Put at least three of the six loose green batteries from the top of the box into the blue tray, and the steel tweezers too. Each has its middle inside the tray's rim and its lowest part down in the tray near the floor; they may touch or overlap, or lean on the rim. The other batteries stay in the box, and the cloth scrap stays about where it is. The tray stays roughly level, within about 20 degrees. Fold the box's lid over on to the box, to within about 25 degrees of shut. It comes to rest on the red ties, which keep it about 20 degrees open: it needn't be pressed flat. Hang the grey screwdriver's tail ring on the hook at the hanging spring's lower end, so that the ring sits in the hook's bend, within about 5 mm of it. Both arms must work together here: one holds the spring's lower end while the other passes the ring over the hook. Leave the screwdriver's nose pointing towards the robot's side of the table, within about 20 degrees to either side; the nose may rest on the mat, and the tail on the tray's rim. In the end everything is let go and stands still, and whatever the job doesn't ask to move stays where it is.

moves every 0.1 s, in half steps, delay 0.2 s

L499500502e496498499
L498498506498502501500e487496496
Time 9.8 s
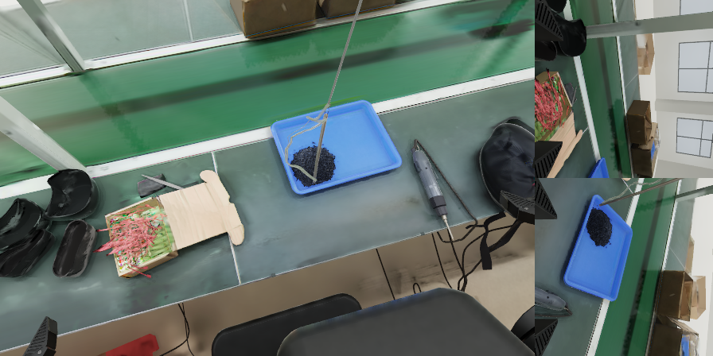C565 R612629313448559562577499564108e625643215 L400635253512528595599497488108e460651161

L497496512494506505500e471490492
L494494519494510507500e456484487
L493494525491512508500e444476486
L495496532487512509500e434470485
L498496537485514508500e423462486
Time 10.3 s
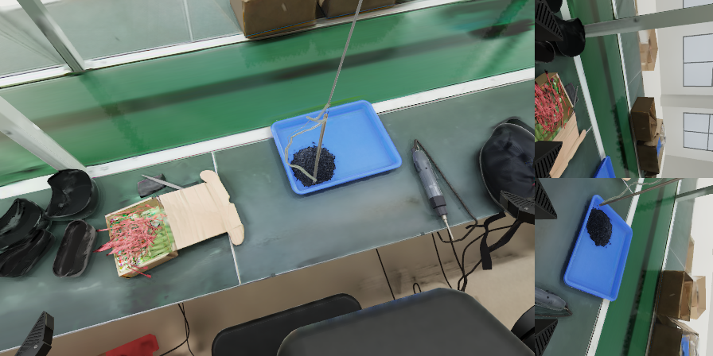C565 R612629313448559562577499564108e625643215 L399634256515532594599501484108e454648159

L500498542483518509500e415452490
L501502546480520513500e407444496
L506506552478522512500e404436501
L513514556476522512500e404426509
L517522557475522515500e405420520
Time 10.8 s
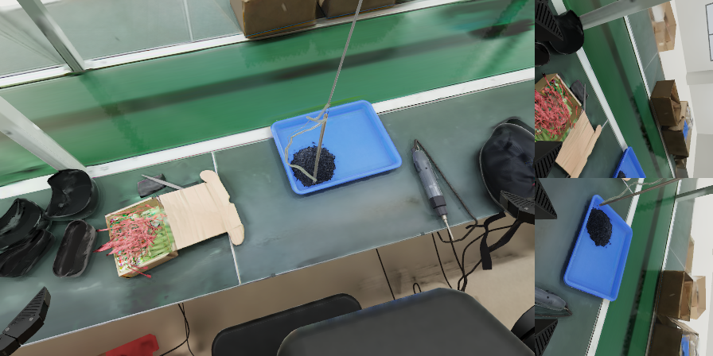C565 R612629313448559562577499564108e625643215 L398632267524547585595507469108e433636157

L523528557473524515500e407416531
L527534556468524516500e410410544
L530542553468522518500e417406557
L535550550468524518500e428406568
L538558542468524518500e437410580
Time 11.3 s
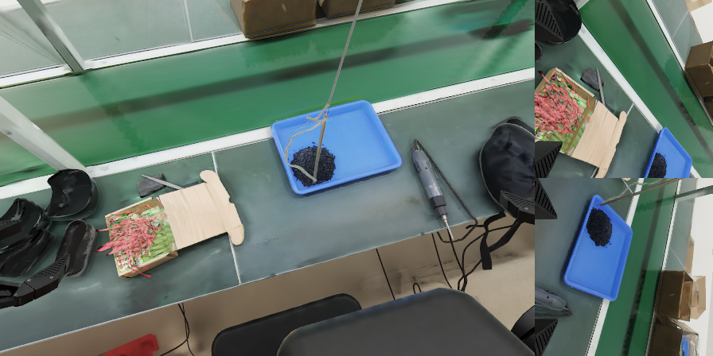C565 R612629313448559562577499564108e625643215 L403637282531569565585511449108e409615165

L539562538467522520500e449412589
L540566533467522520500e459418596
L540568526469522522500e472424602
L536570519470520523500e484432604
L537566515473520521500e494442605
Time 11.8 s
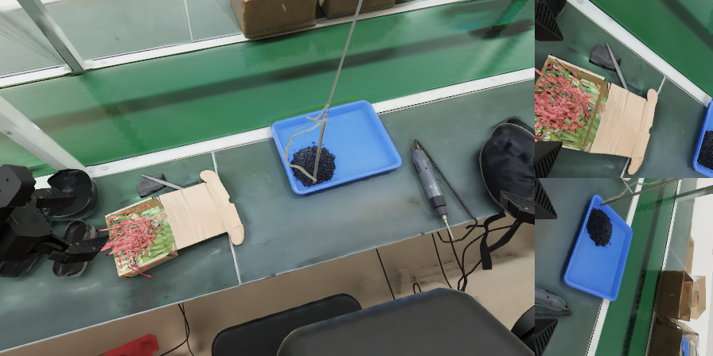C565 R612629313448559562577499564108e625643215 L413651293527589537571508430108e396593187

L530562511473520521500e504446601
L527558508477518520500e511454599
L524558503480516519500e516464588
L521552498480516519500e520472581
L519544499485514516500e520480573
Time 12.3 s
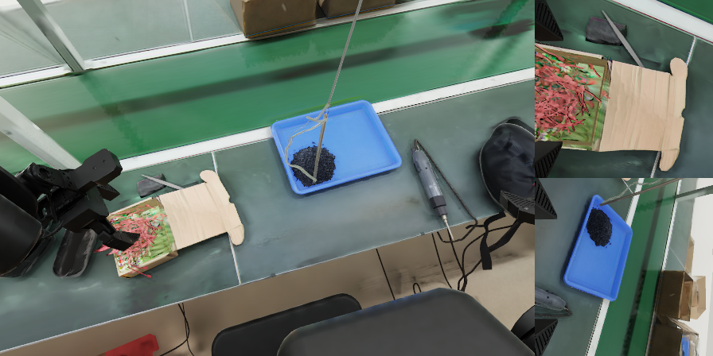C565 R612629313448559562577499564108e625643215 L421665297515598515557504418108e395579210

L517538499488512513500e520484558
L509532496490508512500e518490547
L507522498493506508500e515492536
L505514497494504505500e509496519
L501506498e504500509
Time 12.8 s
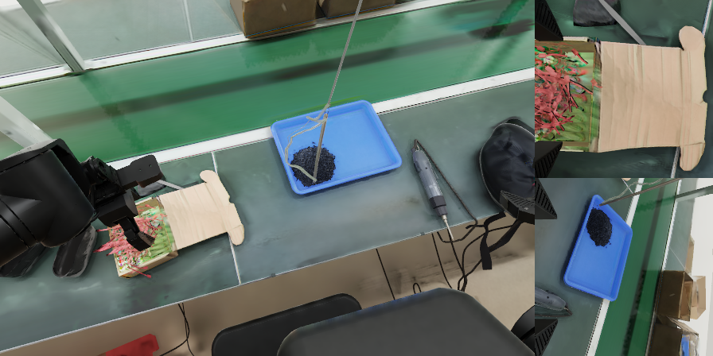C565 R612629313448559562577499564108e625643215 L426676297501600502546501411108e400574228

hold
hold
hold
hold
L500504500500500500460
L501510498500500500460
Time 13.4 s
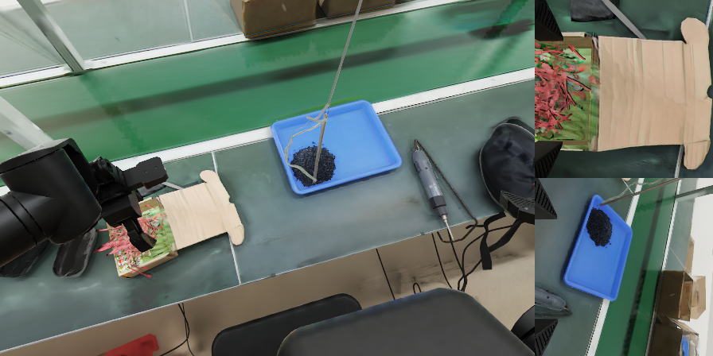C565 R612629313448559562577499564108e625643215 L426677297500600500545500411108e401574230

L502514499500500500460
L502514499500500500467
L502514499500500500482
L504514499501500498491
L504520499
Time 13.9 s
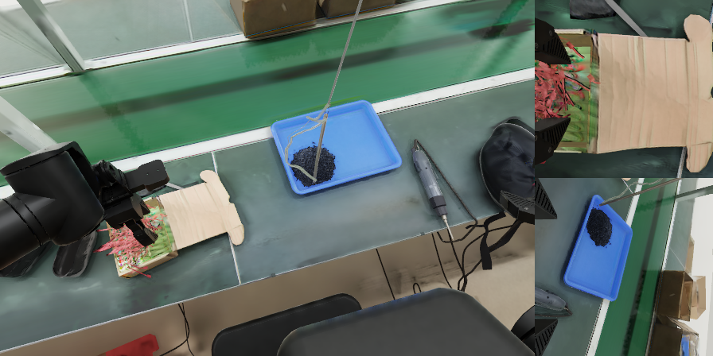C565 R612629313448559562577499564108e625643215 L426680297499600500545500411061e401575230

L502526499
L502522499
L502514499
L502510501
L502510501
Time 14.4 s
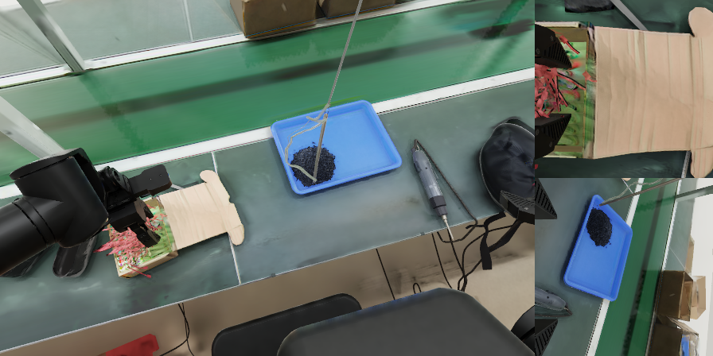C565 R612629313448559562577499564108e625643215 L426684296500600500545500411056e401577231

L502510501
L500506506
L497504512
L494502515
L491502516
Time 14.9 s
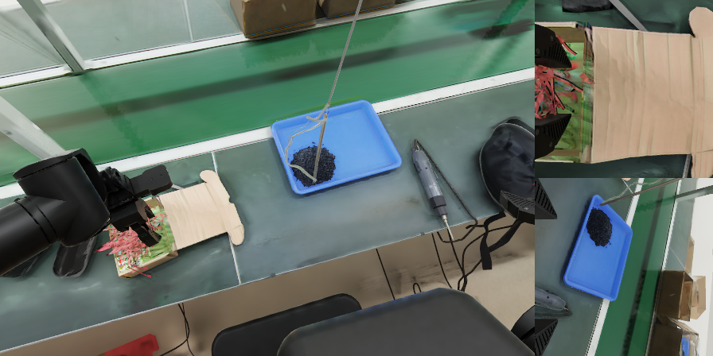C565 R612629313448559562577499564108e625643215 L426686297500600500545500411056e401578232

L498500499
L506498485
L506504485
L504514495
L501512496
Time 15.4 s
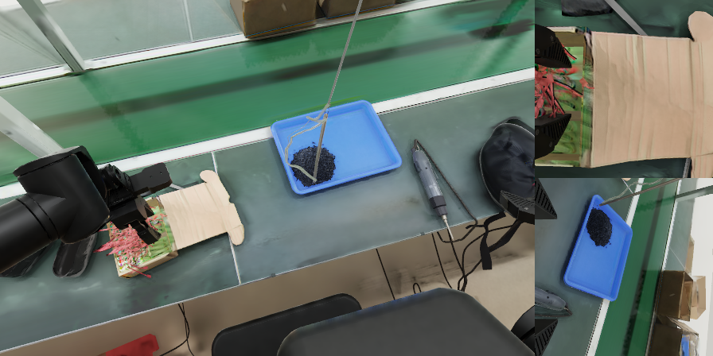C565 R612629313448559562577499564108e625643215 L426686298500600500545500411056e401578233

L501506496
L502502499500500500474
L502502499500500500474
L502502499500500500480
L501502498500500500492
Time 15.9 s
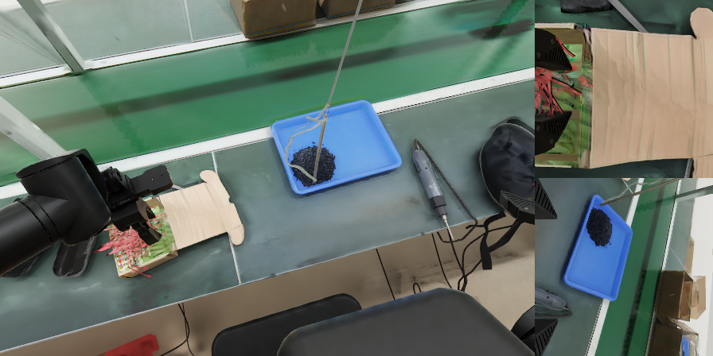C565 R612629313448559562577499564108e625643215 L426687298500600500545500411044e401578233

L501502498500500500494
L501502498500500500494
L501490498500500500494
L501478498
L499468502
L497466503
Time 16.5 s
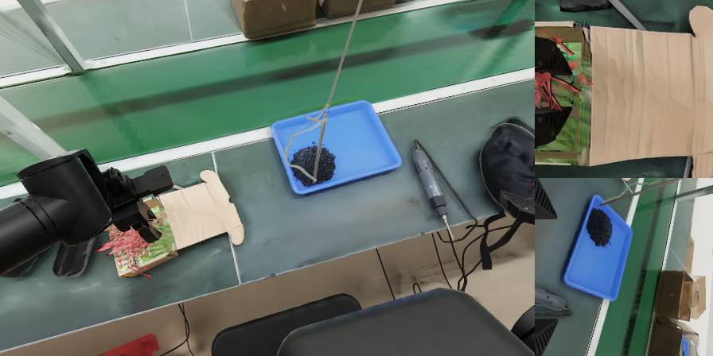C565 R612629313448559562577499564108e625643215 L426686297500600500545500411037e401578232

L498468501
L498468501
L497476503
L495476503
L496472501
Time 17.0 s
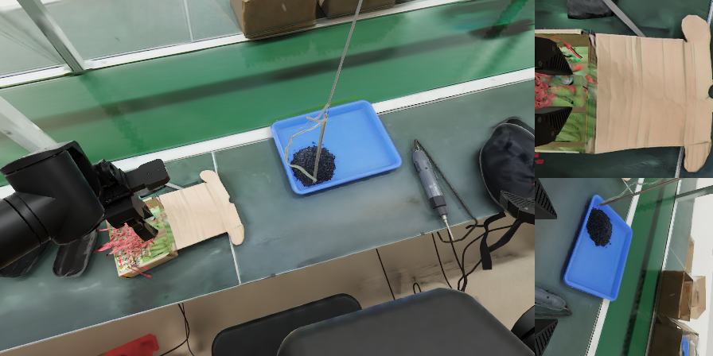C565 R612629313448559562577499564108e625643215 L426679297500600500545500411037e401575230

L497468503
L497468503
L495466503
L495466503
L497476503
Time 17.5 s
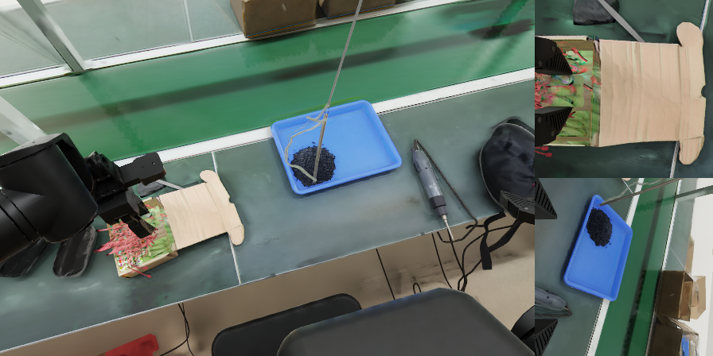C565 R612629313448559562577499564108e625643215 L426672297500600500545500411037e401572229

L497488503
L498496501
L498498501
L498498501
L497498503
L497498503
L498498501
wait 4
L502500509e502500507
L507500531504502501490e508500521
L519502564509504498490e517502541
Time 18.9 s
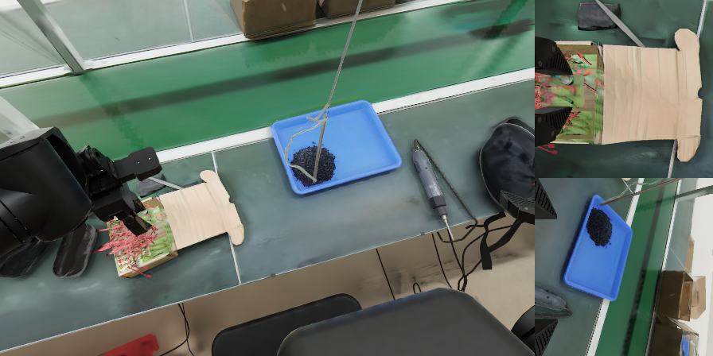C565 R612629313448559562577499564108e625643215 L426669298500600500545500411037e401570229

L537504594514504496504e525508557
L557508619518504495500e535518573
L585510637522506490490e546528584
L613514648524504482490e555540589
L639518651524502476504e565554590
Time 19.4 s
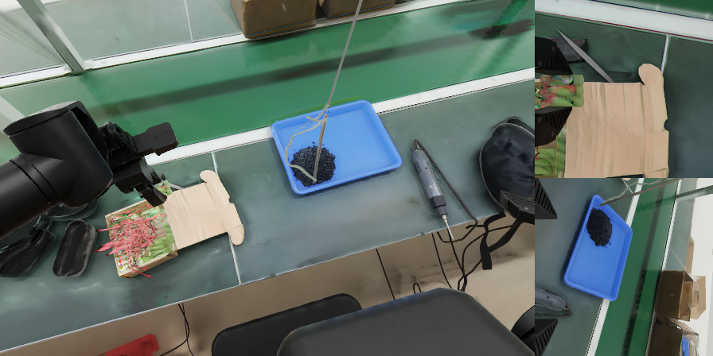C565 R612629313448559562577499564108e625643215 L435669319503599512543510410037e407573241

L664520644523500471500e575566587
L682522633523496465500e583576579
L689522616520492460490e587582565
L682524597515488456490e589586553
L669524579511484455504e589584539
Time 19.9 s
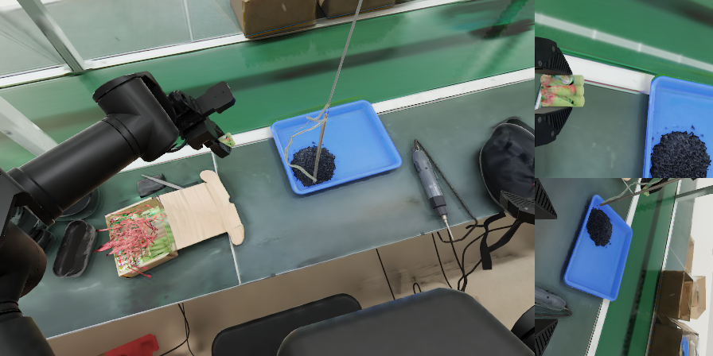C565 R612629313448559562577499564108e625643215 L473673356525591533546519414037e425587262

L645526561505480460500e584578527
L623526544502480463500e577568516
L597524531499480468490e564556508
L565522519499484477490e549542504
L541512510498490485504e529524500
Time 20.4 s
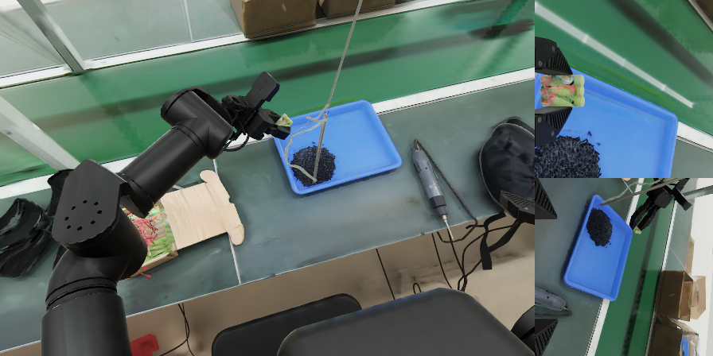C565 R612629313448559562577499564108e625643215 L511678374548575546563507423037e445605270

L515506505498496493500e515510500
L508500502499500498490
L506498500
L506498500501500498504
L504498499
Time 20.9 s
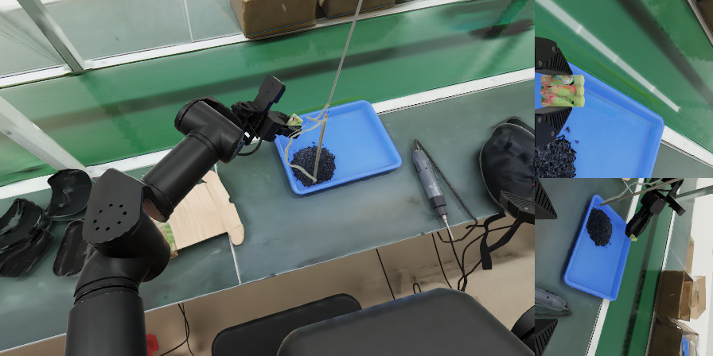C565 R612629313448559562577499564108e625643215 L517681376551571548568500427037e451610271

L504498499501500498490
hold
L502500501500500500504
L499512498
L497524497500500500490
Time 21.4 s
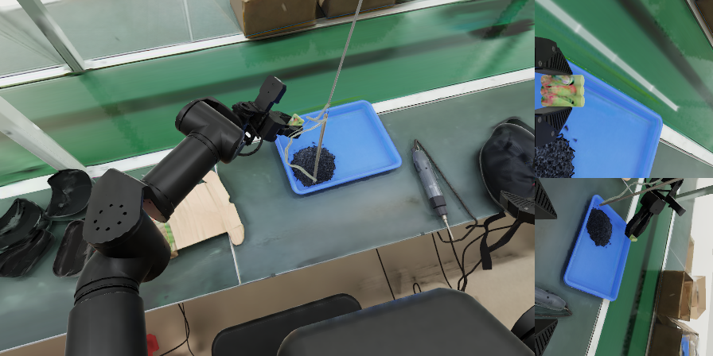C565 R612629313448559562577499564108e625643215 L518681376552571548568500427037e451611271

L497526495
L498528493499500502504
L502528494
L499528496499500502490
L501524496
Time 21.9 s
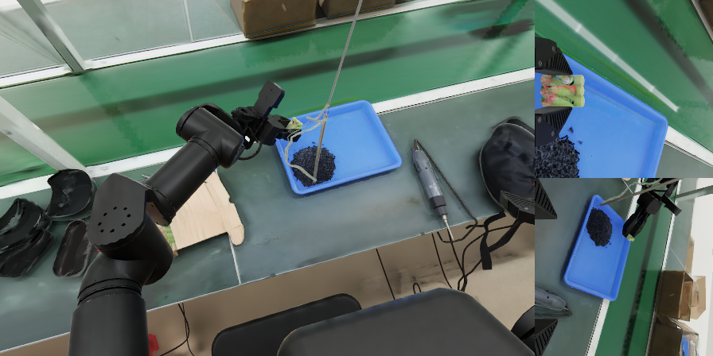C565 R612629313448559562577499564108e625643215 L517684375552570548568500427037e451612270

L501514498500502500504
L501508498
L500504500499500502517
L503502497499500502517
L503502497500500500514
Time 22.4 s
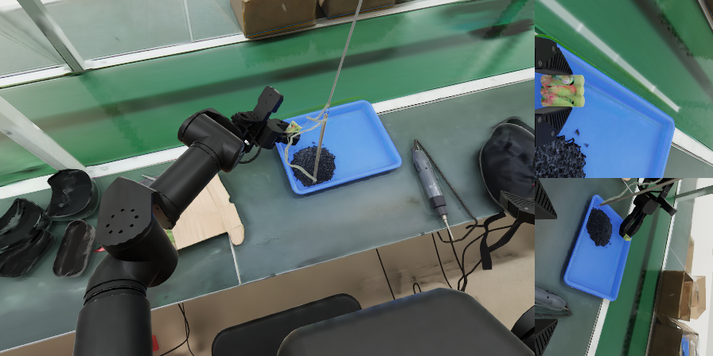C565 R612629313448559562577499564108e625643215 L517689375552571548568499427038e453614270

L501500498500500500506
L496490499500500500493
L498478499500500500492
L499468502502500501493
L501464502
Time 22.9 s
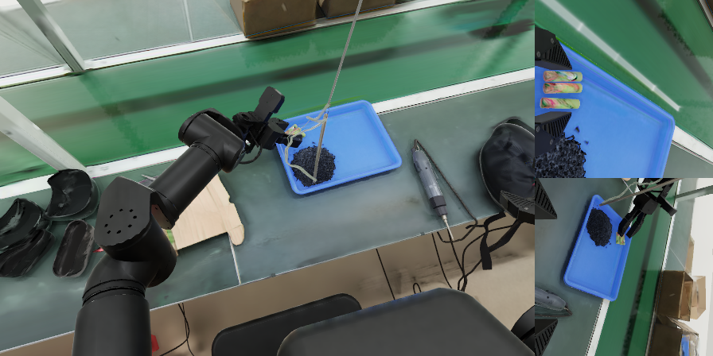C565 R612629313448559562577499564108e625643215 L517688374552571548568499427049e452614270

L501466502
L501466502
L501476502
L499476502500500500460
L498472499500500500460
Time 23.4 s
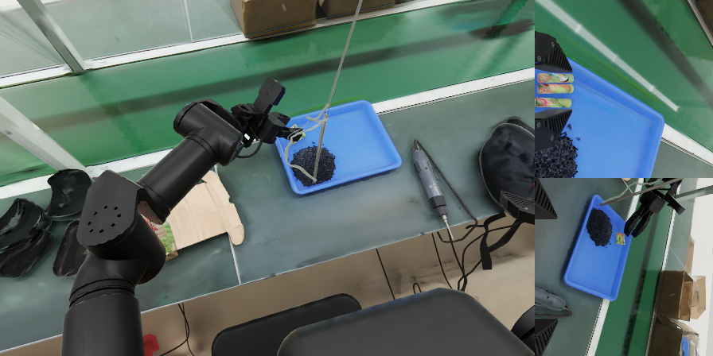C565 R612629313448559562577499564108e625643215 L517681375552571548568500427045e449611270

L499464502500500500465
L501466502500500500484
L501466502
L499466502
L499476502
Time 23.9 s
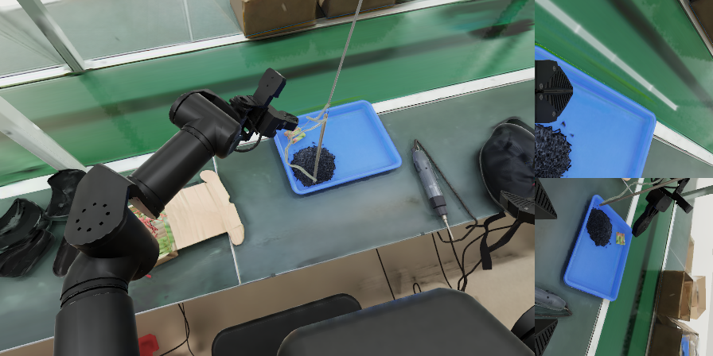C565 R612629313448559562577499564108e625643215 L517675374552571548568500427000e447608270

L500486500
hold
hold
hold
hold
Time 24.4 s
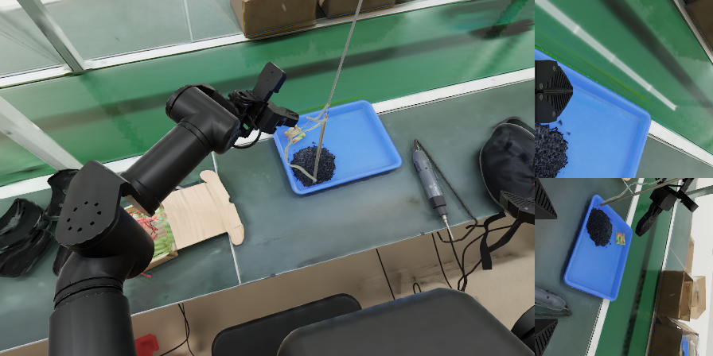C565 R612629313448559562577499564108e625643215 L517671374552571548568500426000e446606271

hold
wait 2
L499500502502500501500e498500499
L494502505507498504500e492500498
L488506505512500508500e485500494
L485512502516500511500e478500491
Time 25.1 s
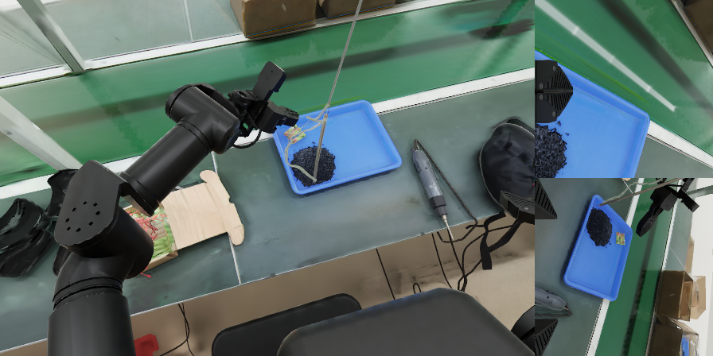C565 R612629313448559562577499564108e625643215 L517670375551570549568501427000e445605270

L481514501521500514500e470500489
L483516493525500514500e463498485
L482520482527500514500e458498481
L480526467526500512500e453498476
L481526453525498507500e448498472
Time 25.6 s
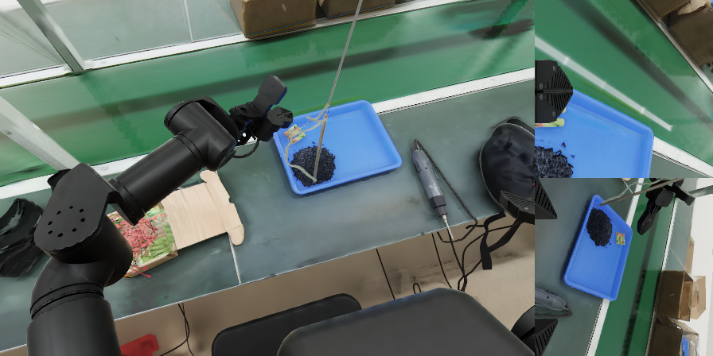C565 R612629313448559562577499564108e625643215 L512672376543564563569522431000e438605267

L477528435522496504500e445496467
L475532415517494499500e444494463
L470530402514490494500e443494458
L460532386509484490500e443494454
L456528374503478484500e444494450
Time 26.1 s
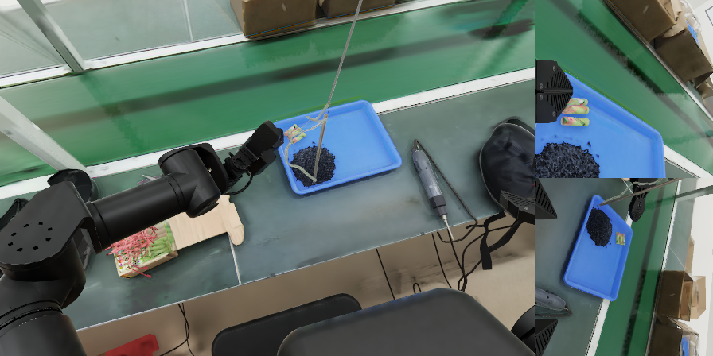C565 R612629313448559562577499564108e625643215 L505676363536550579572538442000e424604259

L445524367497474480500e447494447
L436518362494468477500e448494443
L428514362488462478500e452494442
L424512361484456477500e457494441
L421508364481454478500e462494443
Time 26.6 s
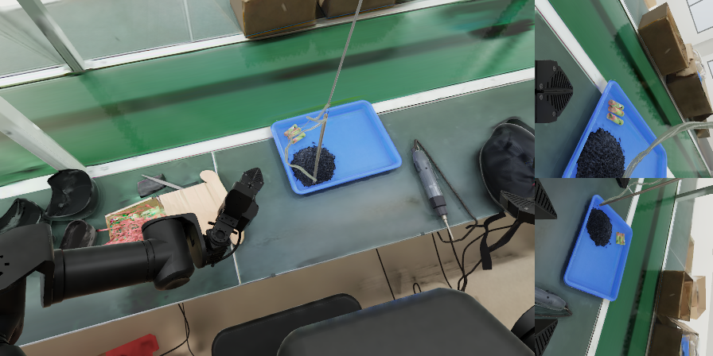C565 R612629313448559562577499564108e625643215 L489680333521543588590526465000e410603246

L421510364477452479500e466494444
L423506371477452481500e470494445
L432504378477454481500e475496449
L441504387475458484500e480496455
L452504400477464487500e484496462
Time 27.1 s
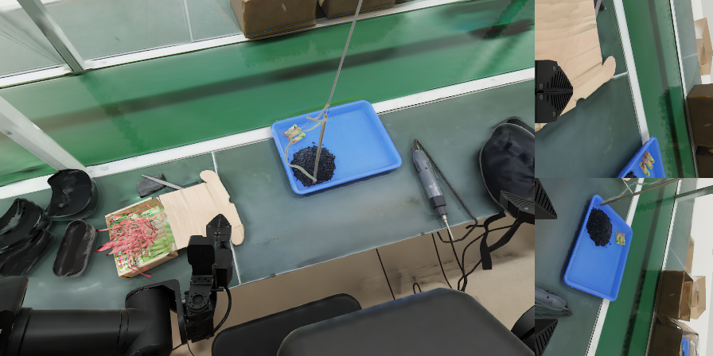C565 R612629313448559562577499564108e625643215 L468680300492556582600506506000e402601232

L463502418481470488500e488498469
L474502438485478494500e492500477
L486502463491486495500e496502486
L496502484497494497500e499502496
L498502493
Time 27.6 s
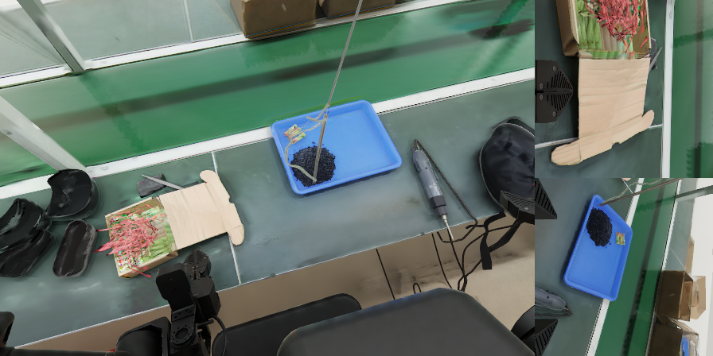C565 R612629313448559562577499564108e625643215 L457680280477570568595500532000e398600223

L501502496
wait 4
L497512503
L493522508
L492526512
L492526514e500514492
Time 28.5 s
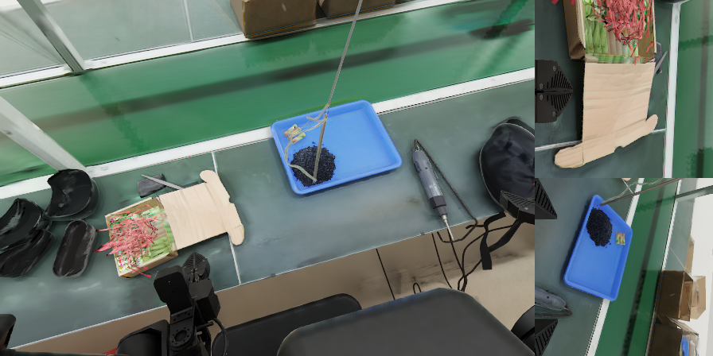C565 R612629313448559562577499564108e625643215 L456682279476571567594500534000e398601223

L492526514e499514489
L488526513
L492526514
L495520511
L493504517504500501500
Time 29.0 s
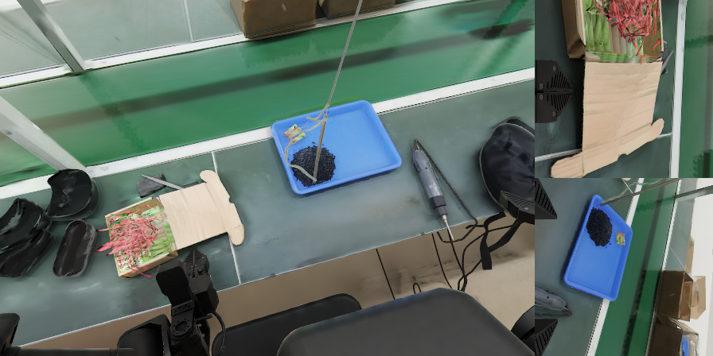C565 R612629313448559562577499564108e625643215 L454689282476571566594500534000e399604223

L491492524508500502500
L490484528510500503500e496504486
L490484528510500503500e496504484
L489488522508500502500
L493480517509500505500
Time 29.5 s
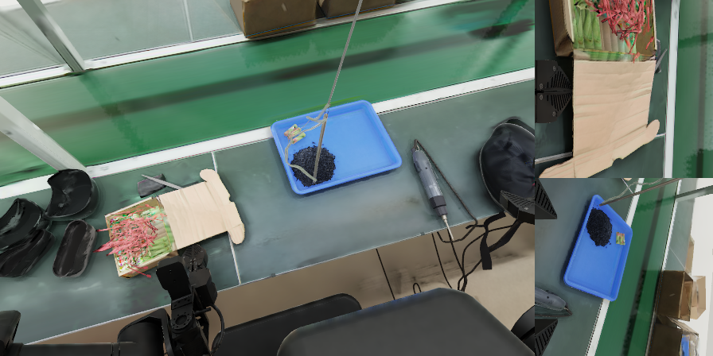C565 R612629313448559562577499564108e625643215 L453689286475568569594500534000e399605223

L495472511513500506500
L497468510515500505500
L495468509515498505500e496512478
L493470508513498504500e495512474
L496478507510500503500
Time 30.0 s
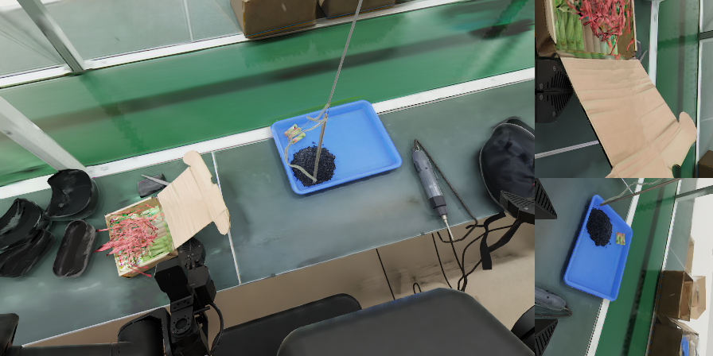C565 R612629313448559562577499564108e625643215 L452683289473559576594500533000e399605221

L491478502506500502535
L484476497504498501535
L482474497504498501528e489490453
L484474497503500503512e489490447
L482474497504500501500
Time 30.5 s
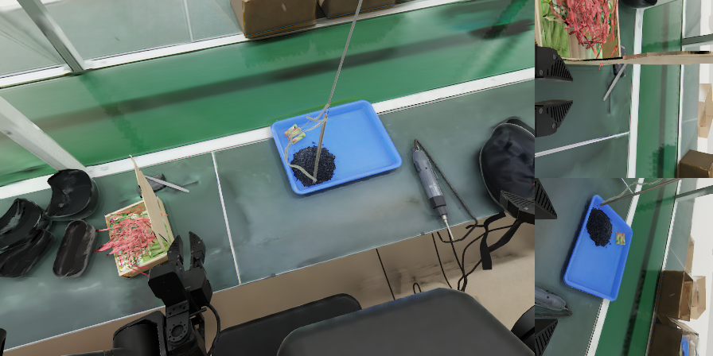C565 R612629313448559562577499564108e625643215 L450677290472554579594500534023e397606216

L484474497506500502500
L482474497
L487482496
L492490498
hold
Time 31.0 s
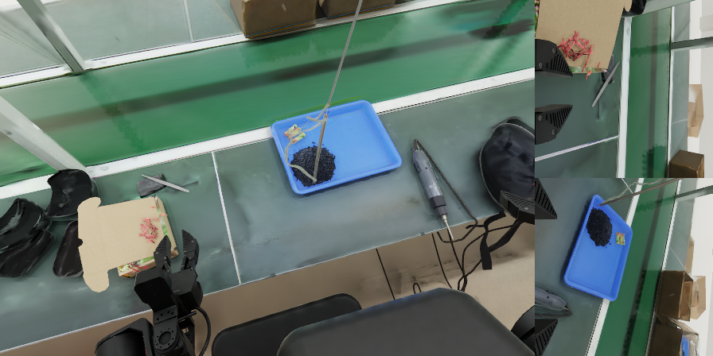C565 R612629313448559562577499564108e625643215 L446671289471550581594500534034e395603205

hold
hold
L497502510494514507500
L496502522488528511500
L488494528490528514500
L489490530489528516500
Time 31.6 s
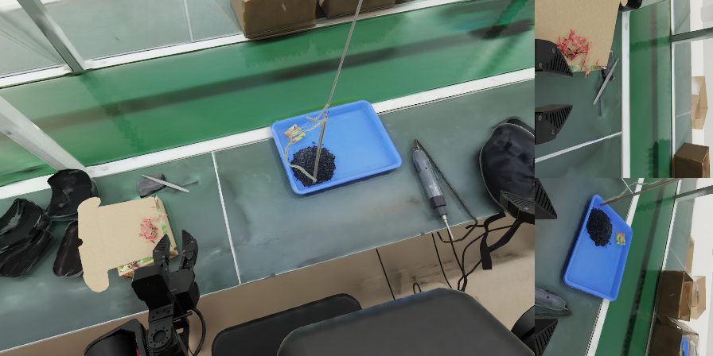C565 R612629313448559562577499564108e625643215 L446671290476553581596504526034e395600198

L490490535489530516500
L489486536490530514500
L485488535489528516500
L485488535491530516500
L487490536489530516500
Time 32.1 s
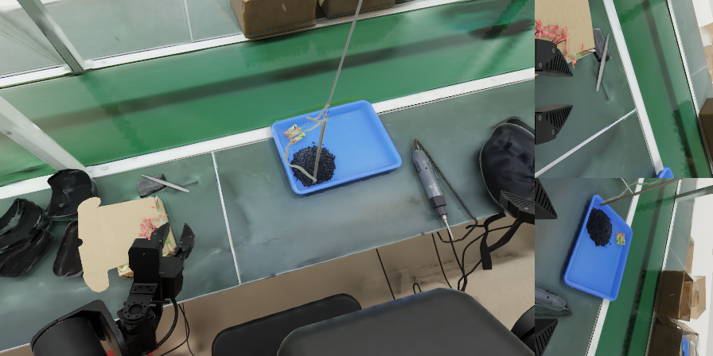C565 R612629313448559562577499564108e625643215 L445672295492562578598517496034e396597185

L484492533489530516500
L487490536489530516500
L486494533489530518500
L490492535489530516500
L488494534489530516500
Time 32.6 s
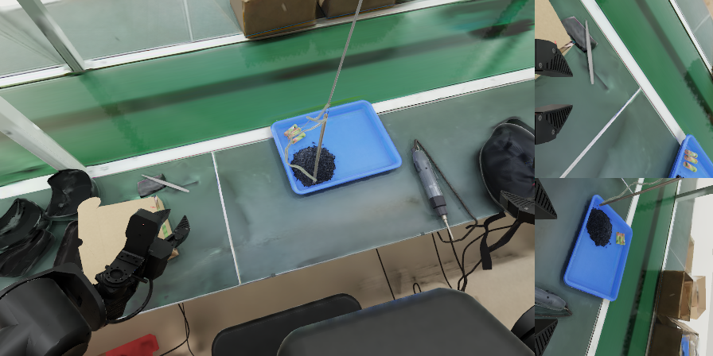C565 R612629313448559562577499564108e625643215 L444672302506571570590527465034e395594191

L487494536489530516500
L488496534487530517500
L489496532487530517500
L489494532487530515500
L487496532487530515500
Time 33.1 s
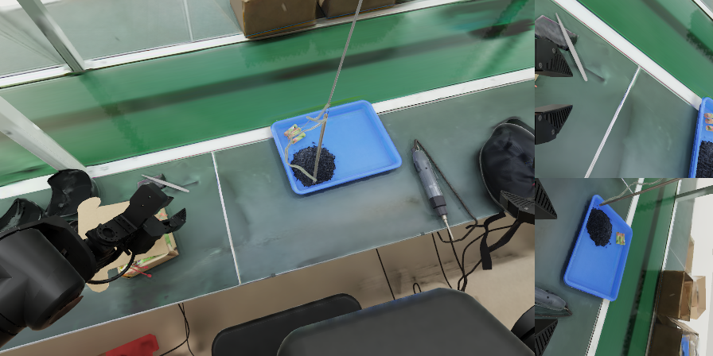C565 R612629313448559562577499564108e625643215 L443673308514581557572531438034e394588204

L487498530487530515500
L490502526487530515500
L490502526487530515500
L491502524487530515500
L489504524487530515500
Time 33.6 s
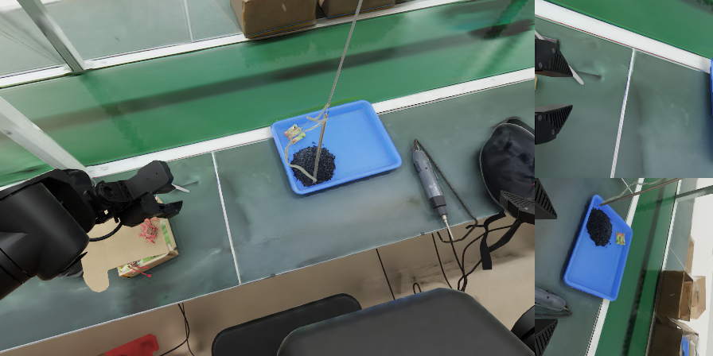C565 R612629313448559562577499564108e625643215 L441673315518589541546530416034e396581218

L489504522487532515496
L489504522485532514500
L486506525487528515500
L485510529488526513500
L488512519491518510500
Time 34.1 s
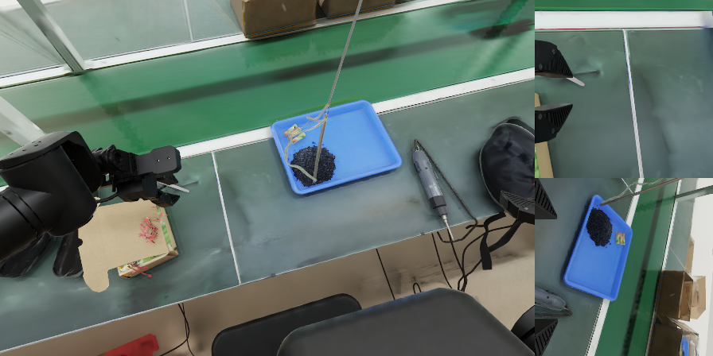C565 R612629313448559562577499564108e625643215 L439673320515596525516522404032e401576232

L486512519493514508500
L489514518491516508500
L488514519494516507500
L487514517494514507500
L491510510494508505500
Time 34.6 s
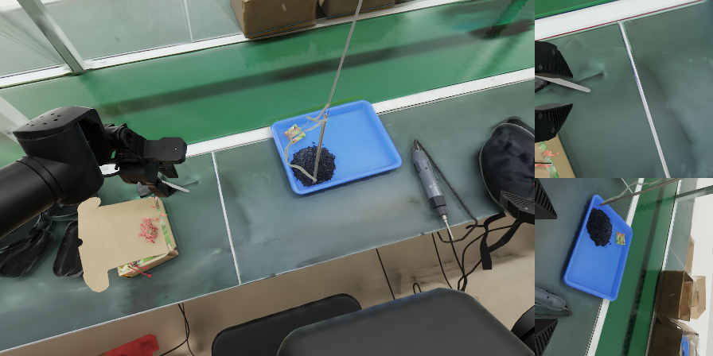C565 R612629313448559562577499564108e625643215 L437676325511598515497515401031e407575243

L493510510496508505500
L491512510496510505500
L491514508494510505500
L491514508494510505500
L491512508496510505500
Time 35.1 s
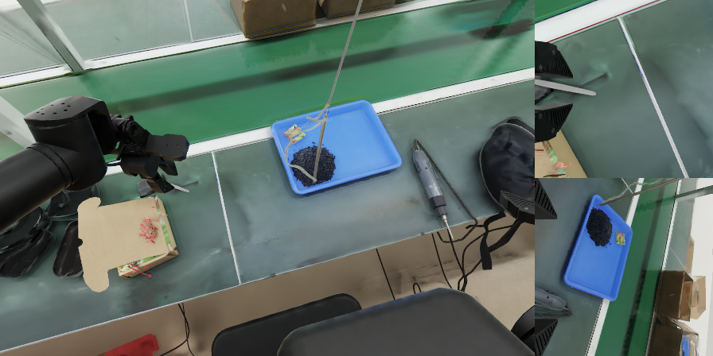C565 R612629313448559562577499564108e625643215 L435678327508599510488511401031e411577248

L492510506496508505500
L494508505497506503500
L496508505497506503500
L494508505497506503500
L496508505497506503500
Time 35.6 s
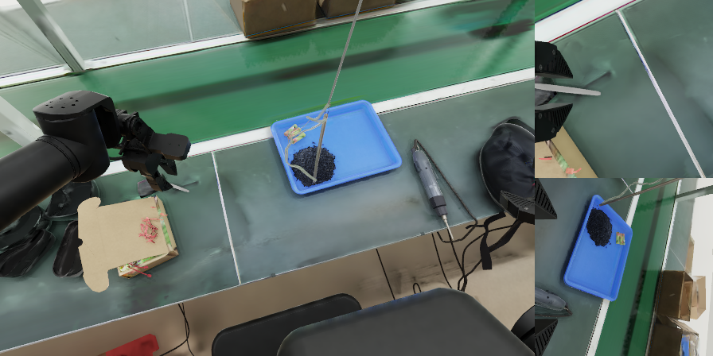C565 R612629313448559562577499564108e625643215 L433680329505600506480507402031e415579253

L495508503497506503500
L495508503497506503500
L495508503497506503500
L496508505497506503500
L496508505497506503500
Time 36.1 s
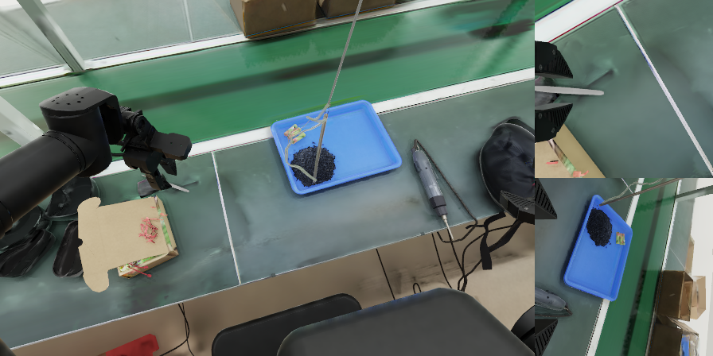C565 R612629313448559562577499564108e625643215 L432682330503600503475504403031e417580255

L494508505497506503500
L495506503497506503500
L495506503497506503500
L497506503
L498506501
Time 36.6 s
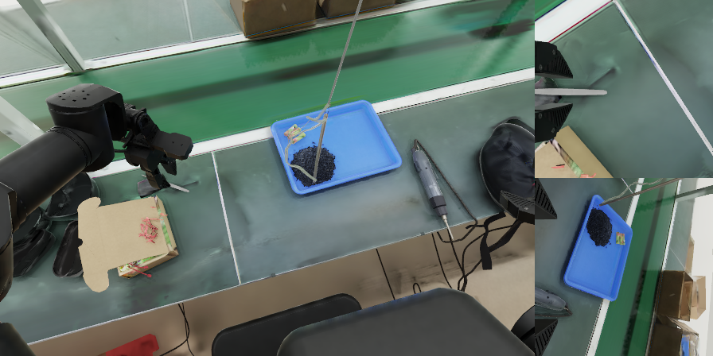C565 R612629313448559562577499564108e625643215 L431683331501600501470501405031e420582258

hold
hold
hold
L500514500500500500492
L499524498500500500492
L499524496500500500494
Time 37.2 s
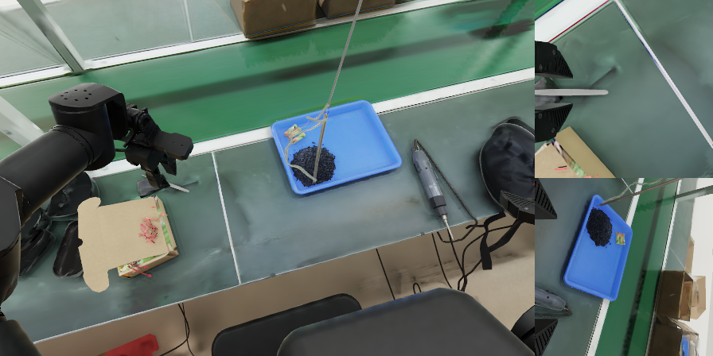C565 R612629313448559562577499564108e625643215 L431684331500600500469500405031e421583259

L501522498500500500494
L500526500
L500522500
L500520500
L499522502
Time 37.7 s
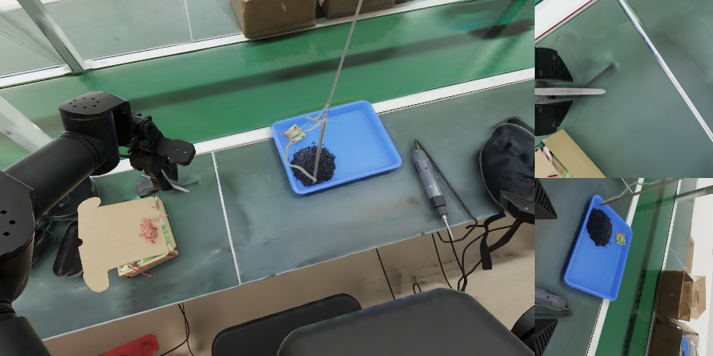C565 R612629313448559562577499564108e625643215 L431690331500600500469500405021e422586260

L500522500
L500518500
L500510500
L500506500
L500506500
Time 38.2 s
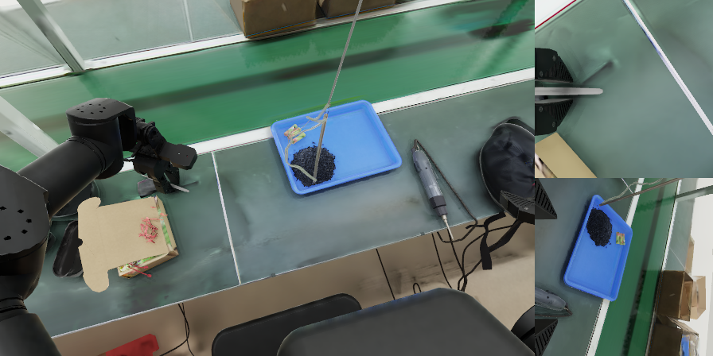C565 R612629313448559562577499564108e625643215 L431694331500600500469500405020e423589261

L500508500
L500508500500500500480
L501508498500500500480
L501508496500500500486
L503508497500500500492
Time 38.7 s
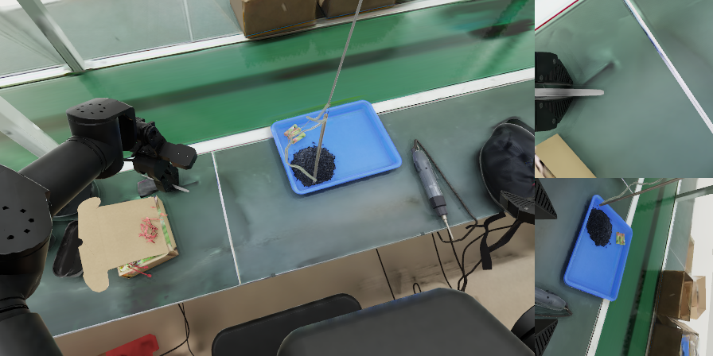C565 R612629313448559562577499564108e625643215 L430694331500600500469500405011e423589261

L503508497500500500492
L503508497500500500492
L503498497
L503486497
L501474496
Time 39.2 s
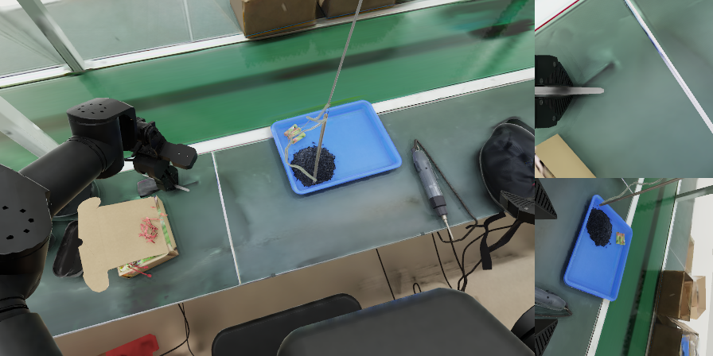C565 R612629313448559562577499564108e625643215 L430694331500600500470500405009e423589261

L499468498
L499468498
L501468496
L501476498
L501478498
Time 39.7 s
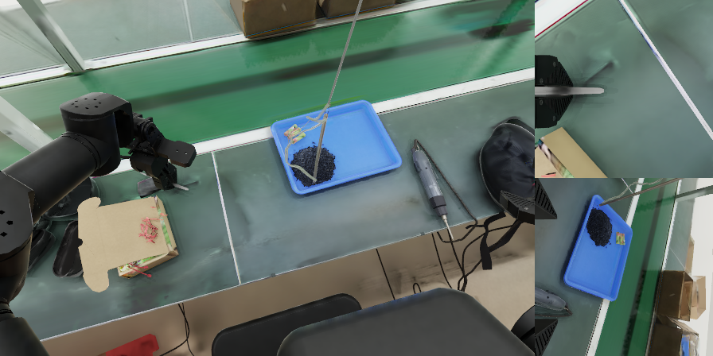C565 R612629313448559562577499564108e625643215 L431689330500600500469500405009e421585259

L499474496
L499468496
L501468496
L501468496
L501468496
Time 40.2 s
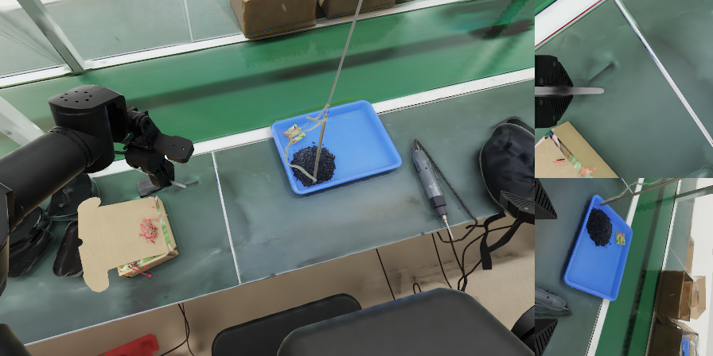C565 R612629313448559562577499564108e625643215 L431682329499600500469500405009e419580257

L499474496
L499486498
L500496500
hold
hold
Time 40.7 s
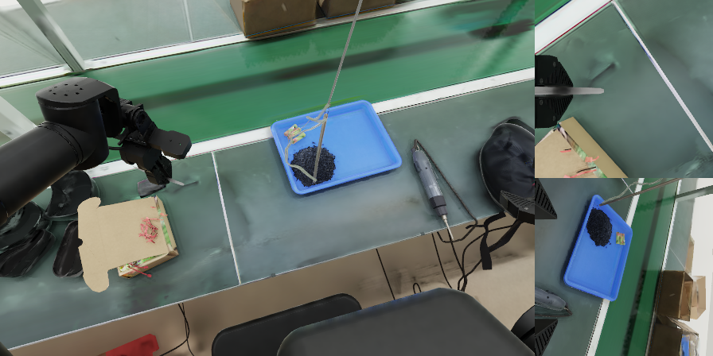C565 R612629313448559562577499564108e625643215 L431677328499600500469500405009e418577256

L514500508501498496492e501504502
L554504528508494486492e506512508
L611508555517488472492e513520514
L659504576522484461492e519532520
L693496588527478452492e524542524
L713484592525470445492e528550525
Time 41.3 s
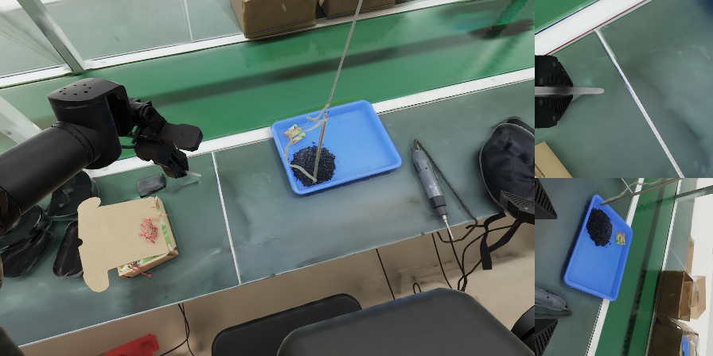C565 R612629313448559562577499564108e625643215 L446678337513599509477512403009e420580258

L713472583519464441492e532556526
L703462576515458442492e535560523
L678460562506454443492e534562518
L655462547499454448492e535564515
L626470533493454454492e533562510
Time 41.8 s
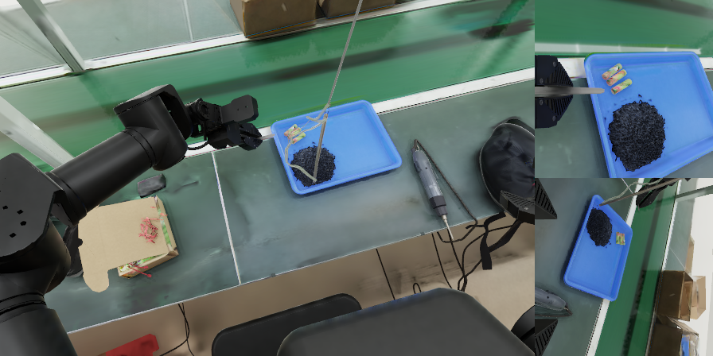C565 R612629313448559562577499564108e625643215 L496672359549578538522531408009e427593264

L604476516487458459492e530558505
L580484503483466466492e527552502
L559490497483472474492e525544499
L543492496487480482492e519532499
L526494495493490490492e511518499
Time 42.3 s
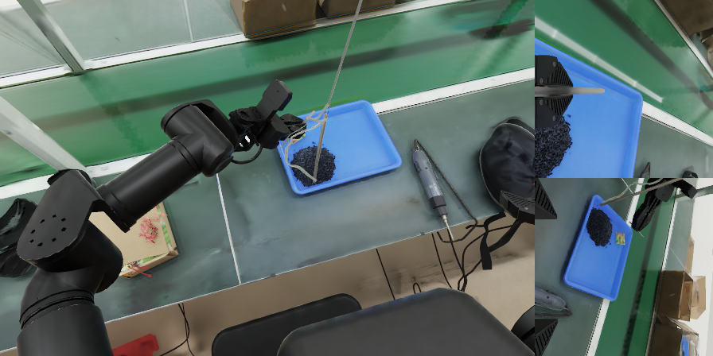C565 R612629313448559562577499564108e625643215 L522667366556564552563508422009e435607266

L511496497497496495492e504508499
L504496499
L502496501
L502496501
L502496501
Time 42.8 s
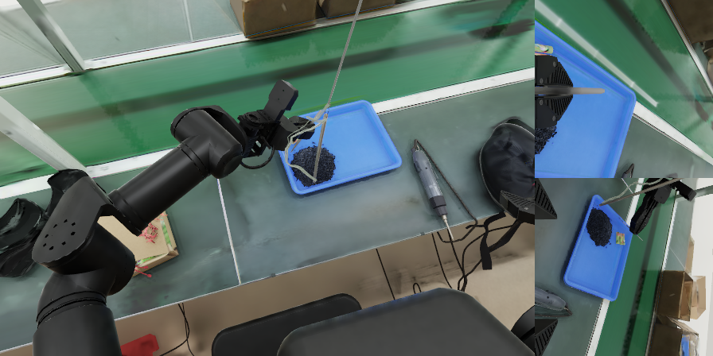C565 R612629313448559562577499564108e625643215 L527666365557563553568500427009e437611265

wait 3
L500512500
L498524499
L498526499
L499530498
L500530500
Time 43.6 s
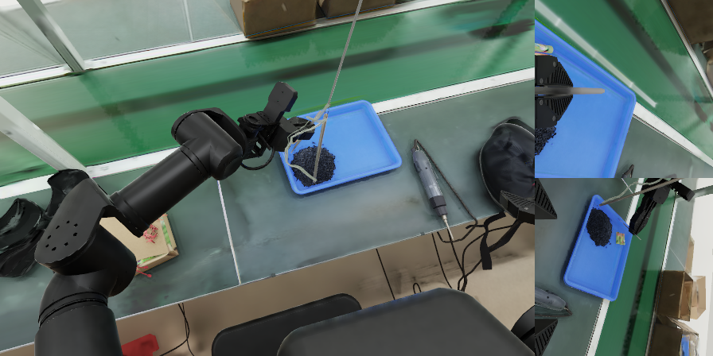C565 R612629313448559562577499564108e625643215 L527668365557562554569500427009e438612265

L499530498
L501528498
L502530501
L502528501
L505526504
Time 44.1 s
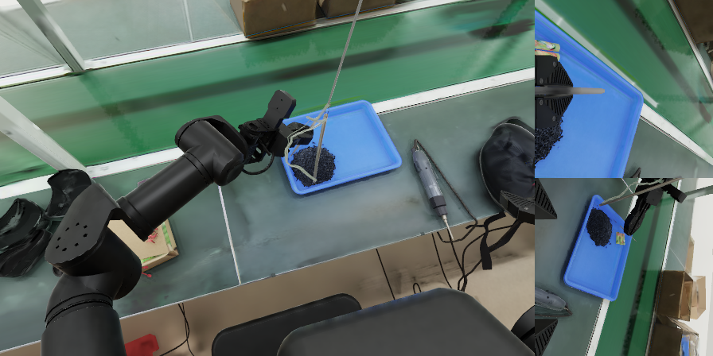C565 R612629313448559562577499564108e625643215 L527674365557562554569500427009e439615265

L510526509
L507520504
L505522504
L508528507
L507526504
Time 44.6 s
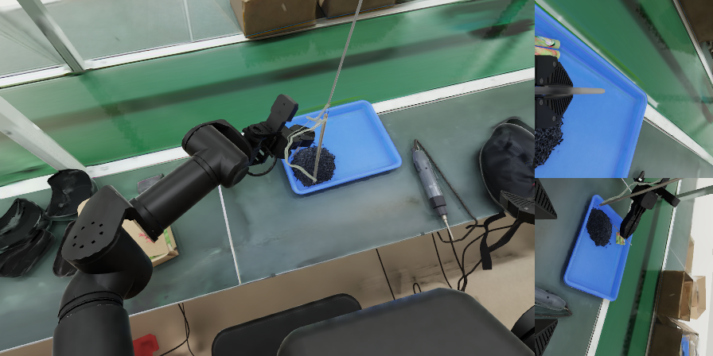C565 R612629313448559562577499564108e625643215 L528678366557562554568500427009e442617265

L505528504
L507532506
L503528503
L502528501
L504532501
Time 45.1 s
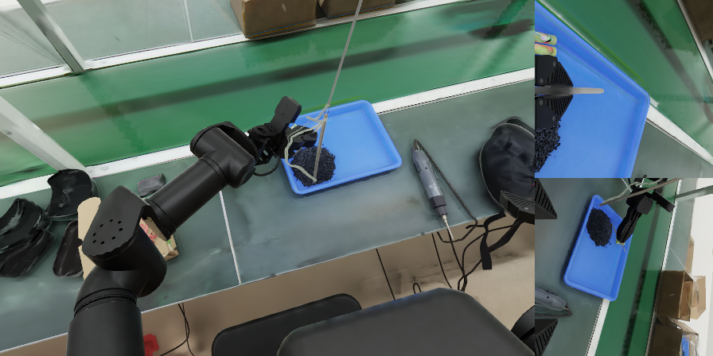C565 R612629313448559562577499564108e625643215 L531683369557562554568500427009e447618266

L505536504
L503538503
L500526500
L499516498
L497508497499500502515
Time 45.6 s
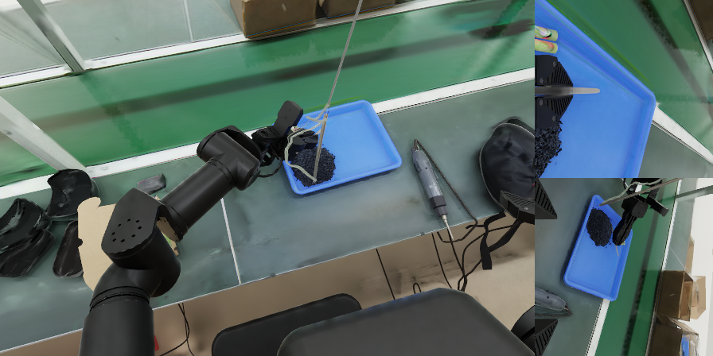C565 R612629313448559562577499564108e625643215 L533688370557562554568500427009e453621267

L497506497499500502515
L497506497499502502512
L496506499499502502505
L492492500499500502508
L490476497500500500507
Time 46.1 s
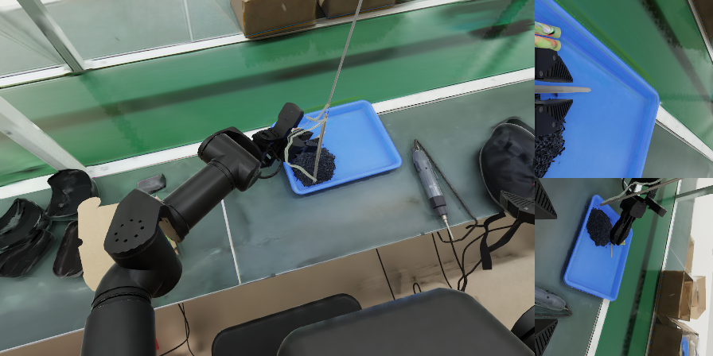C565 R612629313448559562577499564108e625643215 L532690370557563553568500427021e453621267

L486468498500500500505
L485468500
L490468499
L488468499
L486468498
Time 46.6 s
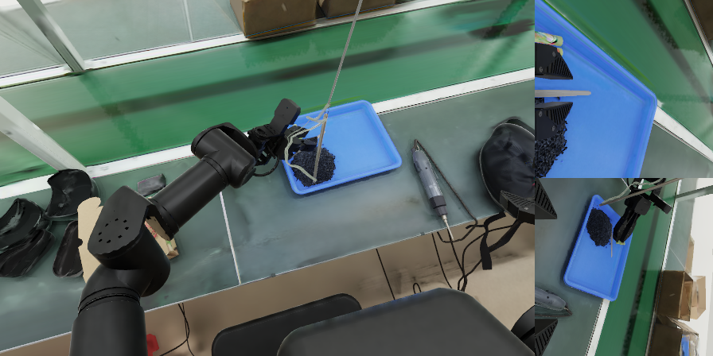C565 R612629313448559562577499564108e625643215 L530685369557563553568500427028e448618267

L490472499
L488474499501500498507
L486472498501500498507
L484470499500500500506
L486468498
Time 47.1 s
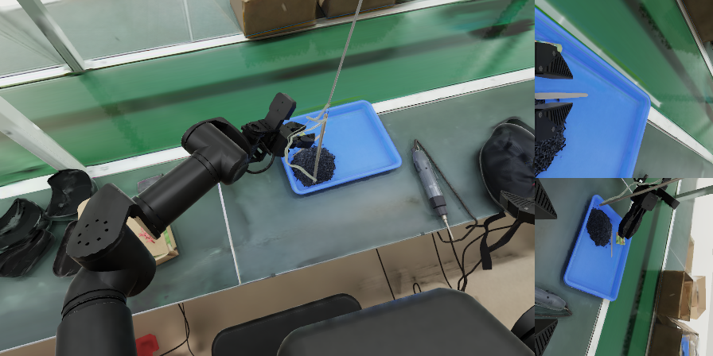C565 R612629313448559562577499564108e625643215 L526679368557563553568500427031e443616266

L486468498
L484470499
L484470497
L486472498
L492482500
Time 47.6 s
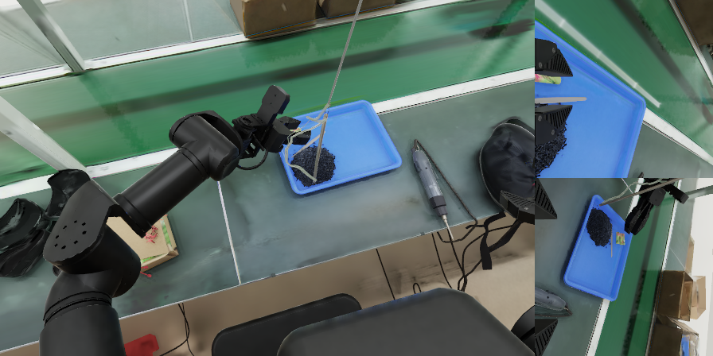C565 R612629313448559562577499564108e625643215 L523673367557563552568500427035e439613265

L499492502
hold
hold
L500496500
L500496500
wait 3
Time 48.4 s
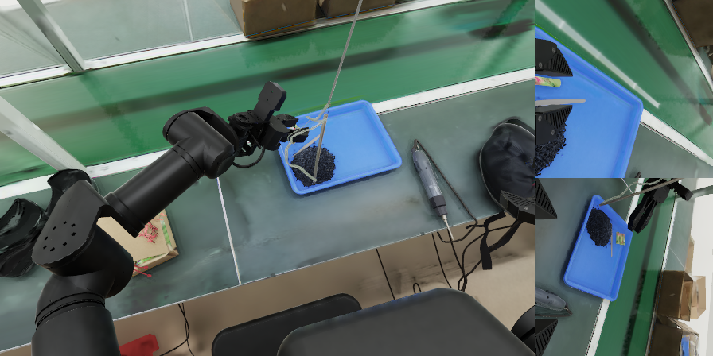C565 R612629313448559562577499564108e625643215 L521670367557563553568500427035e436612265

hold
L501500498502500499500e497504497
L500502492504504493500e488510490
L499508481508508488500e478520481
L497518468509512484500e471526471
L499520448511518478500e465532463
L497518430513522477500e461534455
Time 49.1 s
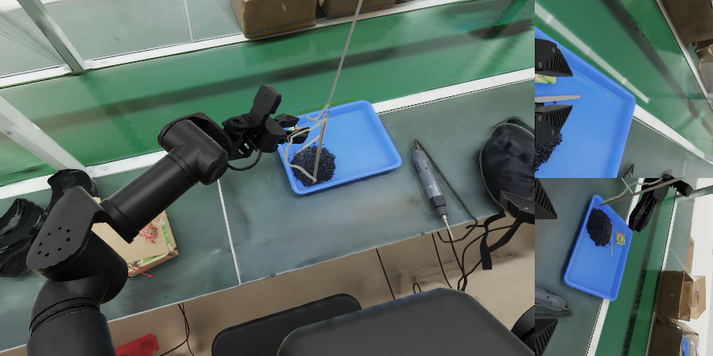C565 R612629313448559562577499564108e625643215 L522669365563556553565499424035e433614262

L494520415515524477500e458534450
L494514400515524477500e459532448
L490514391513524479500e461528447
L491508389512524481500e467522451
L490506399511520484500e473518457
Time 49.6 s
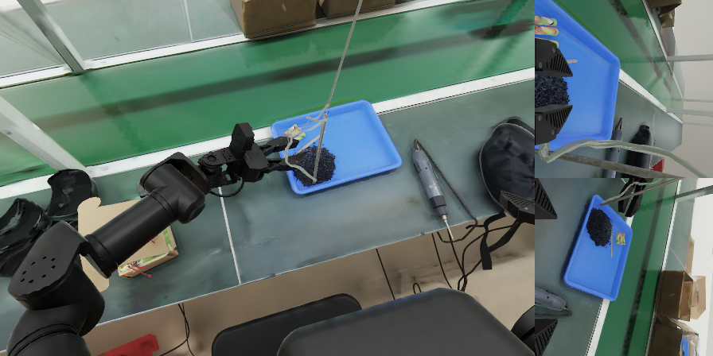C565 R612629313448559562577499564108e625643215 L520670346583533544547498412035e424621251

L491504418508516488500e479512465
L495504446504510493500e487508480
L499506475e496504491
L503504490
L502504494
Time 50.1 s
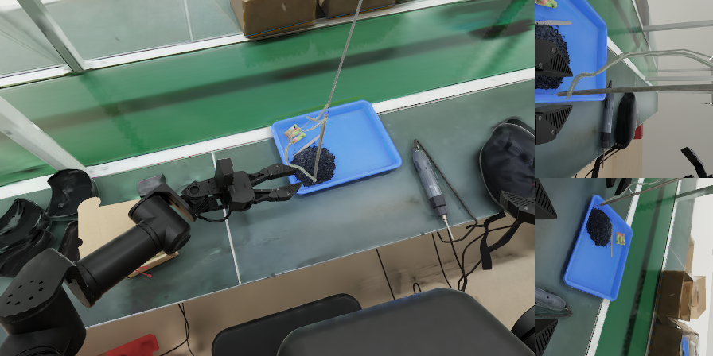C565 R612629313448559562577499564108e625643215 L518670327592521534535500406035e418625242

L501502496
L501502496
L501502496
L501502496
L501502496
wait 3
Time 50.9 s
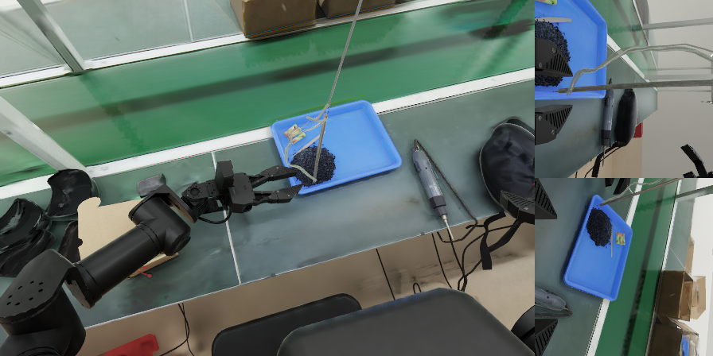C565 R612629313448559562577499564108e625643215 L519670326592521534534500406035e418625242

hold
R499502502e500500500
R500506506e501498498
R500514513499500496500e504496495
R501522519e506494493
R499528525500500494500e507492490
R498532529500500494500e508490488
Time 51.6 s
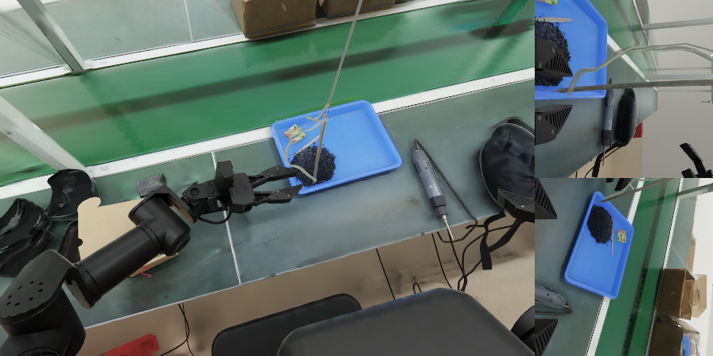C565 R612631315450559563577498564108e626642215 L518670326592521534534500406035e418625242

R495538532500500494500e510488488
R494542534500502494500e510486486
R490546535499502496500e511486484
R487548536501502496500e511484482
R485552535501504498500e512482481
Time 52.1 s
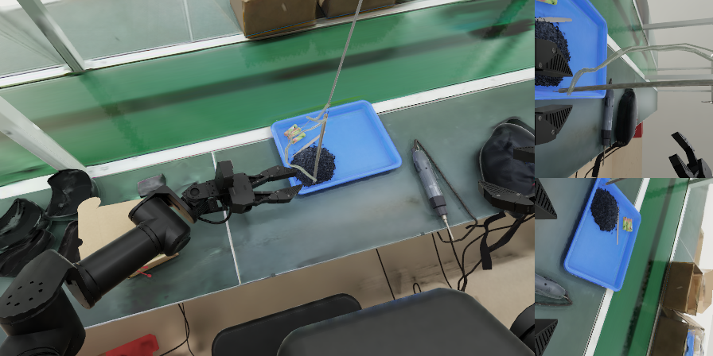C565 R612638322454561564578493563108e628640212 L518670326592521534534500406035e418625242

R485554531500508500500e512482481
R483556528502510501500e510482480
R484556525501510502500e510480480
R487560517499512504500e511480482
R492560514496516505500e511480482
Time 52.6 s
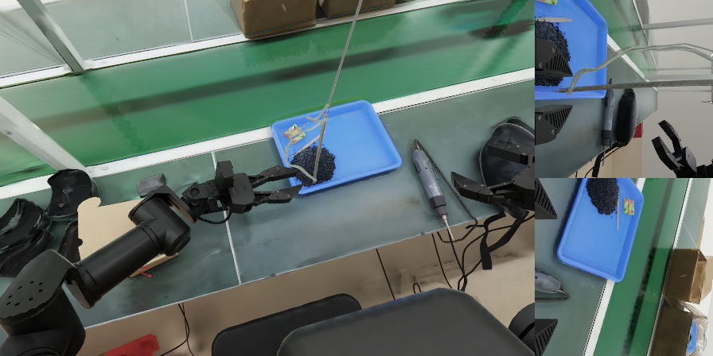C565 R609650332460560569582489557108e630636208 L518670326592521534534500406035e418625242

R495562509496518507500e511480484
R501562502496520505500e511480482
R506564495494520505500e509480482
R507562490492520506500e510480486
R512560487490522505500e508482488
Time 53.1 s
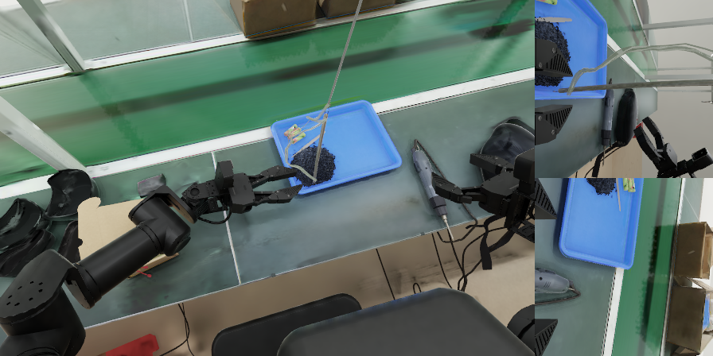C565 R608665337470558576591493541108e633631203 L518670326592521534534500406035e418625242

R516558482491522504500e507484490
R514552479493520502500e505484489
R514548479491516502500e505486491
R512540481491512502500e506490495
R510526486496510501500e503492497
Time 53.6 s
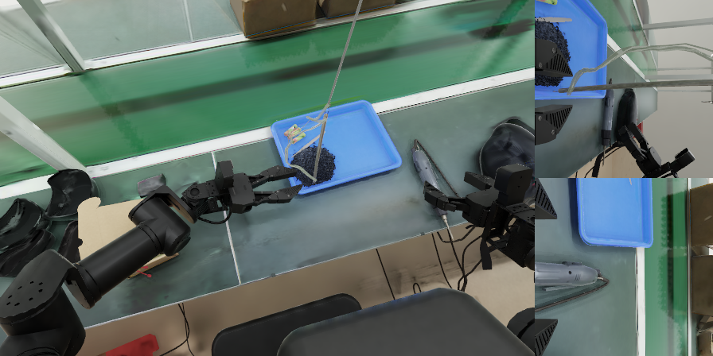C565 R612678334483562577597499523108e635627200 L518670326592521534534500406035e418625242

R505518489496506501500e501496496
R502510494e500498500
hold
hold
hold
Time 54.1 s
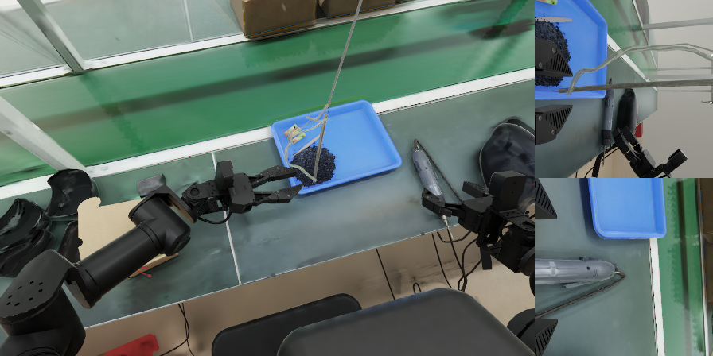C565 R613683331487565575598500517108e635625200 L518670326592521534534500406035e418625242

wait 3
R501506504500500500469 L511502505
R502512509500500500469 L522504509
R498510508500500500473 L523504507
R498510508500500500470 L521506506
R497512510502500501481 L522508509
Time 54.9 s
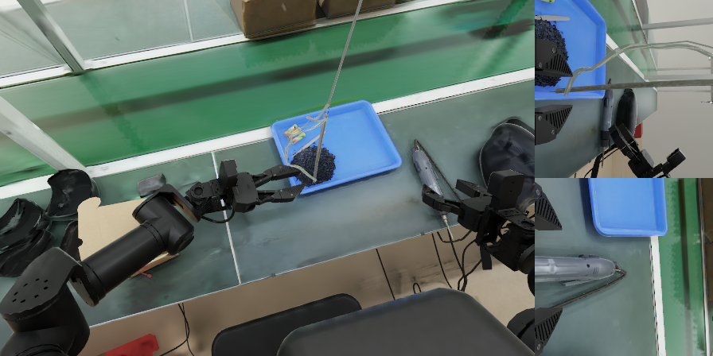C565 R614684332487565575599500517084e635626201 L521670327592520534534500406035e419625243

R498510508500500500487 L521506506
R496512505500500500495 L521506506
R498512508 L524506509
R498520506 L527506508
R498520506 L524506509
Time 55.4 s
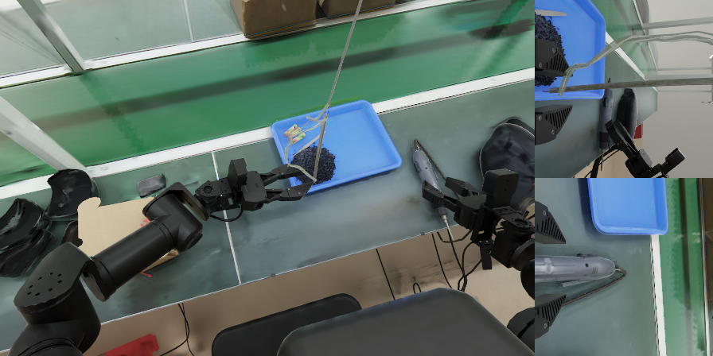C565 R614686334487564576599500517061e635628202 L526672328592521534535500406035e423627246

R498520501 L522508511
R496520499 L524506511
R496512499 L514504508
R496506499 L505500504
R496502501500500500460 L499500502500500500465
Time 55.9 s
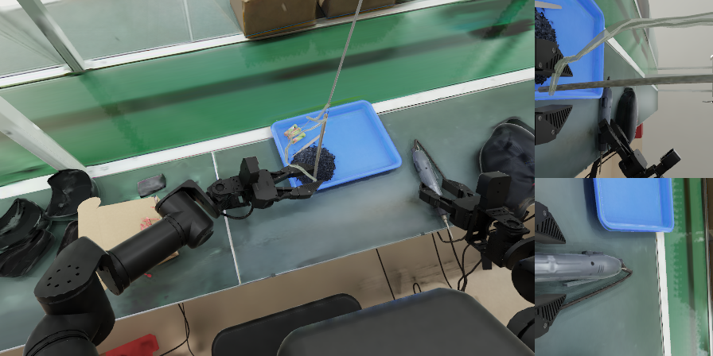C565 R614691335488564576599500516061e635629203 L532673330592521534534500406035e427628248

R496502501500500500460 L499500502500500500465
R498500499500498500460 L501498502500500500475
R500500500500500500464 L501498502500500500493
R500500500500500500464 L501498502500500500492
R500500500500500500464 L502498501500500500492
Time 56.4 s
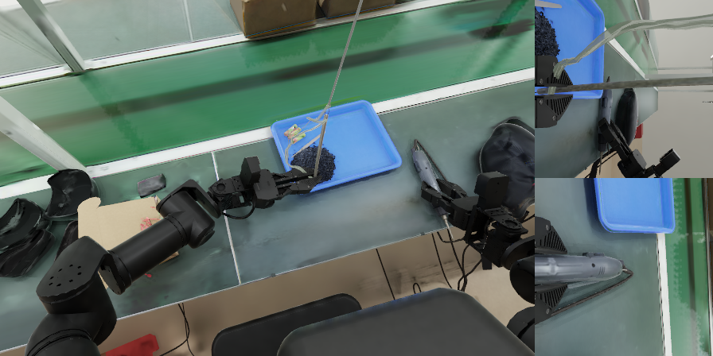C565 R614691335487564576599500517036e635629204 L532673330592521534534500406008e427629249

R500488500
R500476500
R499466502
R498458506
R498456508
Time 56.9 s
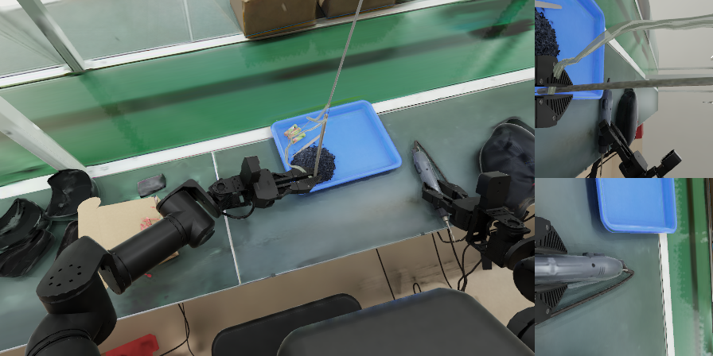C565 R614690334487566574599500516036e635628203 L532673331592521534535500406008e427629249

R500462508
R500462508
R498460506
R498458508
R498460508
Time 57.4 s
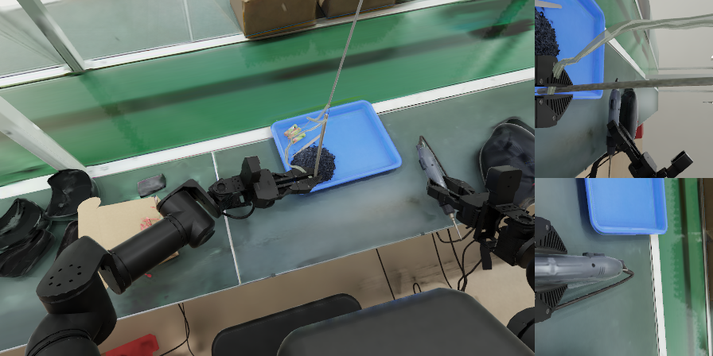C565 R614683334488566574599500516036e636627203 L532673331592521534534500406008e427629249

R498462508
R498464508
R500470508
R498472508
R498472508
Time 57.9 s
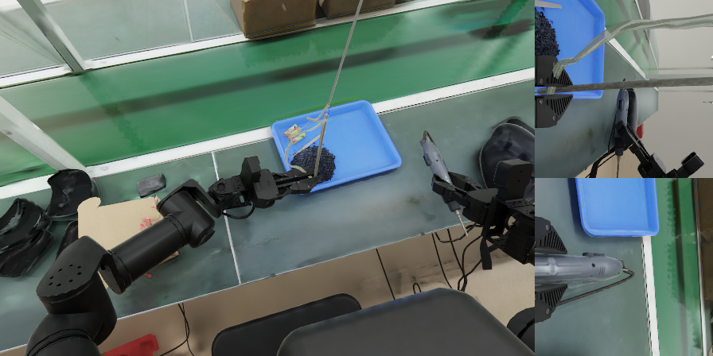C565 R614677334488566575599500516036e637626203 L532673331592521534534500406008e427628249

R498470508
R498472508
R498474508
R498476508
R497476510
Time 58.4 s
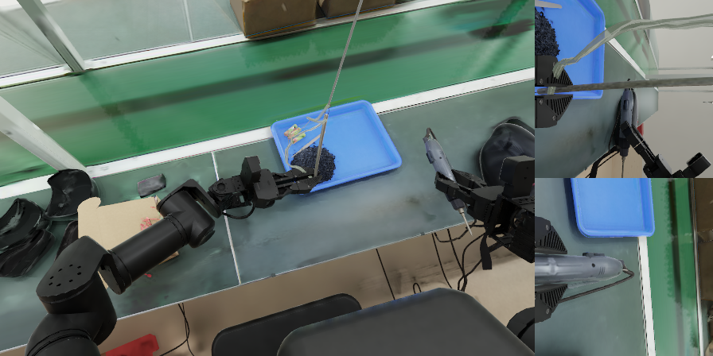C565 R614674334488566574599500516036e637626204 L532673331592521534534500406008e427628249

R496478507
R496478507
R498480508
R498480508
R496480507
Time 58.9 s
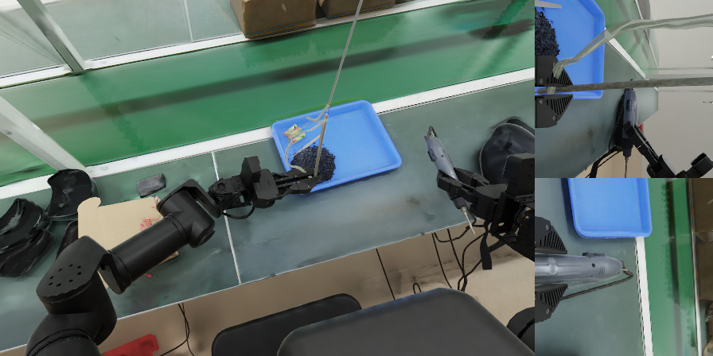C565 R614671334488566574599500516036e638626204 L532673331592521534534500406008e427628249

R496480507
R496482507
R497482510
R496482507
R498480508
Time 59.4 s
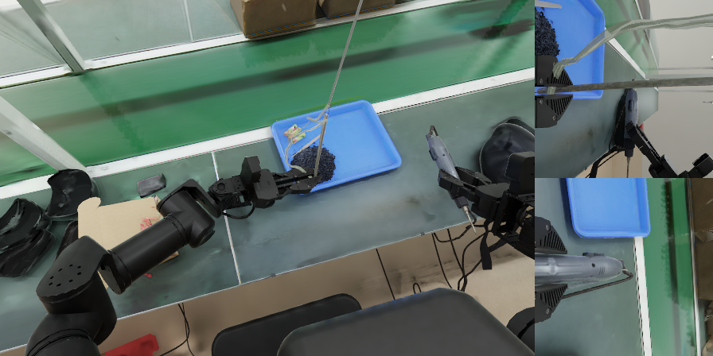C565 R614670334488566574599500516036e638626204 L532673331592521534534500406008e427628249

R498482508
R498482508
R496482507
R496480507
R496482507
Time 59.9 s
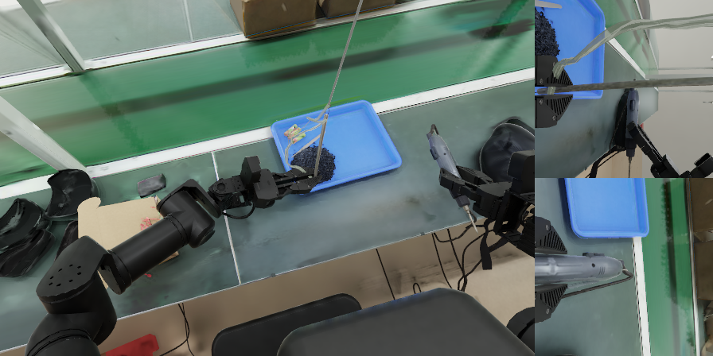C565 R614669334488566574599500516036e638625205 L532673331592521534534500406008e427628249

R496484507
R496486507
R496486507
R498490506
R499494504
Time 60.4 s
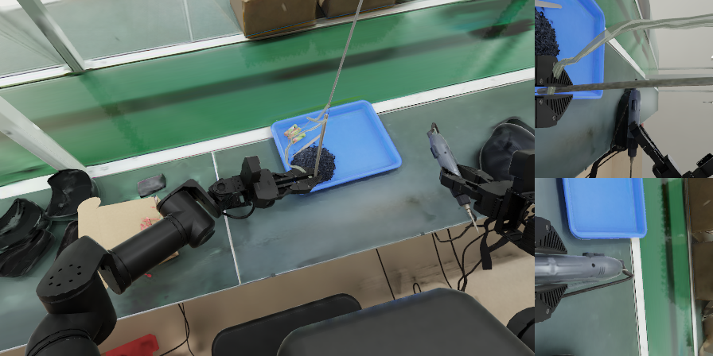C565 R614667334487565575599500516036e638625205 L532673331592521534534500406008e427628249

hold
hold
hold
hold
hold
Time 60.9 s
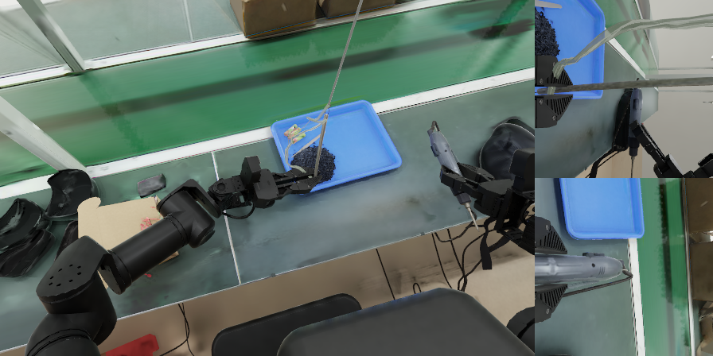C565 R614667335487564575599500517036e638625205 L532673331592521534534500406008e427628249

R496502501e501500502
R482508503501498498490e505498506
R462516503501494496490e507498510
R441526502500490494490e510496515
R422532496500488494490e513494520
R405534491502486494490e514494523
R394538479504484495490e514492525
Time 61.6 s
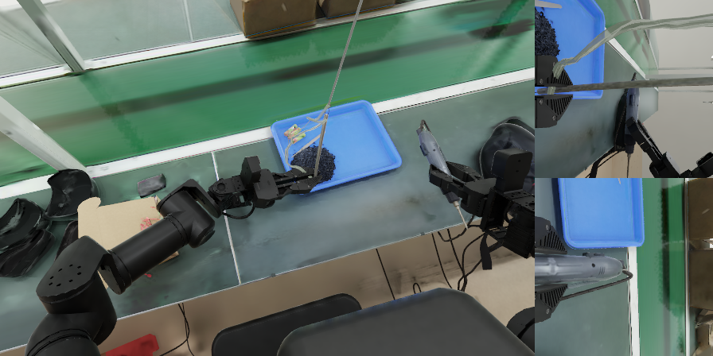C565 R606669336487563576598496520036e640625208 L532673331592521534534500406008e427628249

R385542464501484496490e515490525
R380542448501484498490e516490530
R379536435501484498490e516488530
R384534420498484499490e516486530
R392530408497484503490e515486527
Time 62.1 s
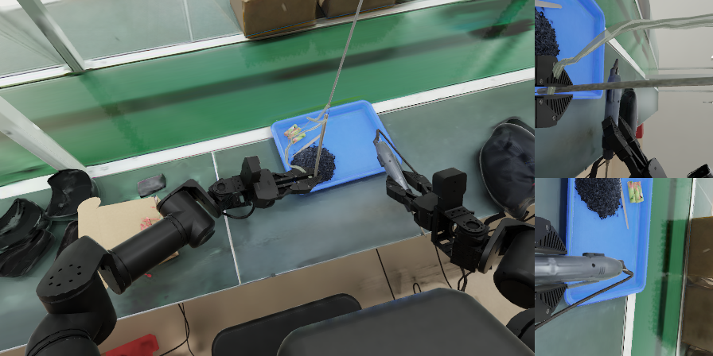C565 R580676330482560578595490530036e644623215 L532673331592521534534500406008e427628249

R406522400496488505490e514484523
R421522391494490505490e515482521
R435516389492492506490e513482520
R450512392490494505490e513482518
R462508401490496505490e511482518
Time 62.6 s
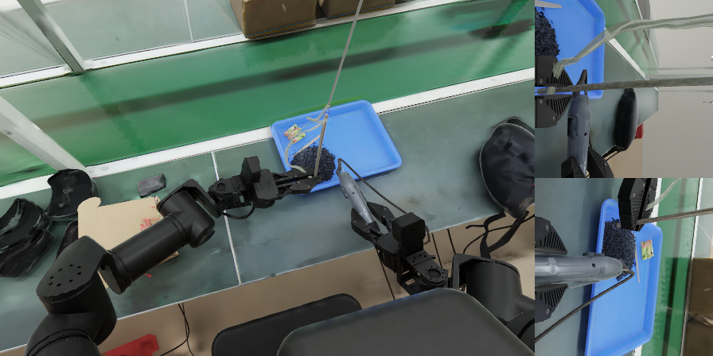C565 R557680309473560575592493539036e648619222 L532673331592521534534500406008e427628249

R475506414491498504490e508484515
R483504428491498504490e507486510
R489500447493498502490e506488508
R496502465e503492503
R497502482e502496501
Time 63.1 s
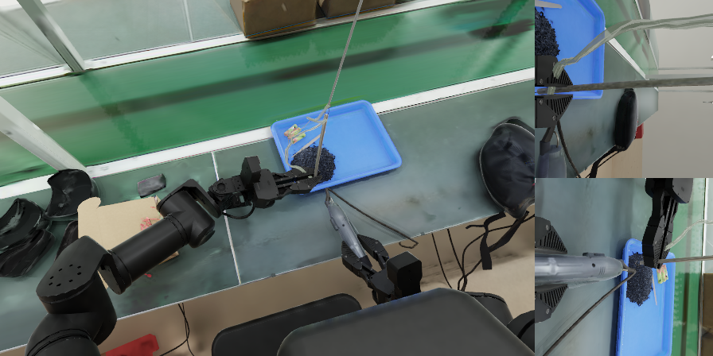C565 R551681289470563571592499540036e650615226 L532673331592521534534500406008e427628249

R498502493
R499502496
R499502496
R499502496
R499502496
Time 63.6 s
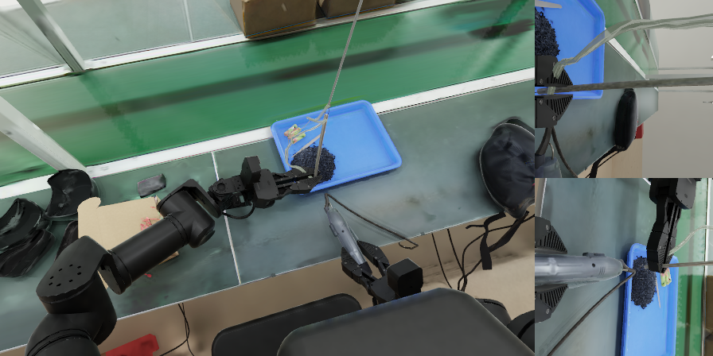C565 R550681286469564570591500540036e650615226 L532673331592521534534500406008e427628249

R499502496
hold
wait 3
R492506506
R483510514
R480512519
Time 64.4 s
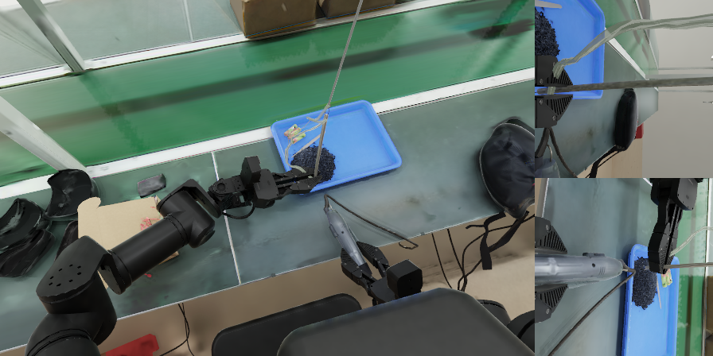C565 R550681286469564570591499541036e650615226 L532673331592521534534500406008e427628249

R479512521
R477514520
R477514520
R480512519e483530509
R480510517e484524512
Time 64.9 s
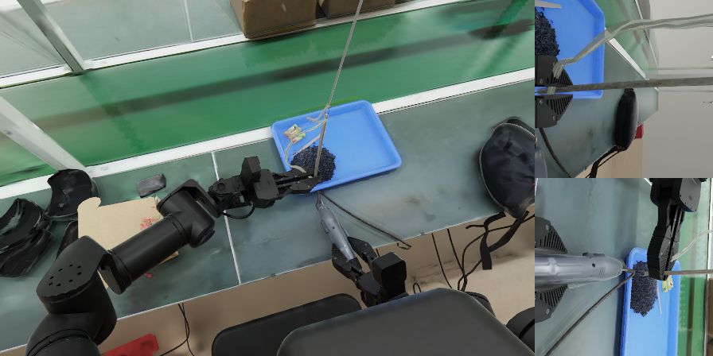C565 R545684290469564570591499541036e645623224 L532673331592521534534500406008e427628249

R488506511
R494502513
R497500518
R498498522
R498496522
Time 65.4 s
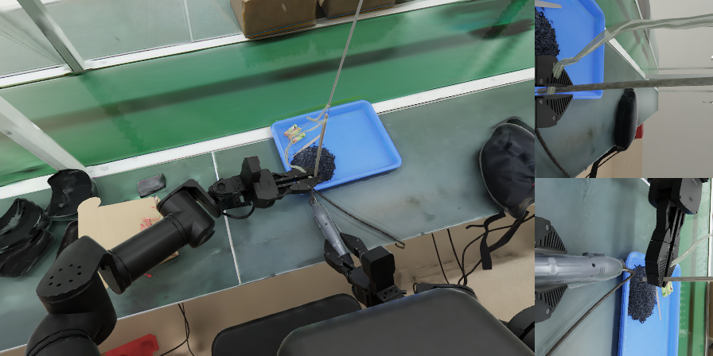C565 R542686292469564570591500541036e642628225 L532673331592521534534500406008e427628249

R496498520
R497498518
R499498518
R499500516
R498498514
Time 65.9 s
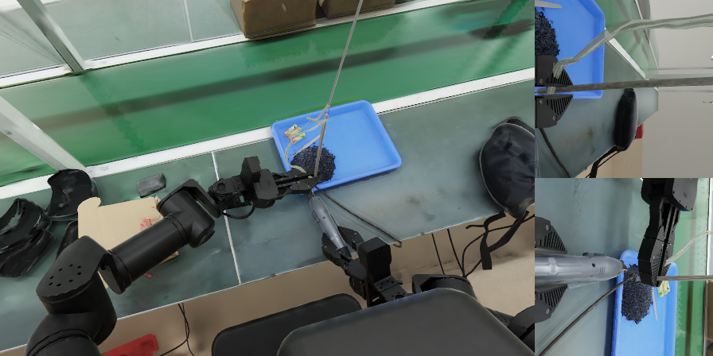C565 R540685296469564570591500541036e641631227 L532673331592521534534500406008e427628249

R499498512e501500517
R499498512e501500517
R499500512
R500500508
R500500508
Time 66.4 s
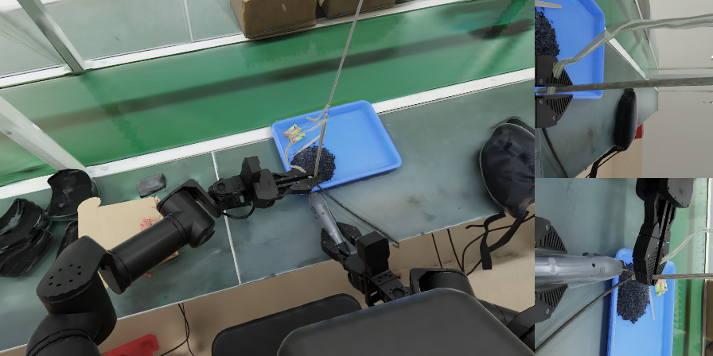C565 R540685299469564570591500541036e640632230 L532673331592521534534500406008e427628249

R500500508
R501500511
R501500511
R501498511
R500498508
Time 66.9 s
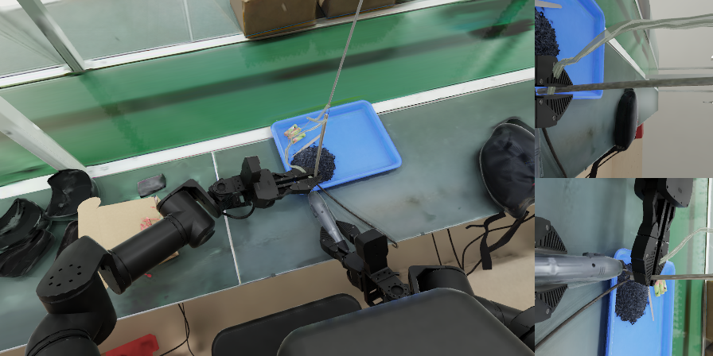C565 R539685300469564570591500541036e640632230 L532673331592521534534500406008e427628249

R500500508
R500500508
R499500510e502498513
R501498511e502498515
R500498508
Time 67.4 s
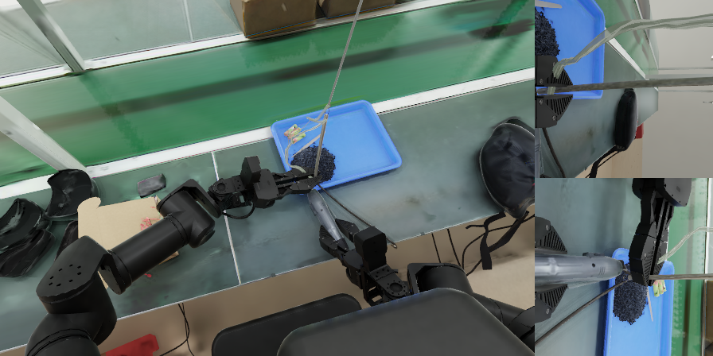C565 R539685301469564570591500541036e639633231 L532673331592521534534500406008e427628249

R501500504
R501502504
hold
hold
hold
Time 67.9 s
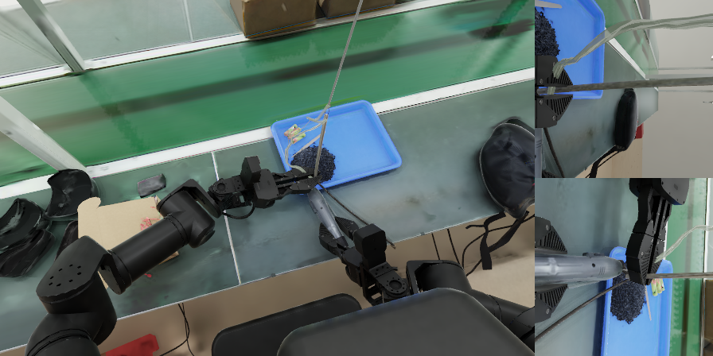C565 R539684302469564570591499541036e639633233 L532673331592521534534500406008e427628249

hold
R501500502
R501502504
R507502506
R513500506
R516500503
R515502500
R508502500
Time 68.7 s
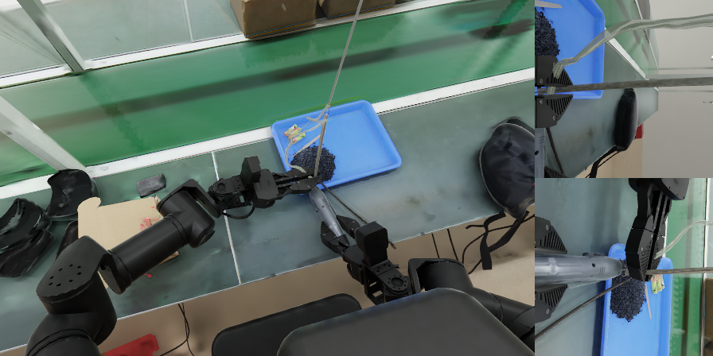C565 R540685303469564570591500541036e640632233 L532673331592521534534500406008e427628249

R502504499503500503490
R501508498505500504490
R504512495
R502512494504500501490
R501508496
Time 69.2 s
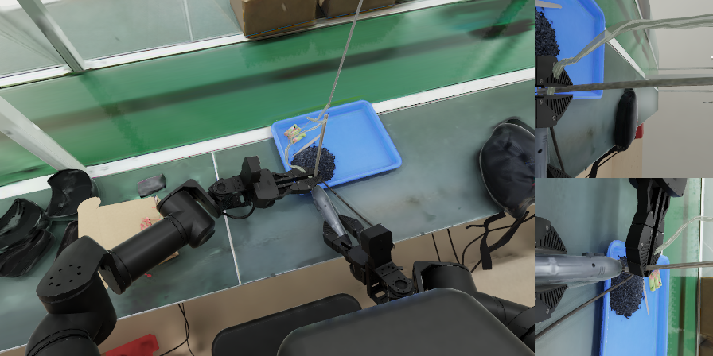C565 R542685304468562572591500540036e642629232 L532673331592521534534500406008e427628249

R502512492502500501490
R501508496504500501490
R501508496
R501508496502500501490
R501506498
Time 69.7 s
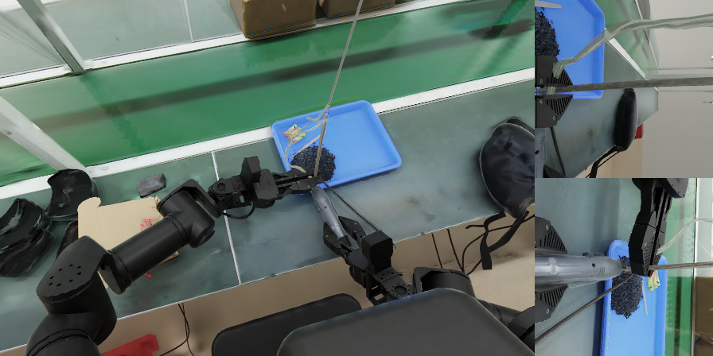C565 R542687304467559574591500540036e642629230 L532673331592521534534500406008e427628249

R499508496501500502490
R499508496503500503490
R501508496
R502508494
R501504498502500501490
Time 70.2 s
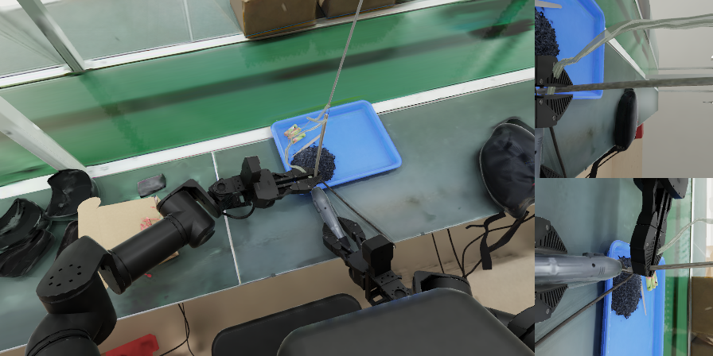C565 R542688303466556576591500540036e642629229 L532673331592521534534500406008e427628249

R501506496504500501490
R501508496
R502508494502500501490
R501506496
R499506496
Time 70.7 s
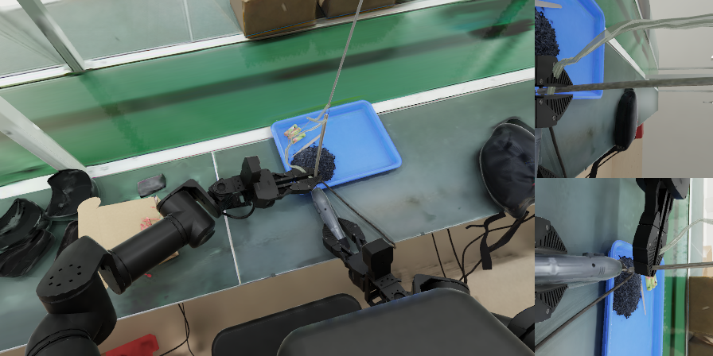C565 R542689303466554577592500540036e641630228 L532673331592521534534500406008e427628249

R499504496
R501504496
R501504498
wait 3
R501502498500500500524
R501500496500500500524
R501500496500500500522
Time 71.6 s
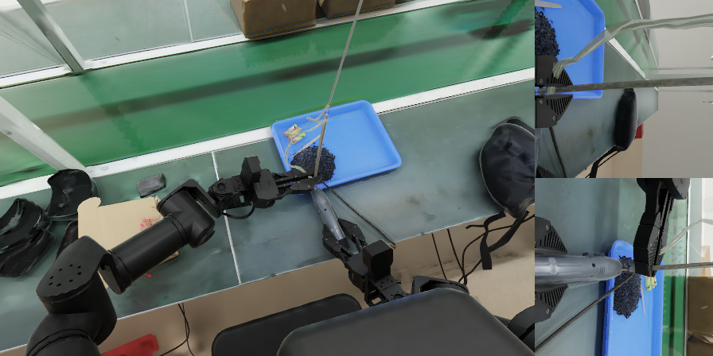C565 R542689303466553577592500540036e641630227 L532673330592521534534500406008e427628249

R501500498500500500510
L498500501500500500528
L498500501500500500528
R504492493 L487500496499500502522
R506484485 L476502491498500501509
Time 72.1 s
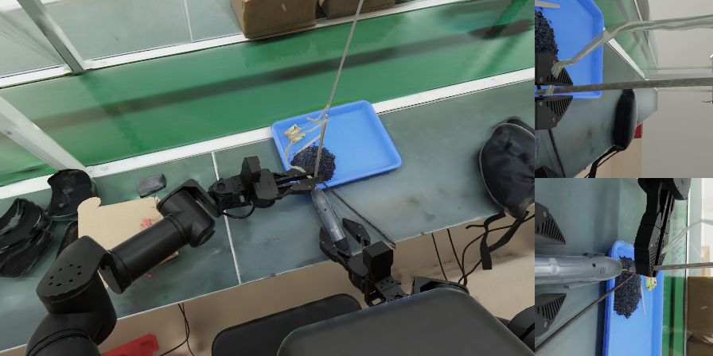C565 R542689303466553578592500540059e642629227 L532673331592520534534500406019e427628248

R509480482 L468502489
R509480484 L468502489
R509480484 L470502489
R509480484 L470502489
R507484490 L478502489
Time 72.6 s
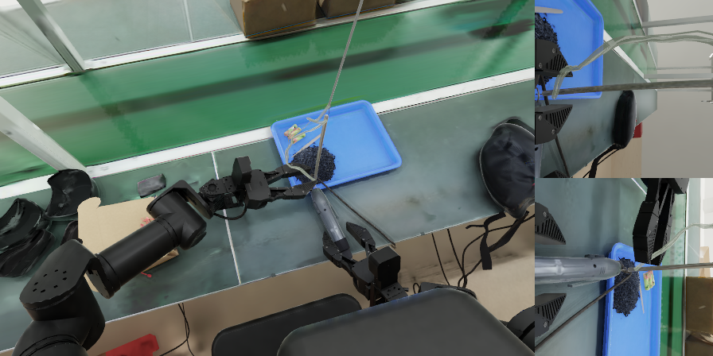C565 R543686299466553577591500540059e644626227 L527671329592520533534500406034e423627246

R506480493 L481496492
R506474495 L486488492
R504472493 L483486493
R504472493 L483486493
R504472493 L481486494
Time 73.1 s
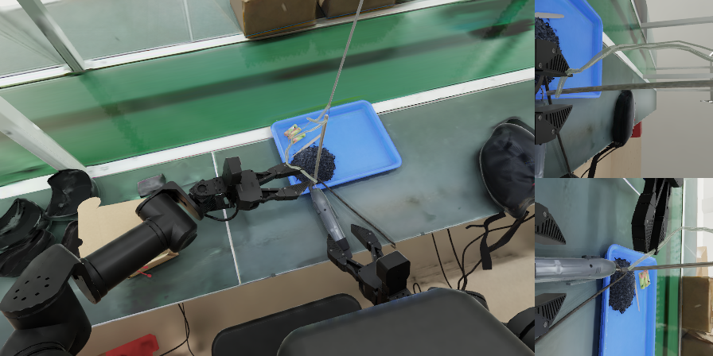C565 R545680296466553577592500540059e646622228 L523668327592520533534500406034e419624244

R506472493 L481484494
R506472493 L483482495
R504476495 L487486496
R501488498 L490496499
Re503496511 L494504500
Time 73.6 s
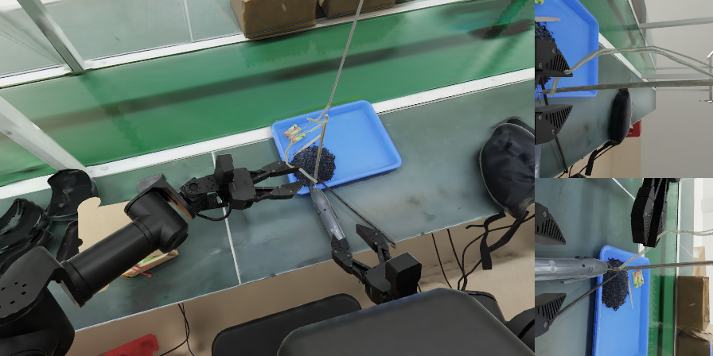C565 R546673294466553577592500540059e649618230 L519663326592520533534500406034e415621242

Re501496511 L496506499
L496506501
L494506500
L496506501
L498504499
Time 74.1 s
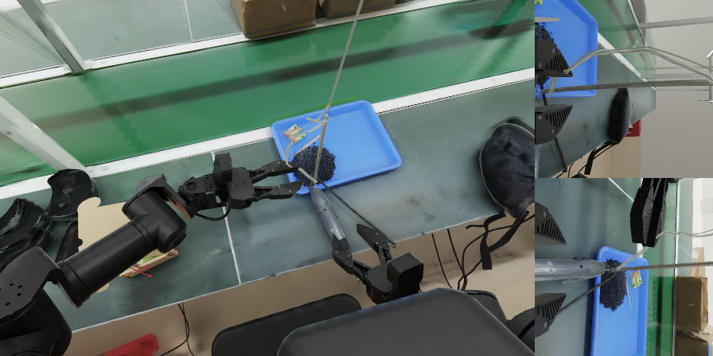C565 R545672294466553577591500540059e649618232 L519662326592520533534500406034e415621241

hold
hold
hold
hold
hold
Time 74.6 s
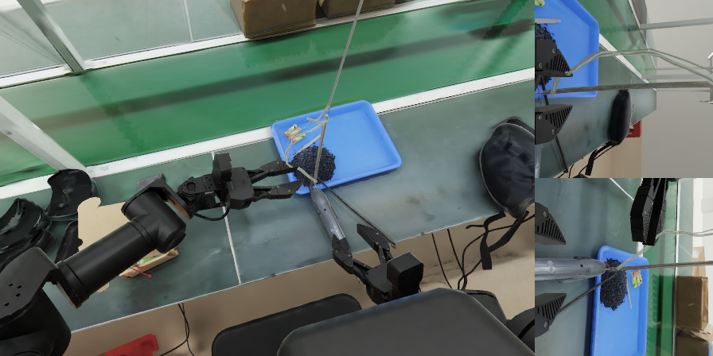C565 R546672294466553578592500540059e649618232 L518662326592521533534500406034e414620241

hold
hold
hold
hold
hold
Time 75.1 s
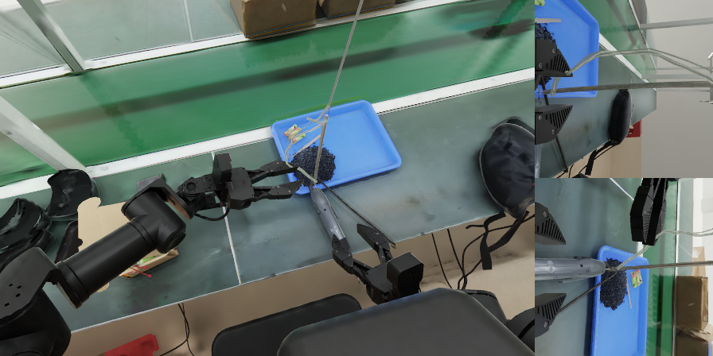C565 R546672294466553578592500540059e649618232 L518662326592521533534500406034e414621241

hold
hold
hold
hold
hold
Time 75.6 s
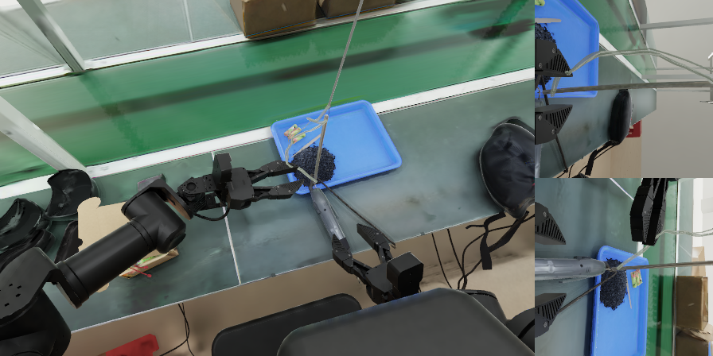C565 R546672294466553578592500540059e649618232 L518662326592521533534500406034e414621241

done
